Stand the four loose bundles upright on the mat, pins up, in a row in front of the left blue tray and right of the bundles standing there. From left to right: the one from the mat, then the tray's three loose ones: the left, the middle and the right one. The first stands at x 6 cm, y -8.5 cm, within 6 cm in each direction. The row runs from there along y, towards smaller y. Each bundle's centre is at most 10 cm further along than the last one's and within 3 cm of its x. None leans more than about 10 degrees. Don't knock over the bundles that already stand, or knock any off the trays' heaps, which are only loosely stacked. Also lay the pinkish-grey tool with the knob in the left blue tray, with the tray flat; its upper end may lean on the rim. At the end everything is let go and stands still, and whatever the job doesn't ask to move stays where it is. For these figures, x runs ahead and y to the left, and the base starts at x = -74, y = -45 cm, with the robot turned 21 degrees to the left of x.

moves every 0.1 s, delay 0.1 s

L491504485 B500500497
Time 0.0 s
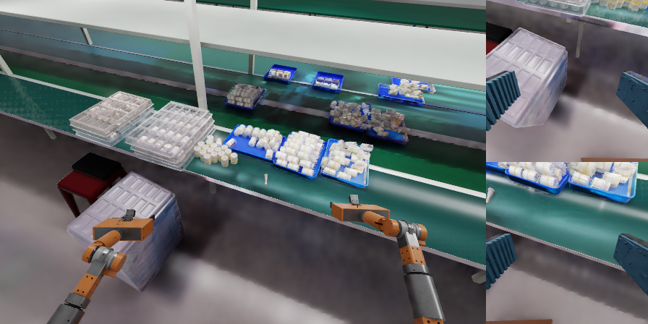C544 R601691385502569573600501497088e603652253 L403697373500564577600500500089e398655238 E500545

R502500501 L481506471
R502500501 L474510460
L471511455
L474510459
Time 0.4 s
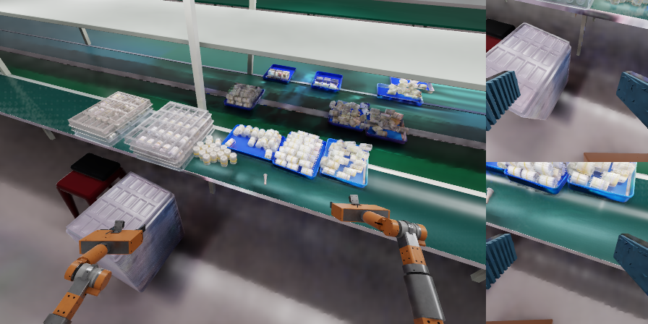C544 R601691385502569573600501497088e603652253 L396699363500564577600499500088e392653227 E500545

L479509465
L489505481
L497501494
L501498500
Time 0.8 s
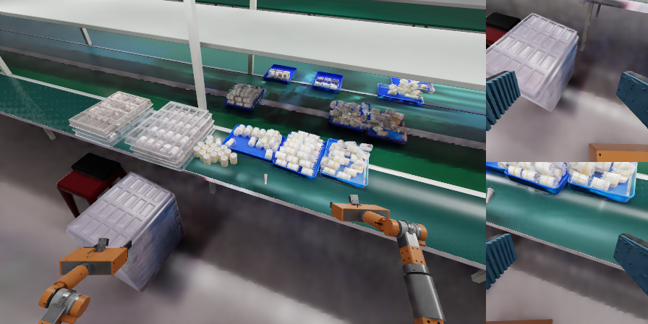C544 R601691385502569573600501497088e603652253 L387704349499564576600500501088e385650214 E500545

L501498500
L501498500
hold
B505500496
B510499492
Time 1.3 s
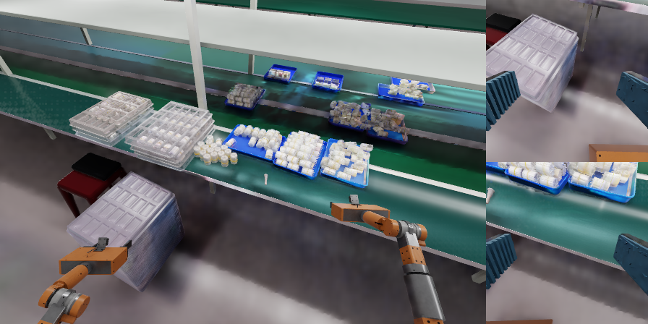C544 R601691385502569573600501497088e603652253 L387703349500564577600500501088e385650215 E500545

B515499489
B518499487
B519498487
B519498486
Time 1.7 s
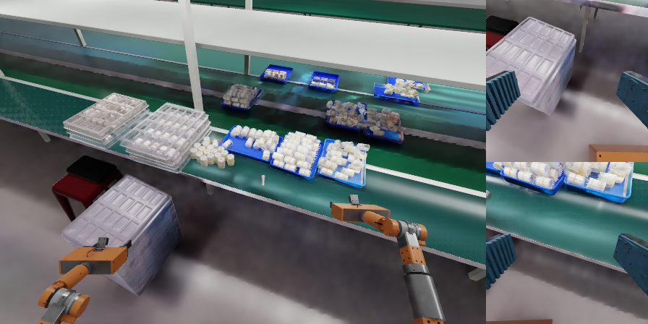C544 R603689386502569573600501496088e603651254 L388702352500564577600500500088e385649216 E500545

B519498486
B519498486
B519498486
B519498485
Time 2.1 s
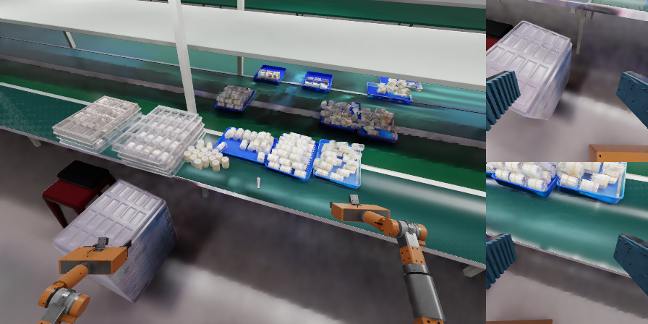C544 R605691385502569573600501497088e606653252 L390704349500564577600500500088e389651214 E500545

B519498485
B519498486
B519498486
B518498486
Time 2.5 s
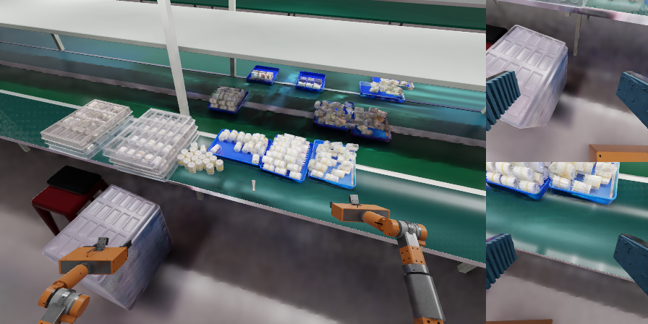C544 R603689380502569573600501496088e604650248 L388701346500564577600500500088e386648210 E500545

B518498485
B518498485
B519498485
B519498486
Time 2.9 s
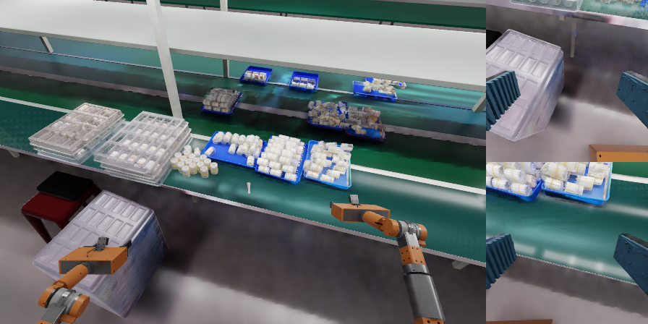C545 R603692385502569573600501496088e604654253 L389704350500564577600500500088e386652215 E500545

B519498486
B519498486
B519498485
B519498485
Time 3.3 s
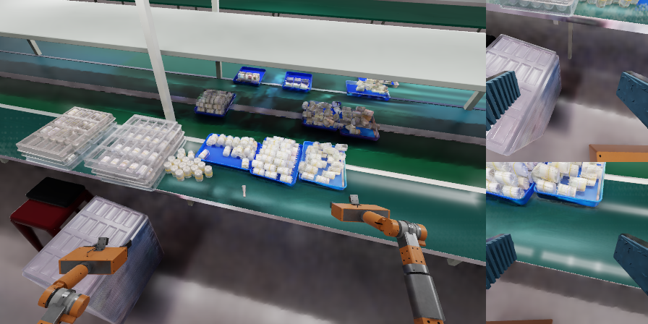C544 R608686386503569573600501496088e609648254 L393699352500564577600500500088e391646217 E500545

B519498485
B519498486
B519498486
B519498486
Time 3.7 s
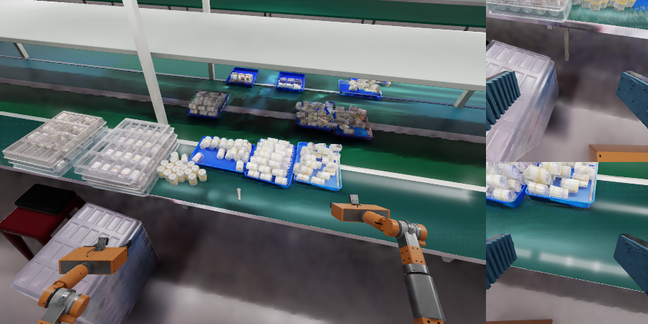C544 R603688382502569573600501496088e604650250 L388701347500564577600500500088e386648212 E500545

B519498486
B518498485
B518499485
B518499485
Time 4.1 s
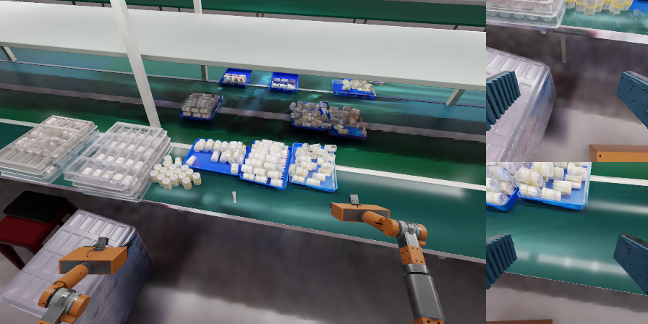C545 R603692381504569573600501494088e600654249 L387704352502564577600500497088e381652217 E500545

B519499486
B519498486
B519498486
B519498486
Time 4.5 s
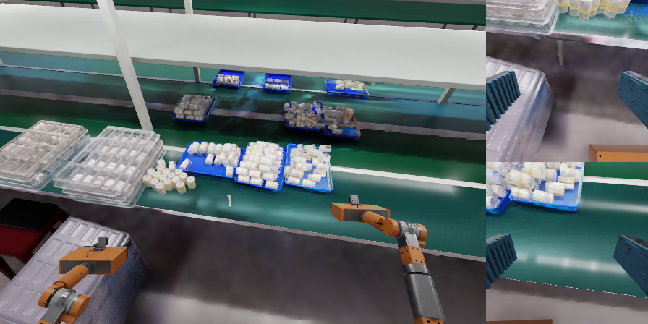C544 R603693383502569573600501496088e604654251 L389705348500564577600500500088e386652212 E500545

B519498485
B519498485
B519498485
B519498486
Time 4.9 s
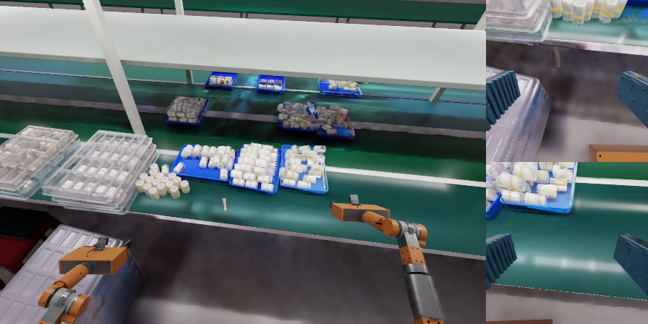C545 R602692386502569573600501497088e604653254 L388704349499564577600500501088e387651213 E500545

B519498486
B519499486
B519499485
B519499485
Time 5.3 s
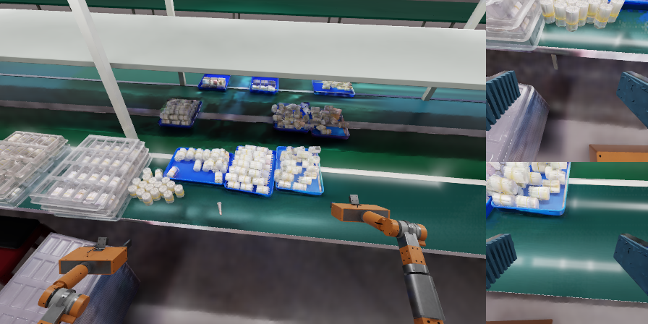C545 R605693383502569573600501496088e606654251 L390705348500564577600500500088e388652213 E500545

B519498485
B519498486
B519498486
B519498486
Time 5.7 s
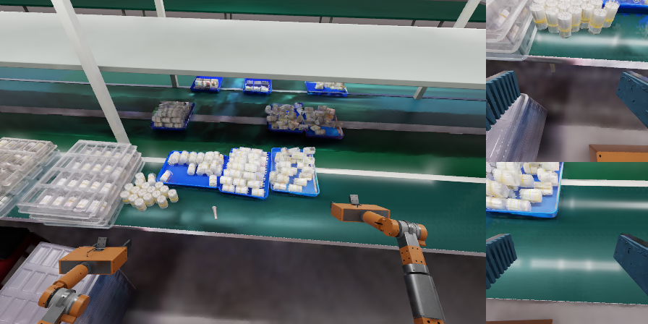C544 R603690385503569573600501495088e602652252 L388702353501564577600500498088e384650218 E500545

B519498485
B519498485
B519499485
B519499485
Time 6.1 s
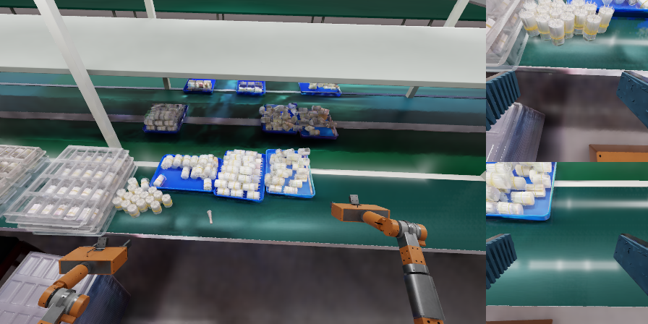C544 R605693385503569573600501496088e605654253 L390705352500564577600500499088e387652216 E500545

B519499486
B519498486
B519498486
B518498486
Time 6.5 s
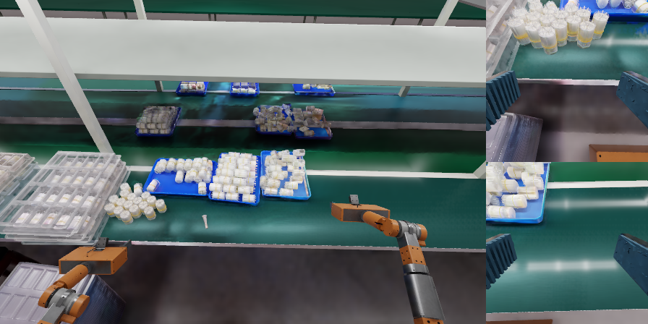C544 R603690387503569573600501496088e603651255 L388702353500564577600500500088e385649218 E500545

B518498485
B518499485
B519499485
B519499486
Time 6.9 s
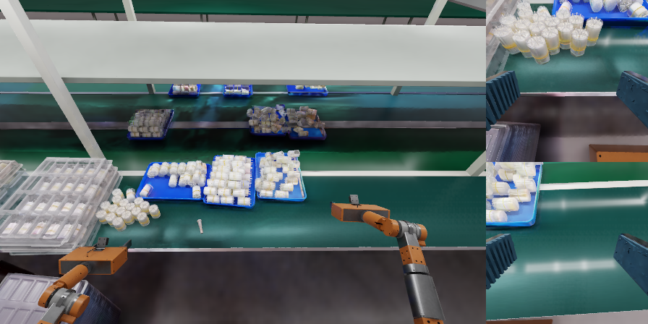C544 R603694387503569573600501496088e604655255 L389706353500564577600500500089e386653217 E500545

B519498486
B519498486
B519498486
B519499485
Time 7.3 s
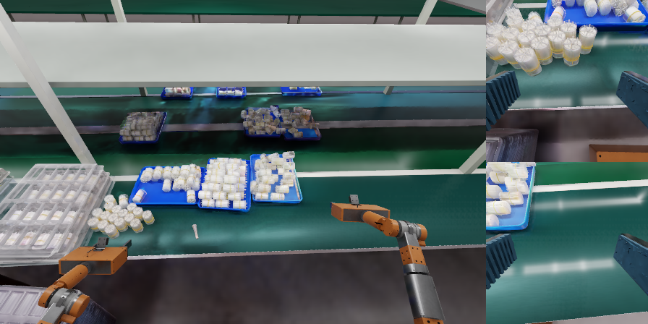C544 R599691387502569573600501497088e600653255 L384703351500564577600500500089e383651216 E500545

B519499485
B519499485
B519498485
B519498486
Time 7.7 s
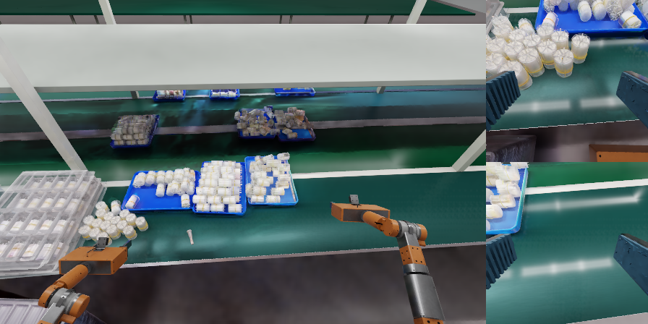C544 R605689389502569573600501497088e607650257 L391701352499564577600500501089e390648217 E500545

B519498486
B519499486
B519499486
B519499486
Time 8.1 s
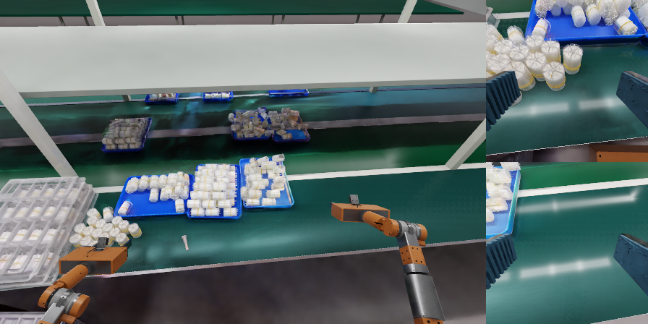C544 R603690388502569573600501496088e604652255 L388702353500564577600500500089e386650218 E500545

B519499485
B519499485
B519499485
B519498486
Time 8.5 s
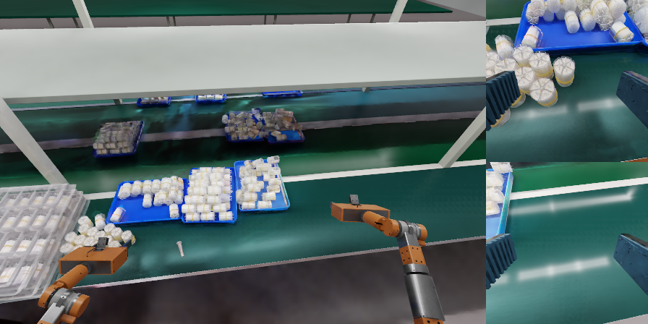C544 R604690385503569573600501496088e604651253 L389702352500564577600500499089e386649216 E500545

B519498486
B519498486
B519499485
B519499485
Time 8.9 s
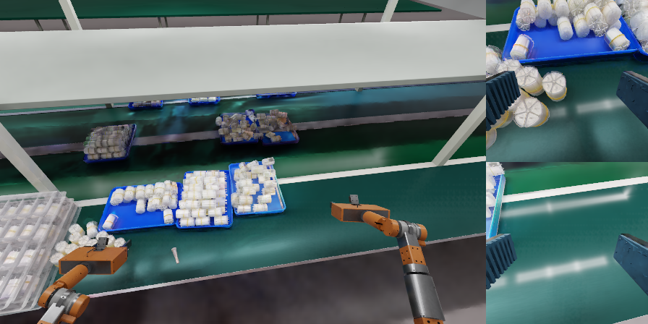C544 R604691386503569573600501496088e604653254 L389704351500564577600500500089e386651216 E500545

B519499485
B519499486
B519499486
B519499486
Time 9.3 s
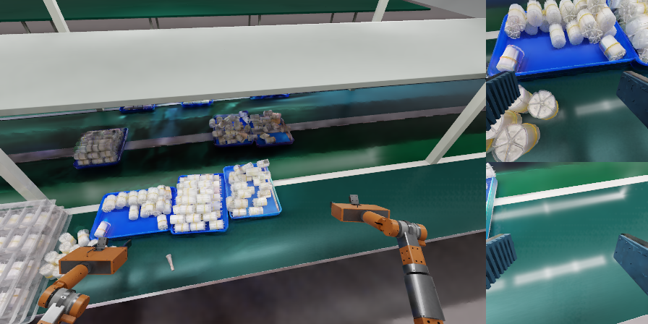C544 R600686384502569573600501497088e602648251 L385698347499564577600500501089e384646212 E500545

B519498485
B518498485
B518498485
B519499485
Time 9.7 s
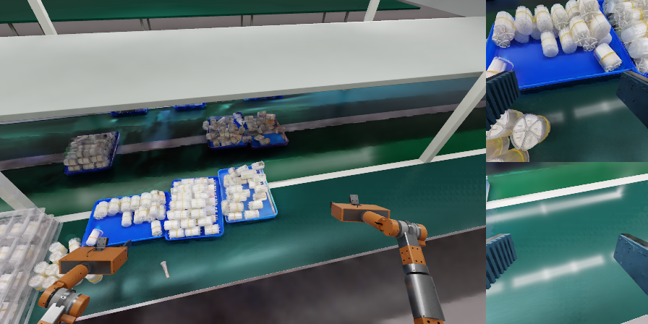C544 R606689392502569573600501496088e607650260 L392701357500564577600500500089e389648222 E500545

B519499486
B519499486
B519499486
B519499486
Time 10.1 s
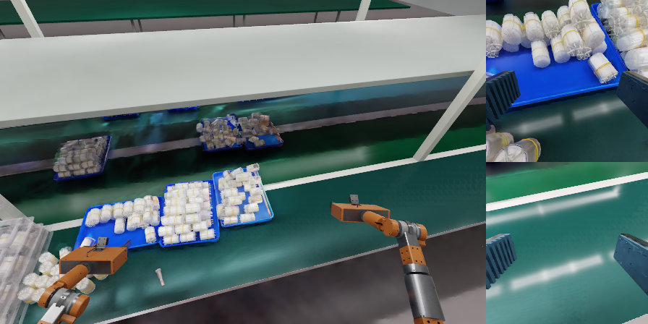C544 R603687384502569573600501496088e604648252 L389699349500564577600500500089e386646214 E500545

B519499485
B519499485
B519499485
B519499486
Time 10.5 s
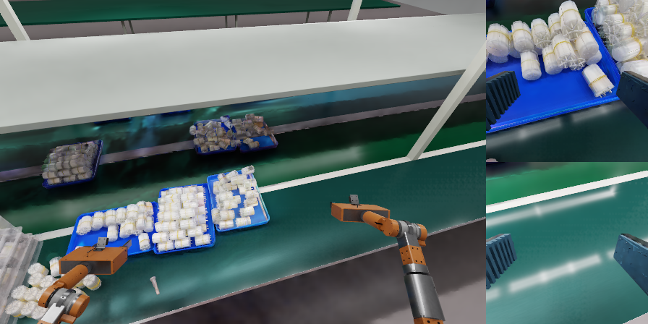C543 R603688391502569573600501497088e605649259 L389700355499564577600500501089e388647219 E500545

B519499486
B519499486
B514499490
B509499493
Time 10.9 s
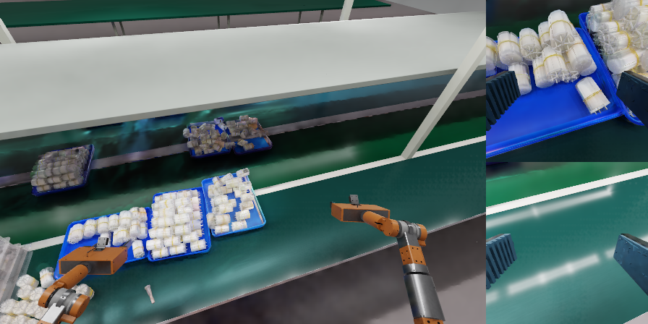C544 R603689387503569573600501496088e604650254 L389701352500564577600500500089e386648216 E500545

hold
hold
hold
hold
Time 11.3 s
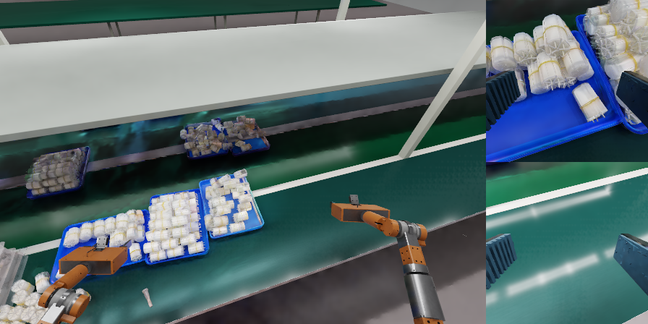C544 R597691382502569573600501497088e599652250 L382703345499564577600500501089e381650210 E500545

hold
L488501497497498499466
L476501494494496498466
L463500491489492496476
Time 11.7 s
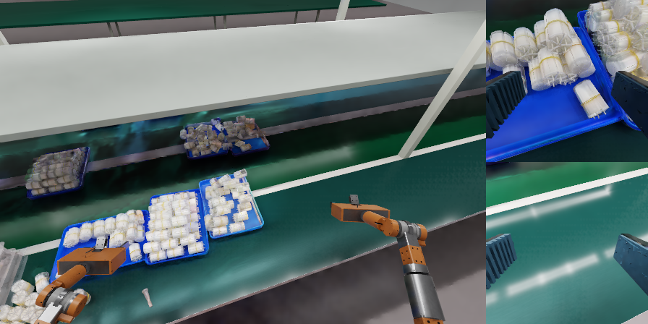C544 R596691382502569573600501497088e599652250 L380704344499567575600499503073e378650211 E500545

L454501489484488494488
L448500489481486494495
L445499488480485494500
L443497489480484494500
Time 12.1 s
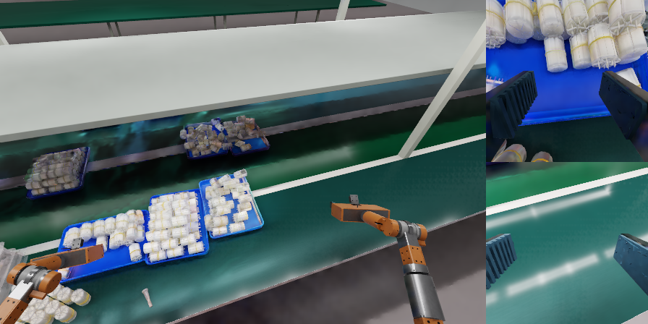C544 R596691382502569573600501497088e599652250 L360706337494585553597492523056e364646220 E500545

L443498489480484493500
L444501489480485493500
L444503490480485494500
L451507492482486494500
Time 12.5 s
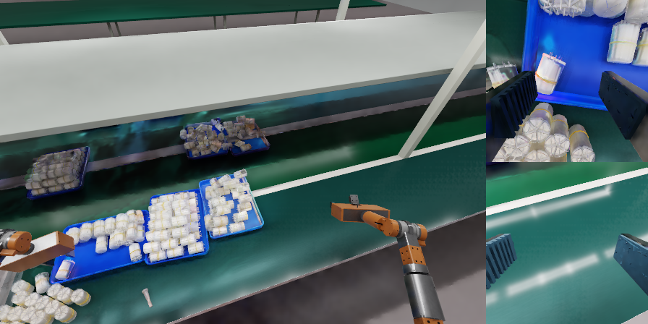C544 R596691382502569573600501497088e599652250 L336707331495598521588494548056e350638237 E500545

L458510493485488495500
L467510495491493497500
L475510496495496498500
L488505498498498499500
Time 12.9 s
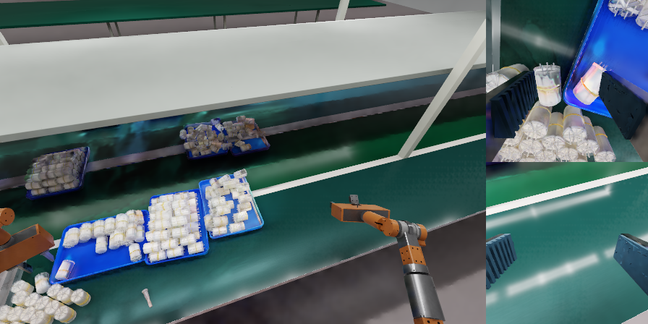C544 R596691382502569573600501497088e599652250 L319712328500600501579499561056e344631252 E500545

L497500500
hold
hold
hold
L496505498500500500489
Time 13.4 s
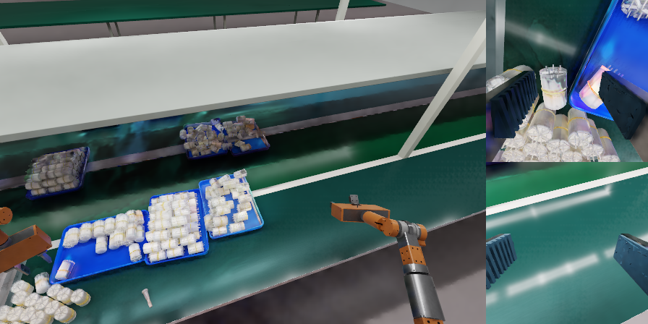C544 R596691382502569573600501497088e599652250 L318713327501600500578499562056e344630254 E500545

L493510495500500500489
L493513495499500500495
L494514495
L496513496
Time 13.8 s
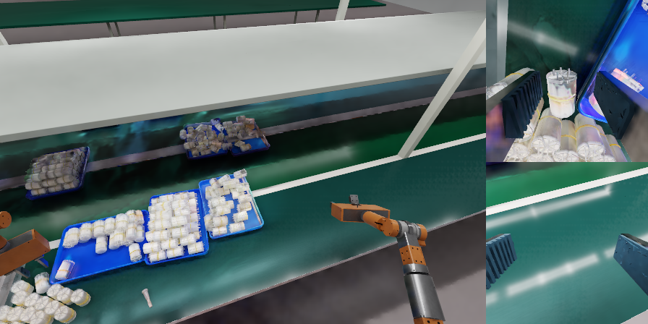C544 R596691382502569573600501497088e599652250 L314717325501600500578500562047e344630254 E500545

L497513497
L499507499
hold
hold
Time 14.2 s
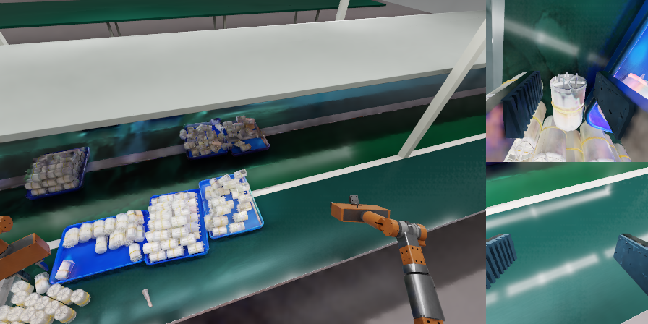C544 R596691382502569573600501497088e599652250 L313721324501600500578500562046e344631255 E500545

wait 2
L500502499
L500505499
L500506499
L500506499
L500508500
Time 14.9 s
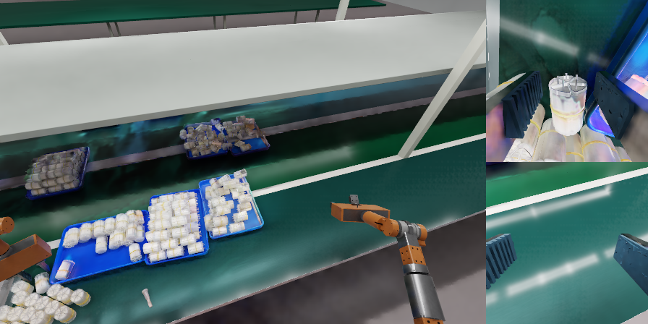C544 R596691382502569573600501497088e599652250 L313723324501600500578499562046e345631255 E500545

L500510500
L500509500
L500508500
L500504500
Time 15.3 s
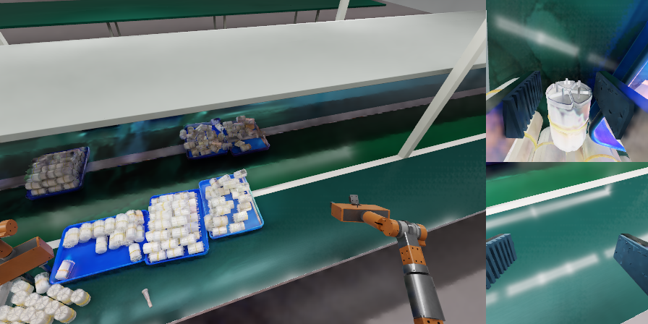C544 R596691382502569573600501497088e599652250 L313727324501600500578499562046e346631257 E500545

hold
hold
hold
L500500500500500500484
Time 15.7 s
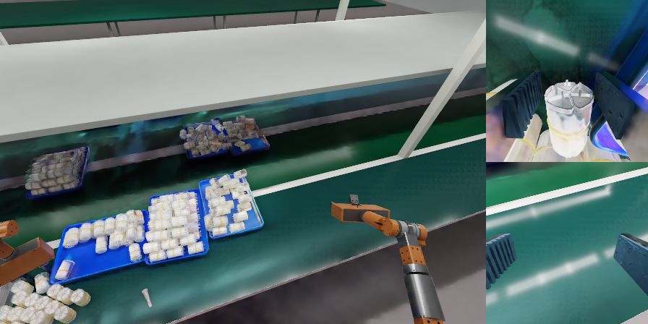C544 R596691382502569573600501497088e599652250 L313728324501600500578499562046e346631257 E500545

L500500500500500500484
L500500501500500500492
L500500500500500500492
L500500500500500500492
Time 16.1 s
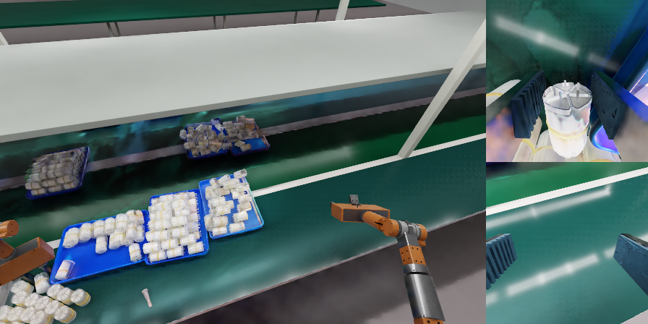C544 R596691382502569573600501497088e599652250 L313727324501600500578499562039e346631257 E500545

L497499498
L495497496
L496487498
L497477501
L498464502
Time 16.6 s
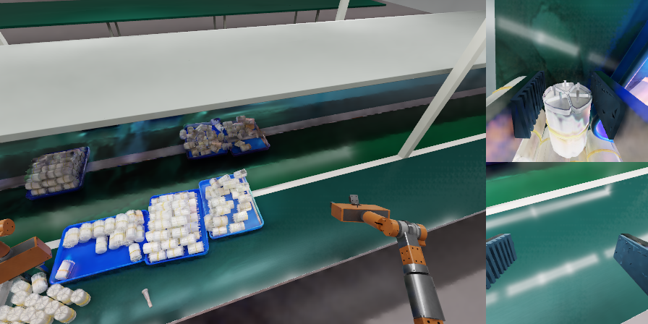C544 R596691382502569573600501497088e599652250 L312724324501600500579499561039e345631255 E500545

L499454500
L503448497509502505490
L509444494517504508490
L525461481520505510490
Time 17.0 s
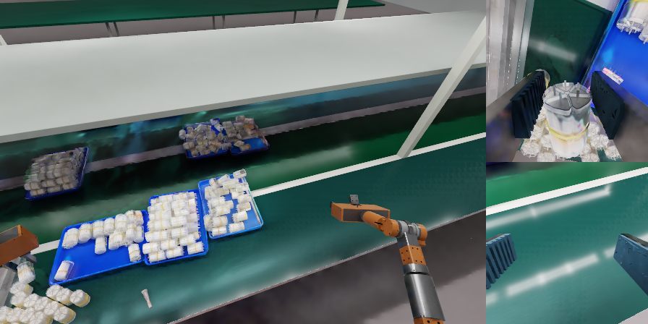C544 R597691382502569573600501497088e599652250 L313702325496599510580497560039e343631242 E500545

L537480473523505512490
L546494468524506511490
L548502466524506511490
L549505464524506511490
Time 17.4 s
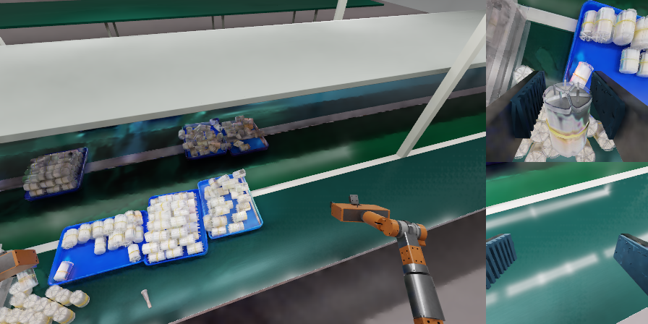C544 R596691382502569573600501497088e599652250 L326692317482589542585492552039e355639210 E500545

L549505465524506510490
L549506464523505510490
L548505465523505511490
L549504465523505510490
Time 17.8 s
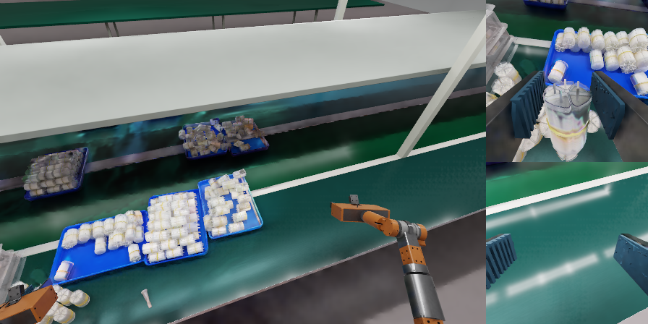C544 R596691382502569573600501497088e599652250 L348691303473556578592492537039e397637175 E500545

L547504466523505510490
L545512468524505511490
L544518470524506511490
L531535477517504508490
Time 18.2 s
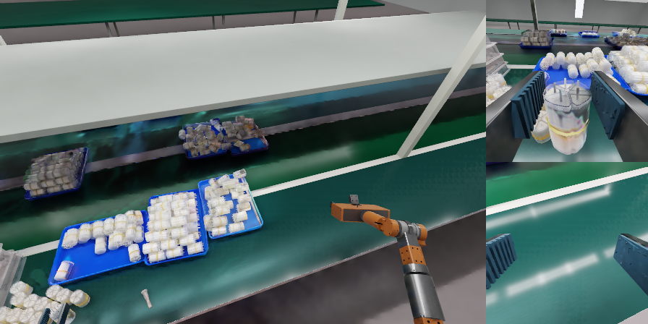C544 R596691382502569573600501497088e599652250 L366693290474522594596496528039e417630166 E500545

L518546486511503506490
L509540494506502503490
L502534500
L500524500
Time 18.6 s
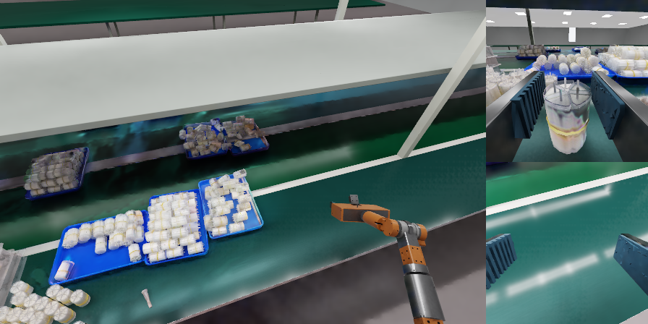C544 R596691382502569573600501497088e599652250 L376710282477500597597500523039e413640179 E500545

L500516501
L501508501
L501502501
hold
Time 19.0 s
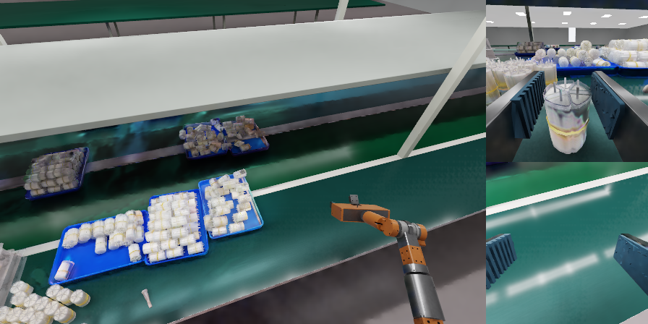C544 R596691382502569573600501497088e599652250 L376716282477500597597500523039e411644185 E500545

hold
L500500500500500500516
L500499500500500500516
L500499500500500500509
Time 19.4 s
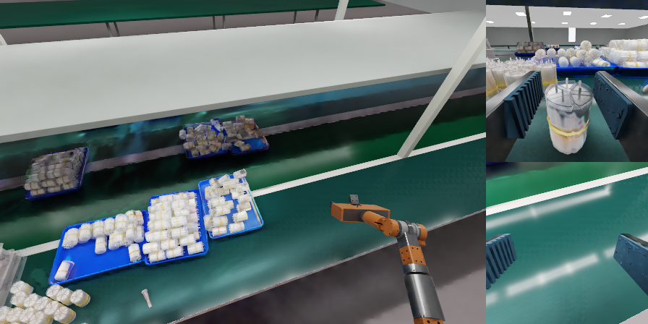C544 R596691382502569573600501497088e599652250 L376716283477500597597500523050e411644185 E500545

hold
L500488500
L500477500
L495467505496500500500
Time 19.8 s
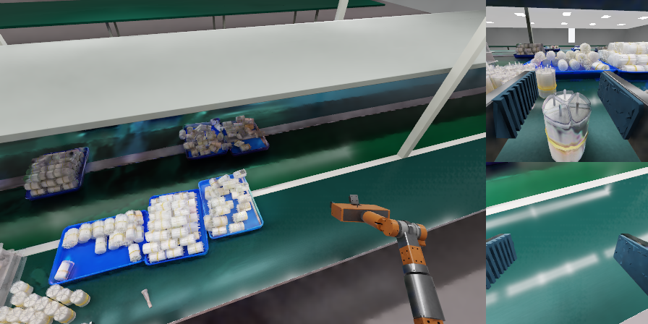C544 R596691382502569573600501497088e599652250 L376712284478500598598500522054e412642182 E500545

L490462510492500499500
L483471518485500499500
L478487526476500500500
L476492530474500500500
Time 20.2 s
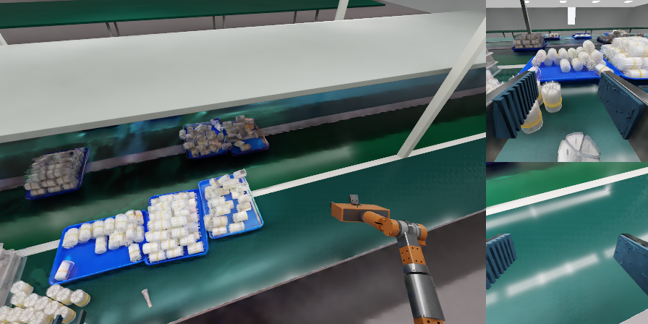C544 R596691382502569573600501497088e599652250 L371702290478521595598503521054e414634171 E500545

L475497531475500499500
L476499531475501500500
L477498532474501500500
L476498534475501499500
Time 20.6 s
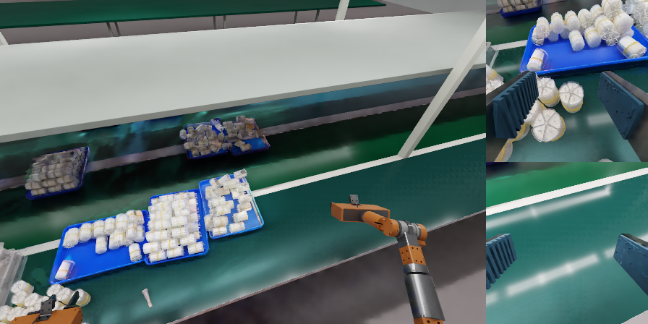C544 R596691382502569573600501497088e599652250 L360703302479559578598511519054e400637175 E500545

L476496537476501500500
L475496536475502500500
L475496537475502499500
L474500537475501500500
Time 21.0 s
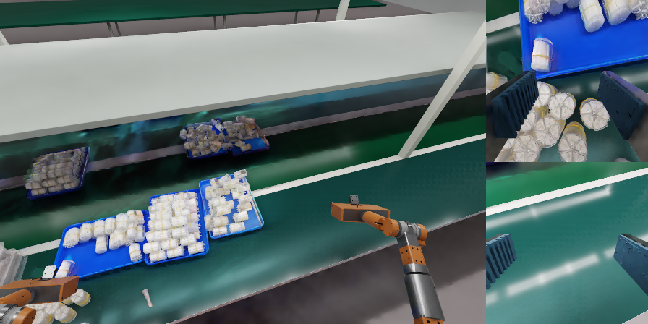C544 R596691382502569573600501497088e599652250 L350704315482586548598514512054e371643202 E500545

L474504537475501501500
L476510534476501500500
L478513532478500500500
L483513525486500500500
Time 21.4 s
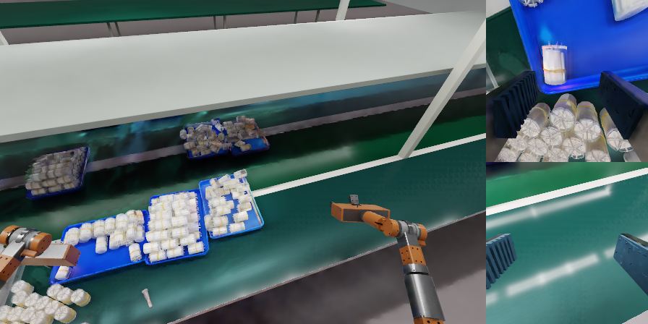C544 R596691382502569573600501497088e599652250 L340709328483598510598517505054e354641240 E500545

L487513520492500500500
L494507510496500500500
L499499504
hold
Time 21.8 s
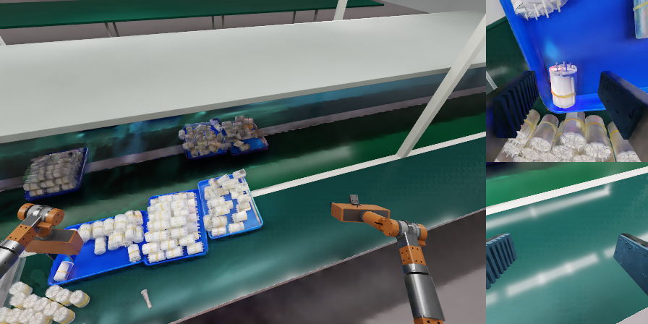C544 R596691382502569573600501497088e599652250 L336713335483598500598517503054e354637257 E500545

hold
hold
L497504498500501500494
L494508497500500500494
L493510496
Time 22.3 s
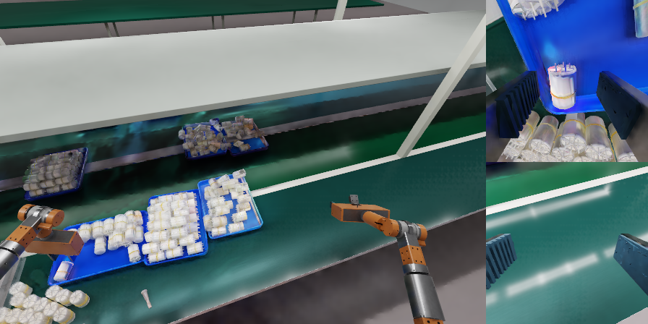C544 R596691382502569573600501497088e599652250 L335714334483599500599517503051e354637257 E500545

L494511497
L496510498
L497509498
L498505499
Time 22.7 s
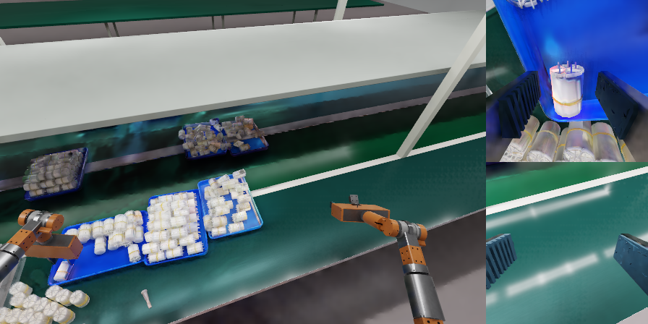C544 R596691382502569573600501497088e599652250 L333718333483599499598517503050e354637256 E500545

hold
hold
hold
L500503501
L500506501
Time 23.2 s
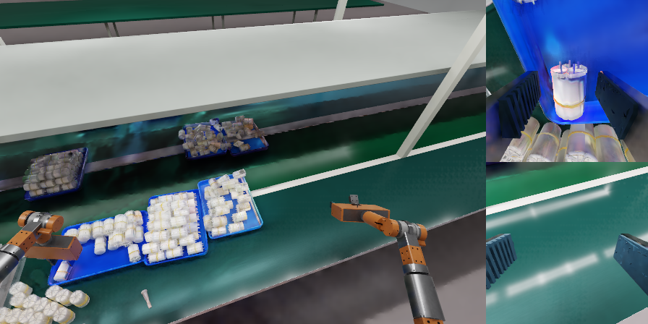C544 R596691382502569573600501497088e599652250 L332720333483599499598517503049e354637256 E500545

L500510500
L500514500
L500514500
L500513500
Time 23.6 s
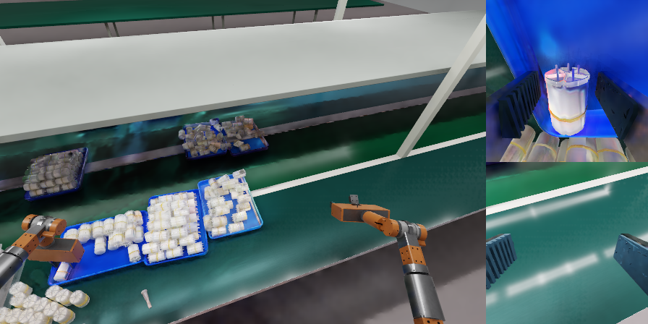C544 R596691382502569573600501497088e599652250 L332725333483599499598517503049e355638257 E500545

L500507500
hold
hold
hold
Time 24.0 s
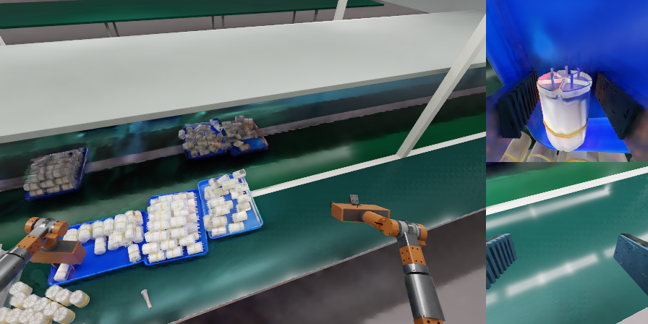C544 R596691382502569573600501497088e599652250 L332728333483599499598517503049e356638258 E500545

hold
L500500500500500500481
L500500500500500500481
L500500500500500500490
L500500500500500500492
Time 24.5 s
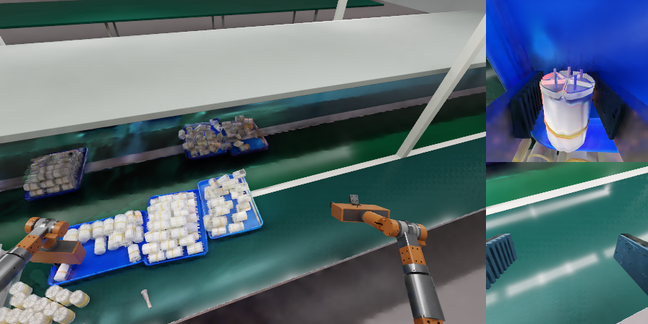C544 R596691382502569573600501497088e599652250 L332728333483599499598517503039e356638258 E500545

L500500500500500500492
L501500500500500500492
L502489502
L503478503
L506466503
L507457501
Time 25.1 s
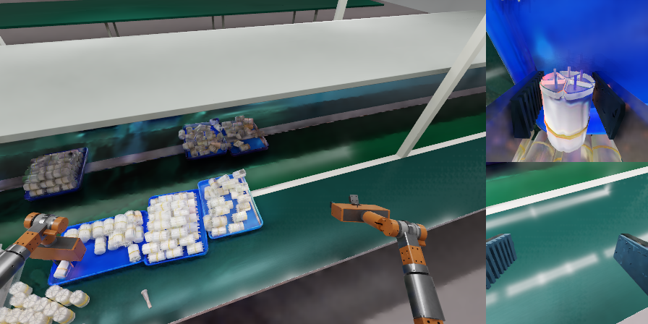C544 R596691382502569573600501497088e599652250 L334723334483599499599517502039e356638258 E500545

L513452496509501500490
L519449492518501500490
L528466479523501500490
L536483471526501499490
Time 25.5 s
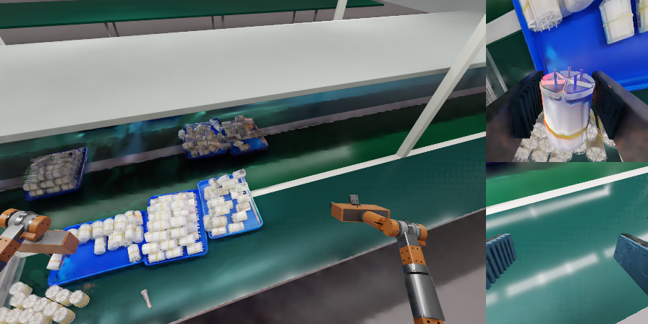C544 R596691382502569573600501497088e599652250 L341700333483597519598517505039e354640241 E500545

L540497462526501499490
L540502462526501499490
L541506459525501498490
L541504462526501499490
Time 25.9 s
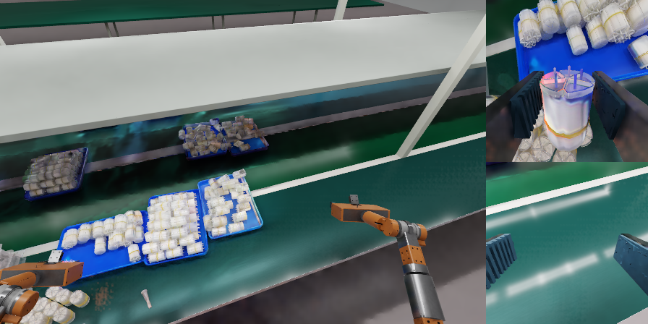C544 R596691382502569573600501497088e599652250 L357696321484579559599513509039e372643200 E500545

L541505460525500499490
L540504461526500498490
L540504462526500498490
L539505461525500498490
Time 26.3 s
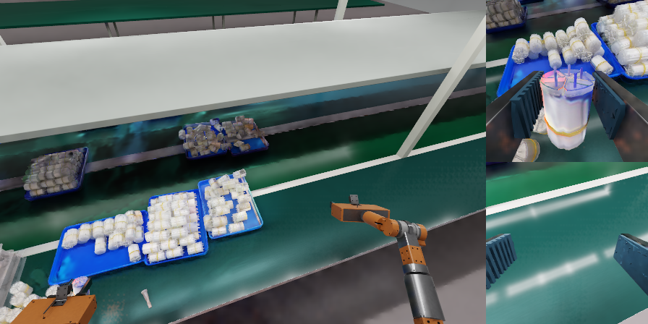C544 R596691382502569573600501497088e599652250 L375695306487547587599507511039e404636172 E500545

L537512464526500499490
L535522467526500499490
L524535477519500499490
L514544486513500499490
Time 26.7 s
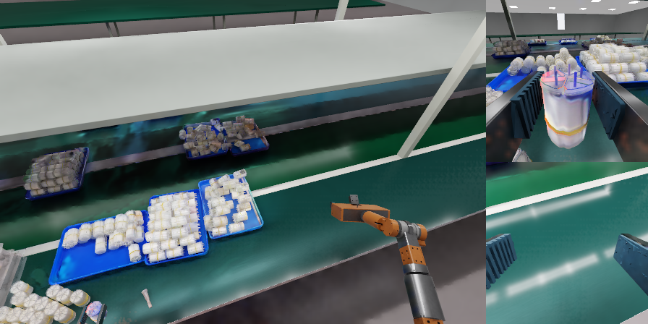C544 R596691382502569573600501497088e599652250 L390701291488509599599501512039e420634172 E500545

L506538495507501500490
L502533500
L501522501
L501516500
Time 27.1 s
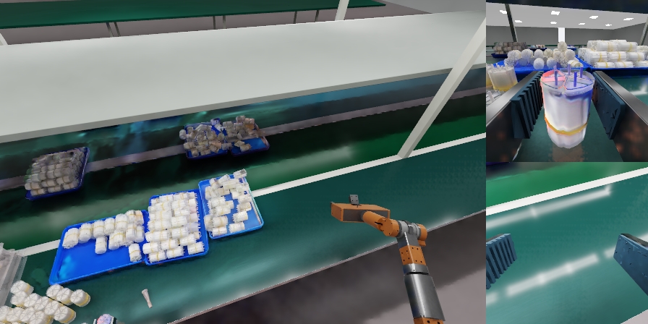C544 R596691382502569573600501497088e599652250 L392717288488500599599500512039e415644186 E500545

L500507501
hold
hold
hold
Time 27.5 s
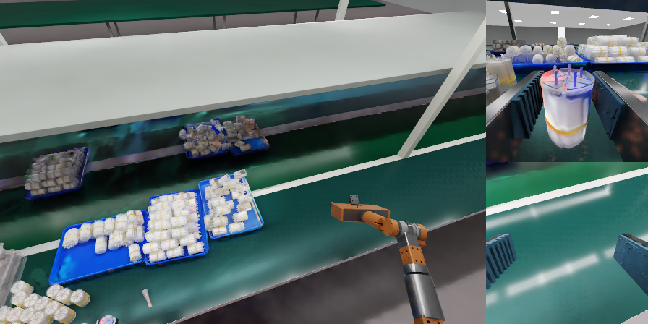C544 R596691382502569573600501497088e599652250 L392719288488500599599500512039e414646190 E500545

hold
L500500500500500500516
L500499500500500500516
L500499500500500500509
hold
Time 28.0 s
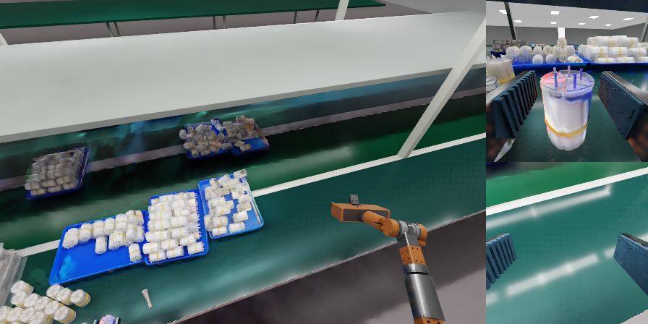C544 R596691382502569573600501497088e599652250 L392719289488500599599500512054e414646189 E500545

L500487500
L501475500
L505470502493499499500
L509469506486499498500
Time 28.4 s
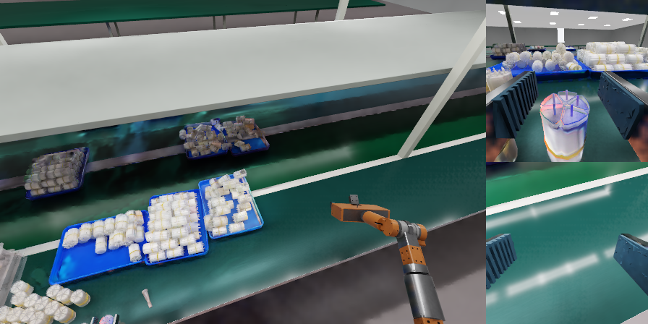C544 R596691382502569573600501497088e599652250 L393714290488500599599501512054e416643185 E500545

L510479506480500497500
L511492507474500497500
L512497508473499496500
L513499510473499495500
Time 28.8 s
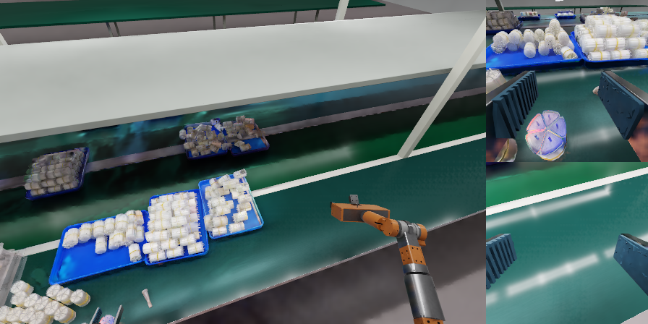C544 R596691382502569573600501497088e599652250 L398707294489537592599500512054e427631169 E500545

L512501510474496492500
L512501512476493489500
L512500514476492488500
L511502513475491489500
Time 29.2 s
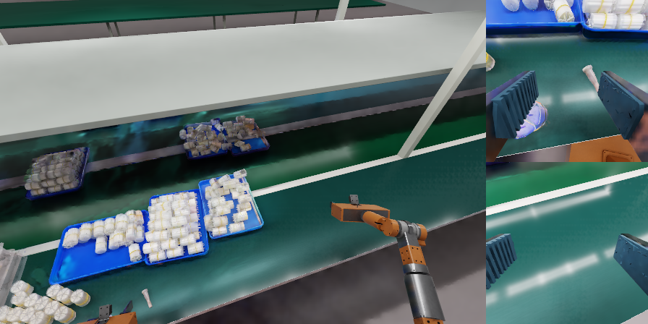C544 R596691382502569573600501497088e599652250 L403710296491570571598494518054e430632172 E500545

L512501516476490490500
L512500516476489491500
L512500517476488493500
L512501517476488494500e500519581
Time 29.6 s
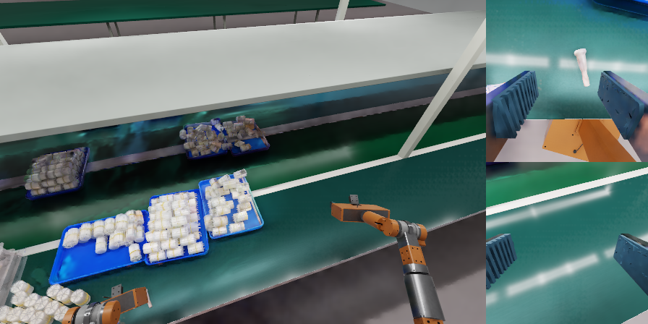C544 R596691382502569573600501497088e599652250 L409712300496595530592491539054e436646203 E500545

L514503517479489495500e492513570
L512504519483490498500
L507501512491495499500
L502498506
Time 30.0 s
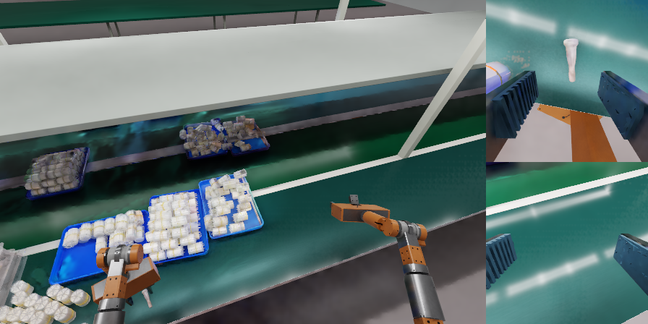C544 R596691382502569573600501497088e599652250 L415714305500600501584500554054e437650230 E500545

hold
hold
hold
L498508501500498500484
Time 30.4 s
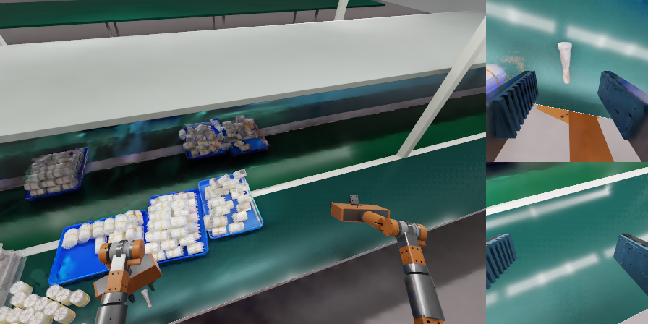C544 R596691382502569573600501497088e599652250 L416713307500600500584500554054e438650233 E500545

L496516503500496500484
L496523503500497500492
L497528502500497500500e485505497
L498525500e485505497
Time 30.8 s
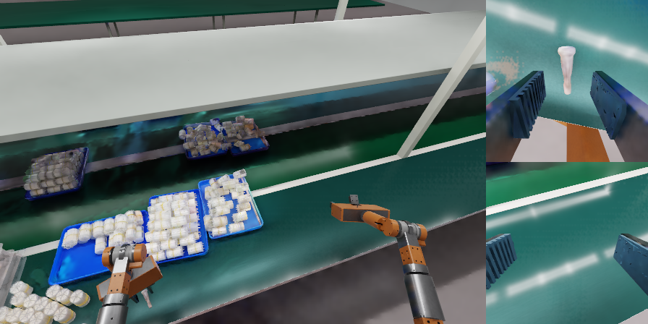C544 R596691382502569573600501497088e599652250 L414721308501600500581500558040e436651233 E500545

L497521500
L499514500
L499510499
L500505500
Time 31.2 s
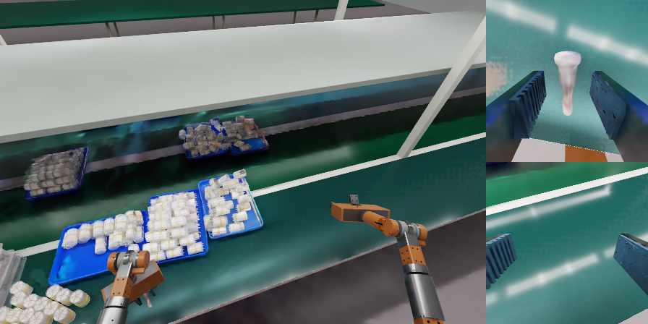C544 R596691382502569573600501497088e599652250 L414729308501600500581500559040e432652232 E500545

hold
hold
hold
L500500500500500500461
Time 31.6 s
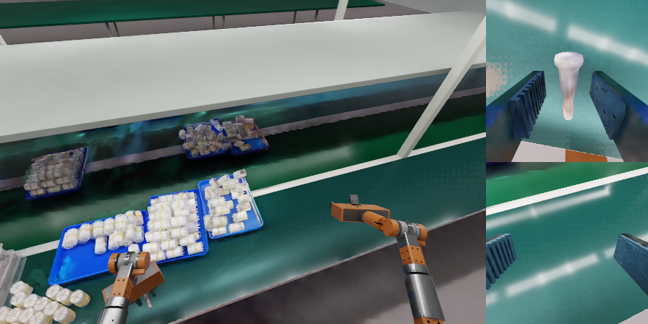C544 R596691382502569573600501497088e599652250 L414730308500600500581500559040e431652232 E500545

L500500500500500500461
L500500500500500500471
L500500500500500500484
L500500500500500500489
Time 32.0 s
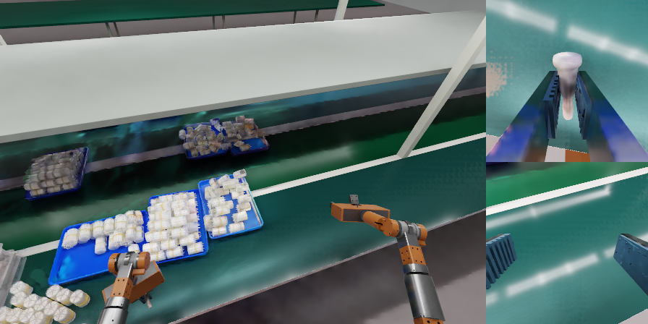C544 R596691382502569573600501497088e599652250 L414730308500600500581500559013e431652232 E500545

L500500500500500500489
L500500500500500500489
L500488500
L500476500
L499464501
L498455502500501500490
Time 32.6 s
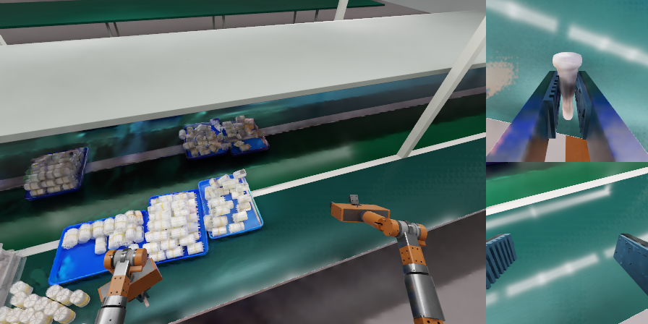C544 R596691382502569573600501497088e599652250 L413725307500600499580500559013e432652232 E500545

L481457509501503500490e485503516
L465462516501503500490e471506525
L450478521501503501490
L444493524501504500490
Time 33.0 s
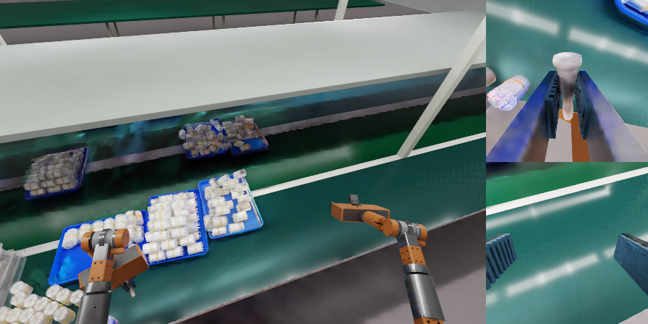C544 R596691382502569573600501497088e599652250 L403707312501600499583500556013e425653240 E500545

L440498523500503501490
L441498523500503501490
L441499522500503500490
L441499522501503501490
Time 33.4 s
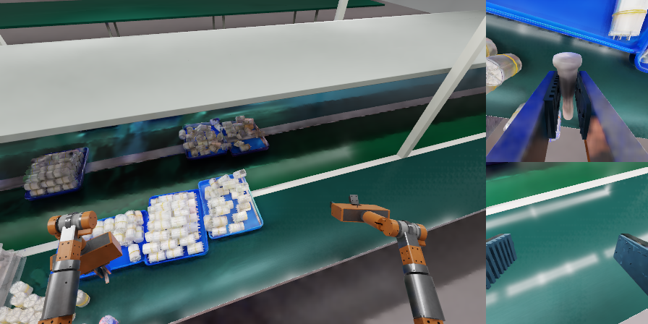C544 R596691382502569573600501497088e599652250 L379706321501600499586499551013e406653252 E500545

L441498523501503501490
L441498522500503500490
L443506521500503501490
L446514520500503501490
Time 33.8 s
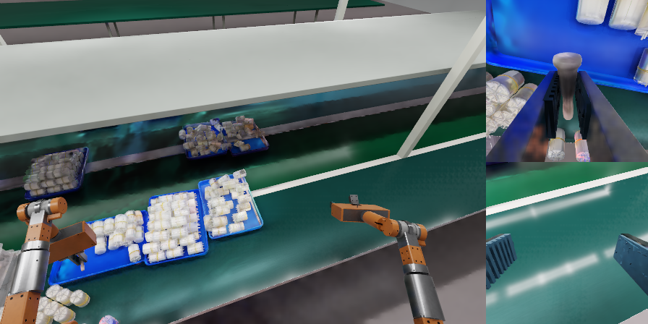C544 R596691382502569573600501497088e599652250 L354707331501600500588499547013e388648262 E500545

L465528512
L481539506500501500490
L494537501
L499531498
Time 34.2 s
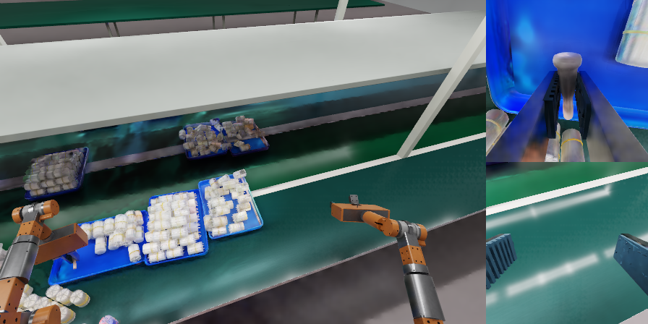C544 R596691382502569573600501497088e599652250 L341720336501600500589499545013e378644267 E500545

L500523499
L500516499
L500508500
hold
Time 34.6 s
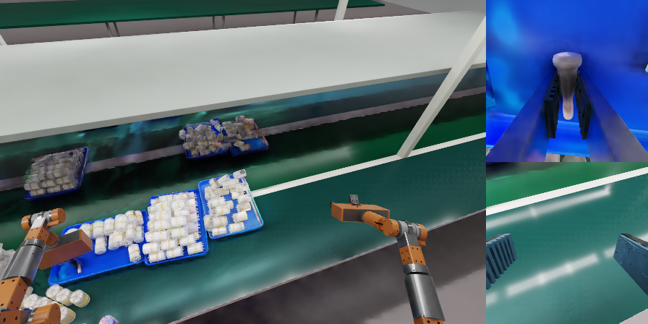C544 R596691382502569573600501497088e599652250 L341729336501600500589499545013e378644268 E500545

hold
hold
L500499500500500500523
L500500500500500500523
L500500500500500500516
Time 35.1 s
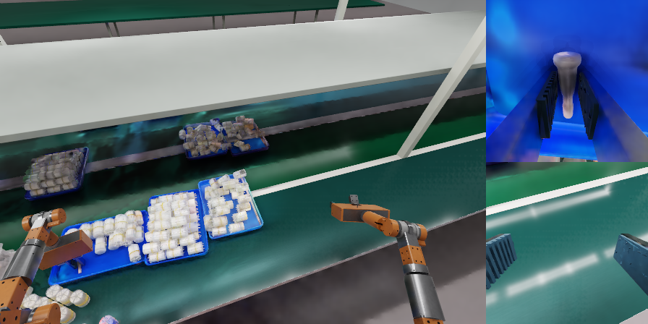C544 R596691382502569573600501497088e599652250 L341729336501600500590499545025e378644268 E500545

hold
hold
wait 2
L500488500
L500476500
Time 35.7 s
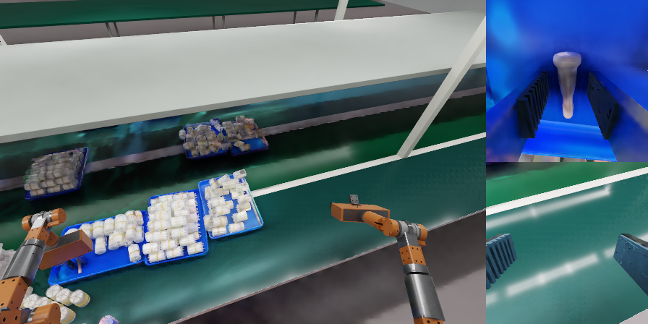C544 R596691382502569573600501497088e599652250 L341728336501600500590499544034e378644268 E500545

L504466505502502496500
L508459509504505491500
L517473518505505490500
L524488527505504490500
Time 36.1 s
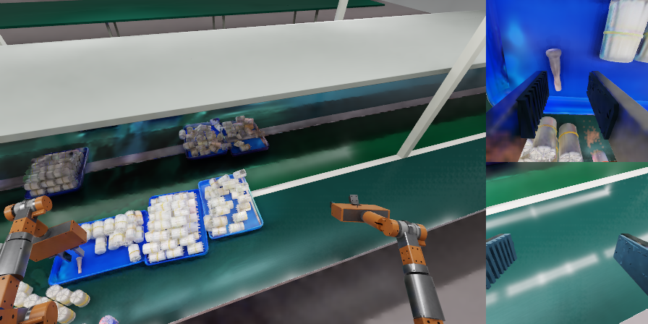C544 R596691382501569573600501497088e599652250 L344714339510599504591489540034e376643269 E500545

L523498523503503493500
L518502520502502496500
L511502511501501498500
L503500503
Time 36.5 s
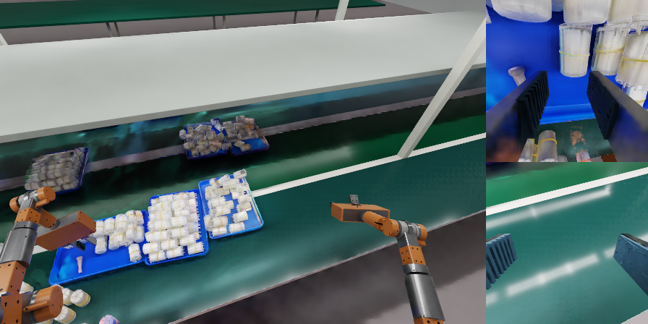C544 R596691382502569573600501497088e599652250 L353713347520598507591479535034e377640274 E500545

hold
hold
hold
L502504503500500500513
L503508506500500500513
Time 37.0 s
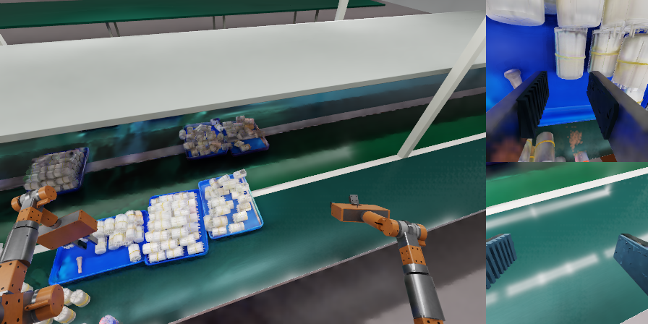C544 R596691382502569573600501497088e599652250 L353713348520598507591479535034e378640275 E500545

L504510507500500499505
L503510507
L502509505
L502509503
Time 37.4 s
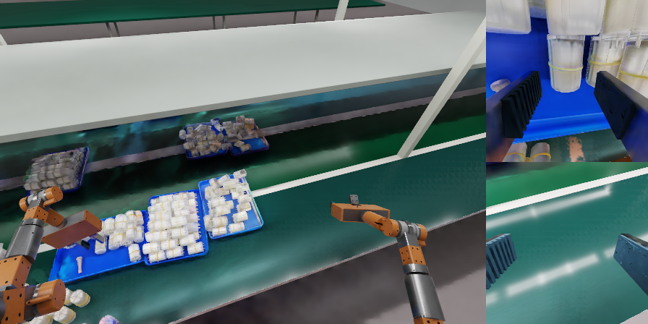C544 R596691382502569573600501497088e599652250 L355717351520598508591478536047e378639277 E500545

L501505501
hold
hold
hold
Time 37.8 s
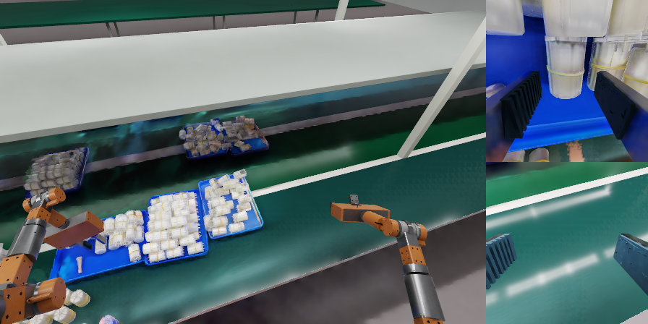C544 R596691382502569573600501497088e599652250 L355720351520598507591478536047e378638278 E500545

L501503500
L501506501
L501511500
L501515500
L500515499
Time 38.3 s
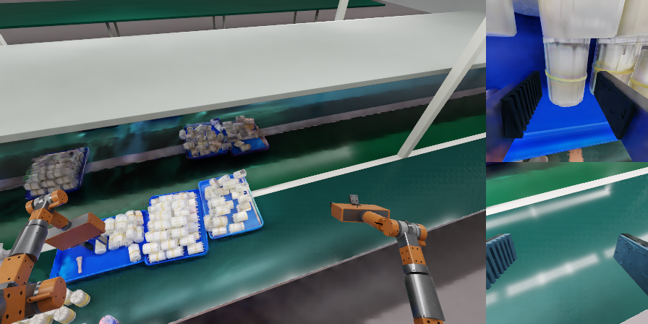C544 R596691382502569573600501497088e599652250 L355722352520598508591478536047e378638279 E500545

L500513500
L500507500
hold
hold
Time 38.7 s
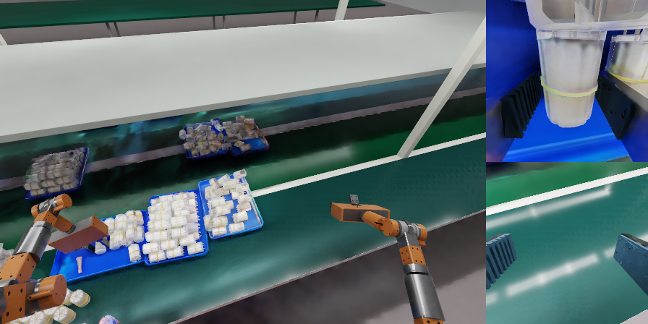C544 R596691382502569573600501497088e599652250 L356728352521598507591478536047e378637280 E500545

hold
L500500500500500501483
L500500500500500500483
L500500500500500500491
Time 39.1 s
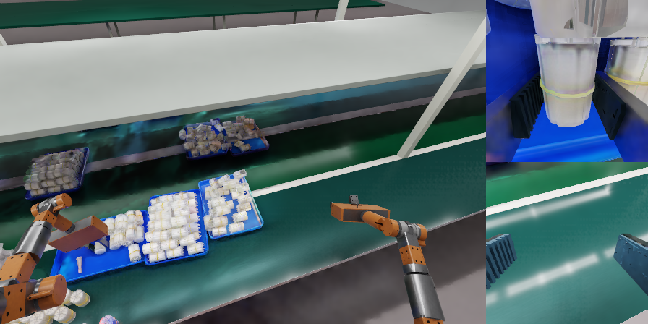C544 R596691382502569573600501497088e599652250 L355727352520598508591479535040e378637280 E500545

L499499500500500501492
L501500499500500500492
L503496491
L505492482
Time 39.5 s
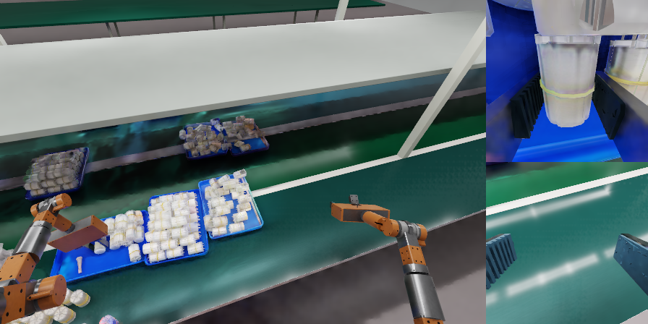C544 R596691382502569573600501497088e599652250 L356727352520598508591479535039e378638279 E500545

L503478480
L500464481
L509465476510500504490
L519469472520501507490
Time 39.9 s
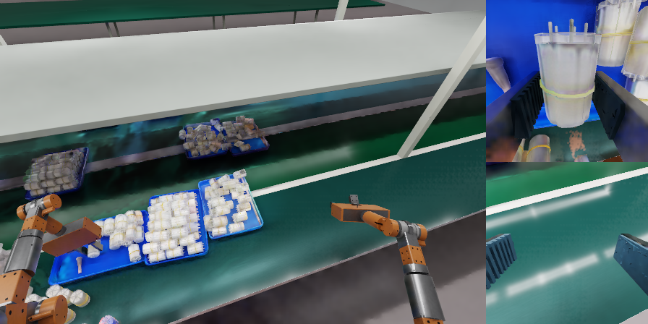C544 R597691382502569573600501497088e599652250 L357715344518598511592479534039e383645266 E500545

L529486466523501508490
L534498466525500509490
L536501465524501508490
L537502464524501508490
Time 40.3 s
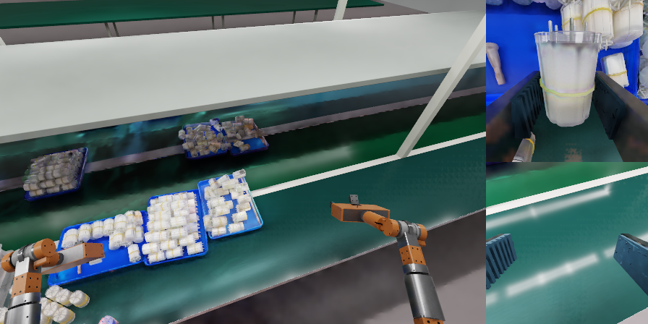C544 R596691382502569573600501497088e599652250 L369708332506588547595480525039e404654232 E500545

L536503464524500508490
L537503463523500508490
L535503463523500508490
L536503463524501508490e487468424
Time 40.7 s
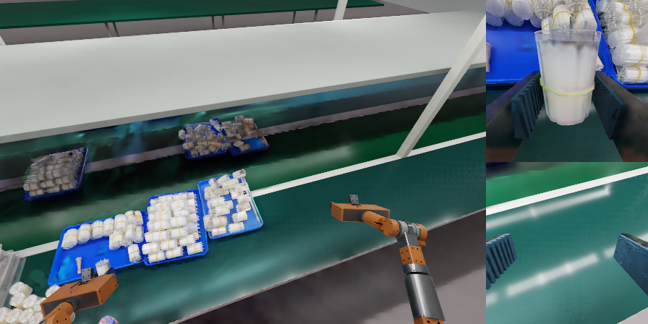C544 R596691382502569573600501497088e599652250 L383707320495562578597486517039e423647197 E500545

L535504463524501509490e452474436
L534504466521502508490
L526504477512503505490
L524507479514502505490e464503502
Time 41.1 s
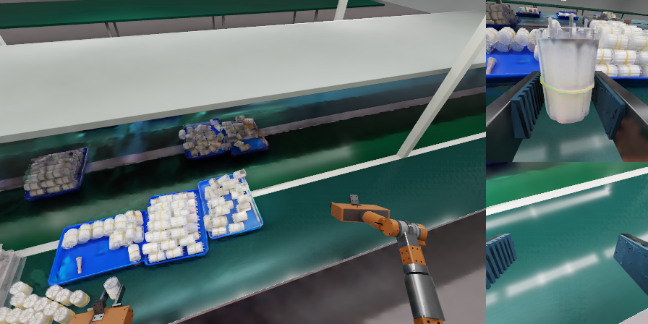C544 R596691382502569573600501497088e599652250 L396708307490532594599493513039e409638176 E500545

L529506475524501508490e468515521
L530524474518503507490
L521534481512501505490
L514532491506501502490
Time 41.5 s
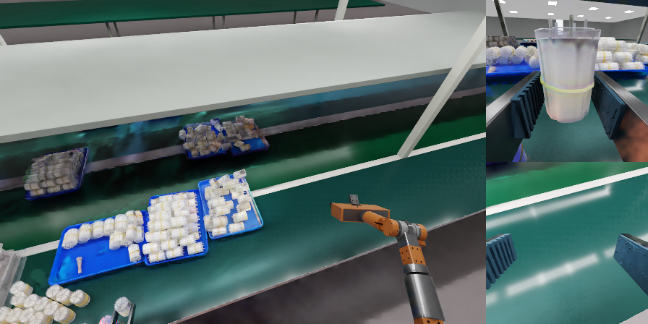C544 R596691382502569573600501497088e599652250 L406715296489504599599500511039e401644184 E500545

L507530498
L502520500
L502514501
L502506501
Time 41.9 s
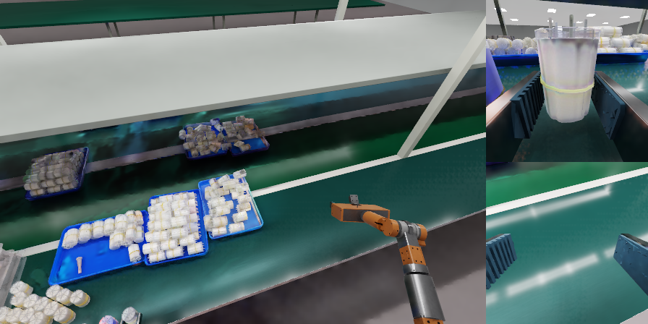C544 R596691382502569573600501497088e599652250 L408726294490501599599501510039e404650198 E500545

L502501501
hold
hold
L501499500500500500516
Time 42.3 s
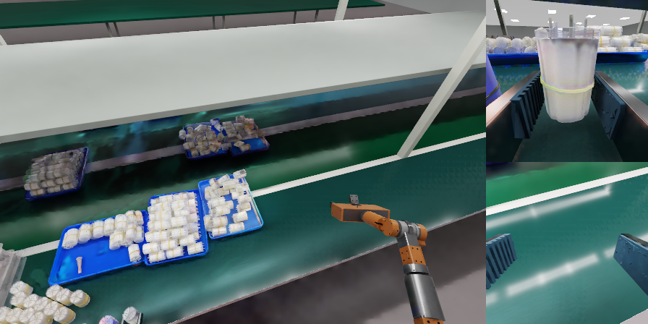C544 R596691382502569573600501497088e599652250 L408727294489500599599500511039e405651201 E500545

L501499500500500500516
L500499500500500500509
L500499500
L500486500
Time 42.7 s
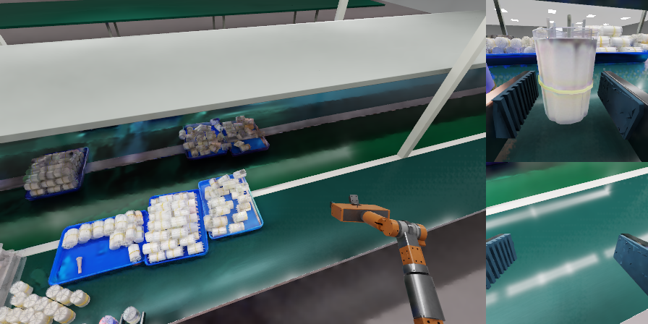C544 R596691382502569573600501497088e599652250 L408727295489500599599500510054e404651199 E500545

L500474500
L498460500498501499500
L498451502495503499500
L494465507484510498500
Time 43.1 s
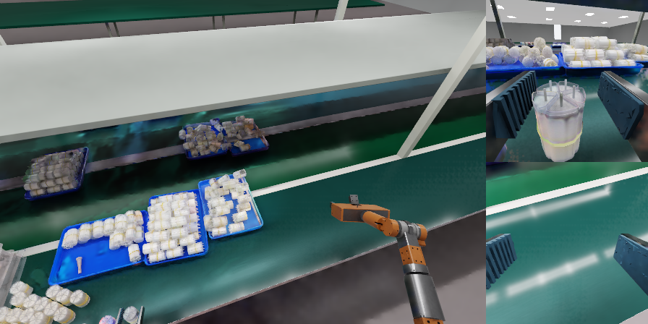C544 R596691382502569573600501497088e599652250 L410717296491502600600499509054e402646187 E500545

L495484506483510498500
L493484510483511498500e488480476
L497490508483510498500
L491491515483509500500
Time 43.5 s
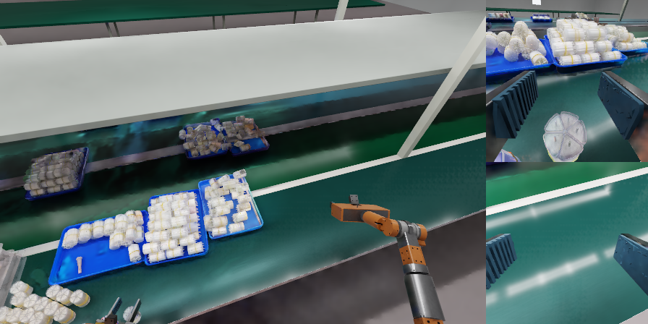C544 R596691382502569573600501497088e599652250 L409708299508529595600496493054e394634170 E500545

L494498514482509500500
L491493520482510500500
L493497516483509500500
L487496531481504501500e503530546
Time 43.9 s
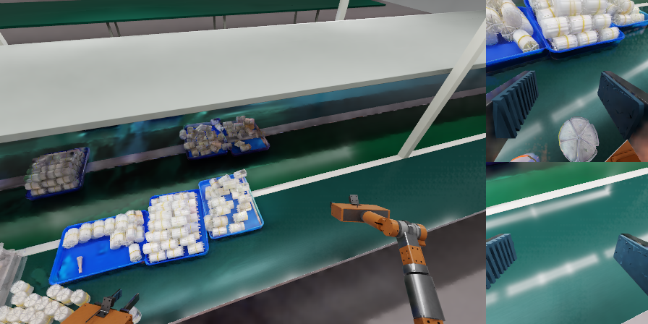C544 R596691382502569573600501497088e599652250 L407708304522556580597490479054e393635172 E500545

L489500525483502501500e505527543
L484494542481501501500
L479506550481486497500
L474498567495470496500
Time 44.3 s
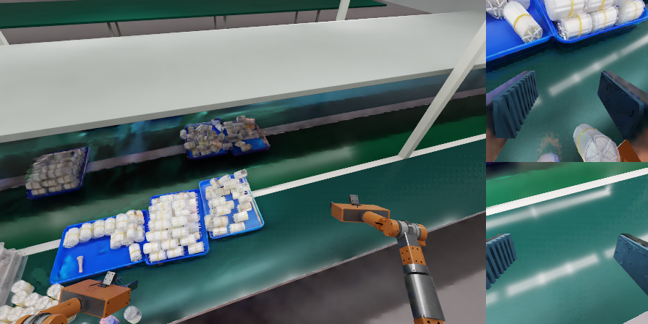C544 R597691382502569573600501497088e599652250 L402710313526579556596484478054e392647194 E500545

L485505549504464496500
L487504541513460499500
L492508528510469500500
L495507524507479501500
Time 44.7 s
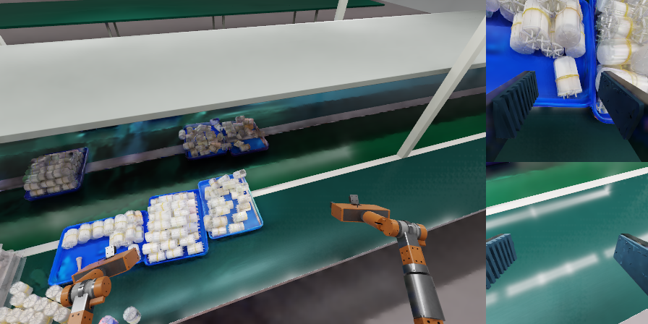C544 R596691382502569573600501497088e599652250 L391711339491573568592480534054e427652217 E500545

L497503514504490500500e523494517
L502500503e500500501
hold
hold
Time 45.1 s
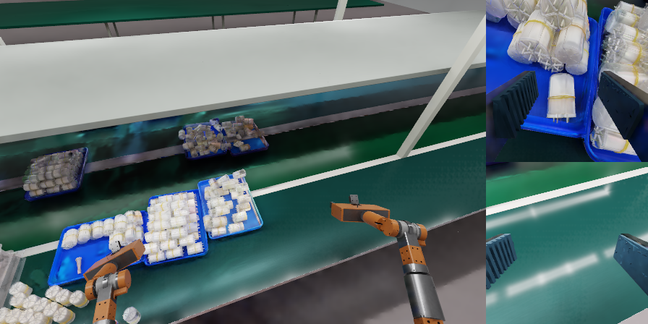C544 R596691382502569573600501497088e599652250 L390712345481569570587478545054e439649224 E500545

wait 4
L499504502500500500494
L500508504500500500494
L500510504
L500510504
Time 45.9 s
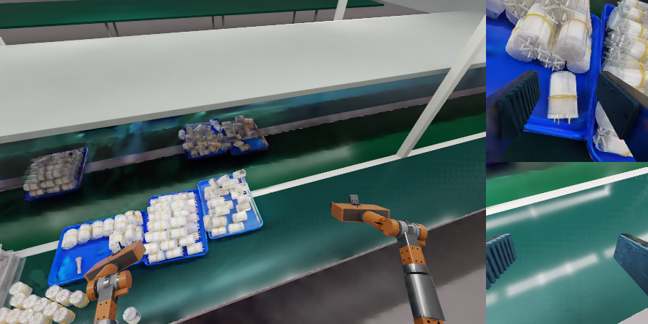C544 R596691382502569573600501497088e599652250 L390714346481569569587478545050e438649225 E500545

L500510503
L500509502e491503499
L499505501e491503498
hold
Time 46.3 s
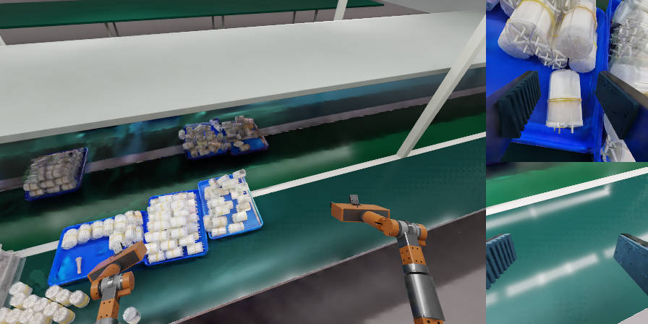C544 R596691382502569573600501497088e599652250 L389718347481569569586478546050e436650226 E500545

hold
hold
L501503501
L502506501
L502510501
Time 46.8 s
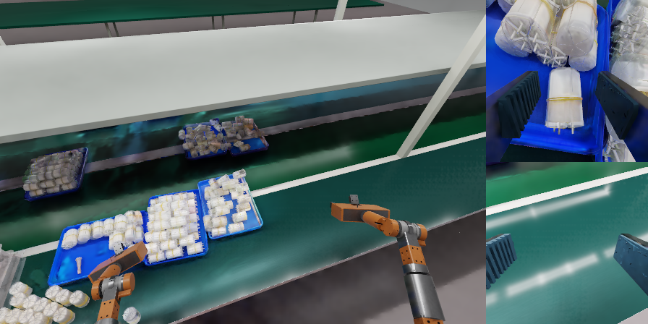C544 R596691382502569573600501497088e599652250 L390719347481569569587479545050e436650226 E500545

L501514500
L500514500
L500513500
L500507500
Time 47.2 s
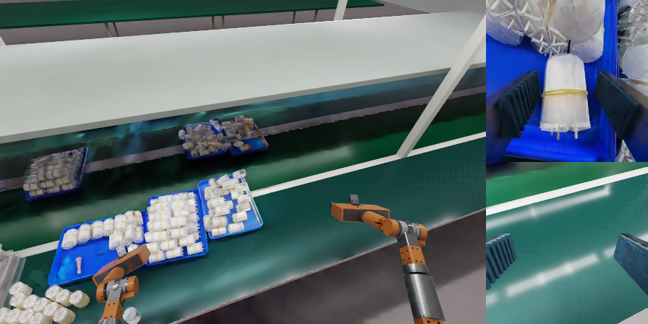C544 R596691382502569573600501497088e599652250 L391725347481569569587479545050e436650227 E500545

hold
hold
hold
L500499500500500500481
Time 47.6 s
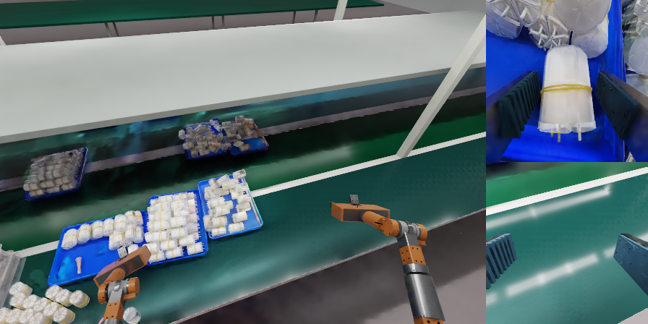C544 R596691382502569573600501497088e599652250 L391726347481570569587479545050e435650227 E500545

L500500500500500500481
L500500500500500500490
L500500500500500500492
L500500500500500500492
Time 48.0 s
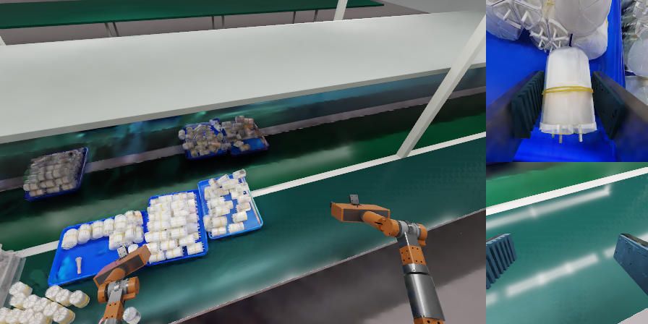C544 R596691382502569573600501497088e599652250 L391726347481569569587479545039e436650227 E500545

L500500500500500500492
L500488499
L501477498
L505467494495501499490
L508460489489503497490
L514468483482505495490e490504511
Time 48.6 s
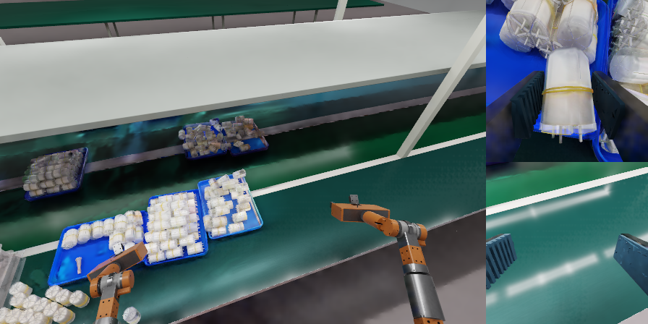C544 R596691382502569573600501497088e599652250 L391715344483575564587481546039e436650227 E500545

L518479477476506494490e487505526
L519487477475506493490
L521494476475506493490
L522497475474506493490
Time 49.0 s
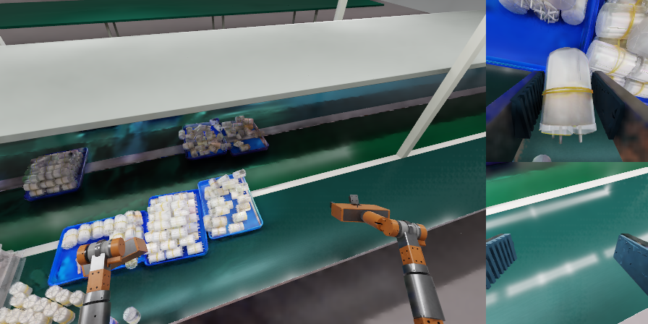C544 R596691382502569573600501497088e599652250 L400708332496594533589488544039e433651237 E500545

L523497475474506493490
L522497475474506493490
L522497475474506493490e490494536
L522497475474506493490e490493534
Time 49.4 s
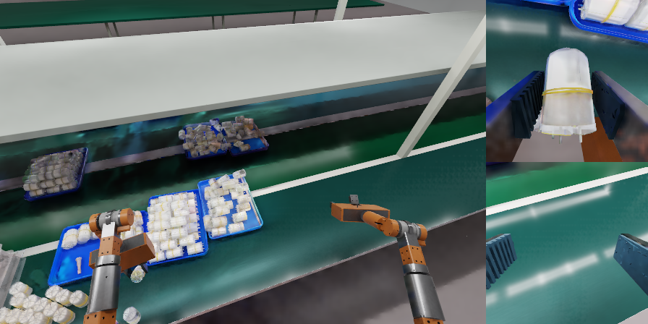C544 R596691382502569573600501497088e599652250 L411707319509599491592495538039e431649254 E500545

L520498473474506493490
L521501474474506493490
L521505474473506493490
L518516476477505493490
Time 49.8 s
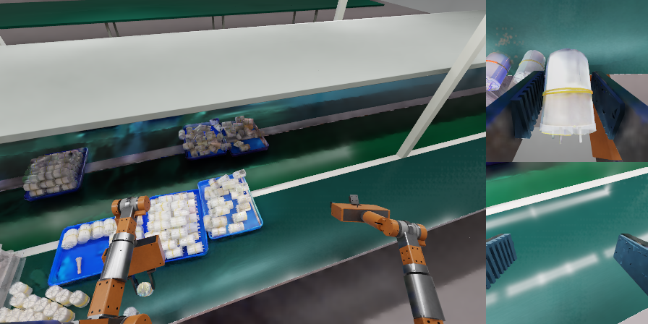C544 R596691382502569573600501497088e599652250 L421708307516585450595499530039e428645268 E500545

L515527478480505494490
L509529485489503498490
L503529493
L501523496
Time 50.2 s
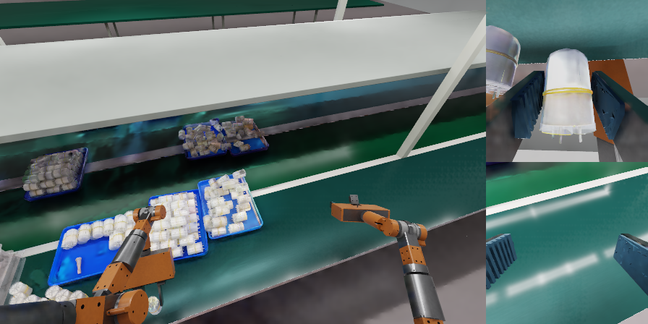C544 R596691382502569573600501497088e599652250 L426719299518570431597499525039e424642276 E500545

L500515497
L500507499
hold
hold
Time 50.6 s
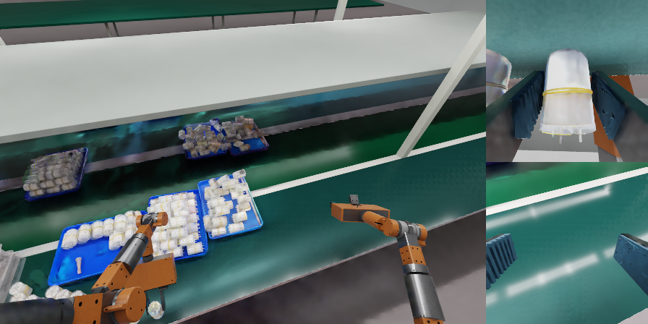C544 R596691382502569573600501497088e599652250 L427725297518570431597500525039e423641278 E500545

hold
hold
L500499500500500500516
L500499500500500500516
L500500500500500500509
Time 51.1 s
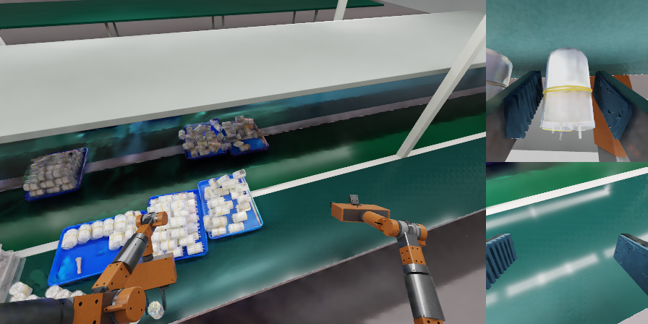C544 R596691382502569573600501497088e599652250 L427724298518570431597500525050e423641278 E500545

L500499500
L499486504
L498474508
L497463513
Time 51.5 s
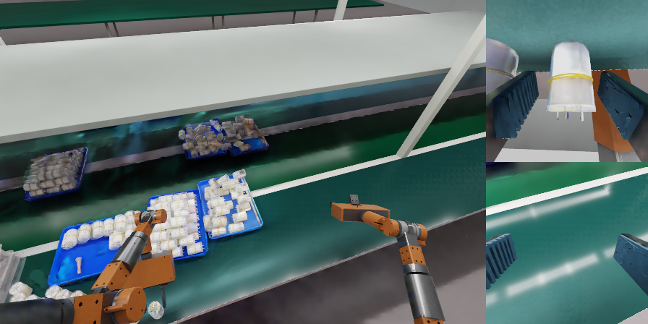C544 R596691382502569573600501497088e599652250 L426720299518570431597500525054e423641278 E500545

L497454515
L497459514
L498465513
L499481508
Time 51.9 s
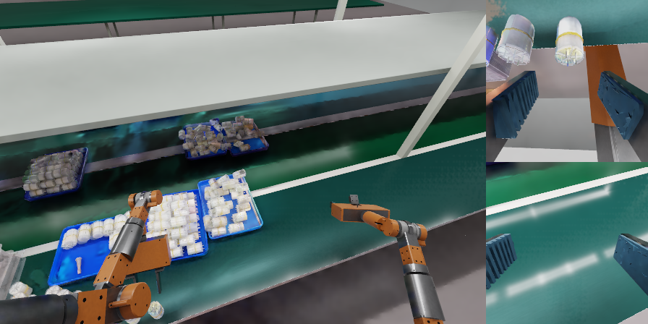C544 R596691382502569573600501497088e599652250 L424704304518570431597500525054e426640279 E500545

L500496502
hold
hold
hold
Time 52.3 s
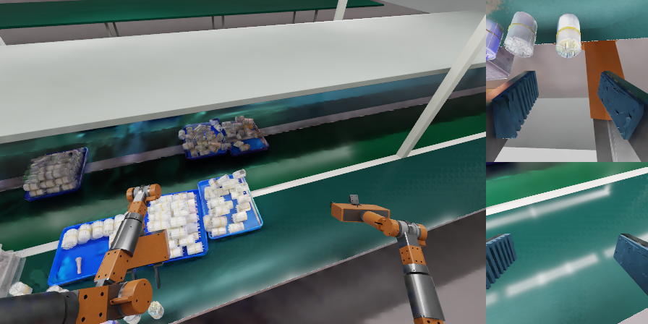C544 R596691382502569573600501497088e599652250 L424699306518570431597500525054e426639281 E500545

hold
hold
hold
hold
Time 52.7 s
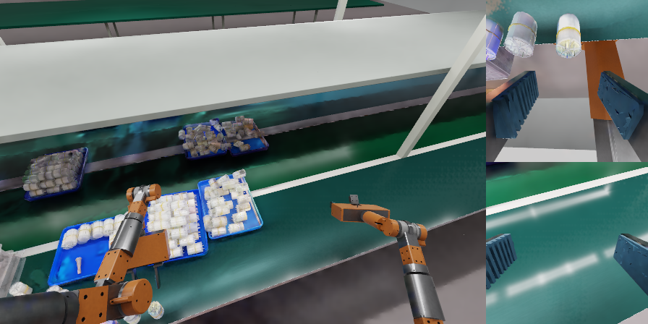C544 R596691382502569573600501497088e599652250 L424699306518571431597500525054e426639281 E500545

hold
hold
hold
hold
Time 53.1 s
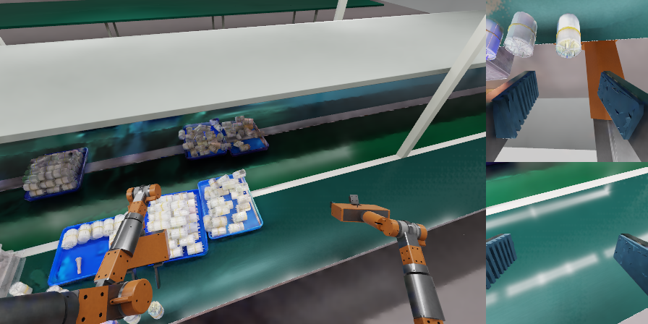C544 R596691382502569573600501497088e599652250 L424699306518571431597500525054e426639281 E500545

hold
hold
hold
hold
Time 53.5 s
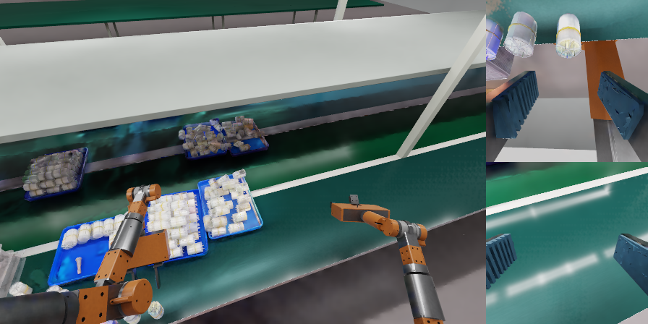C544 R596691382502569573600501497088e599652250 L424699306518571431597500525054e426639281 E500545

done
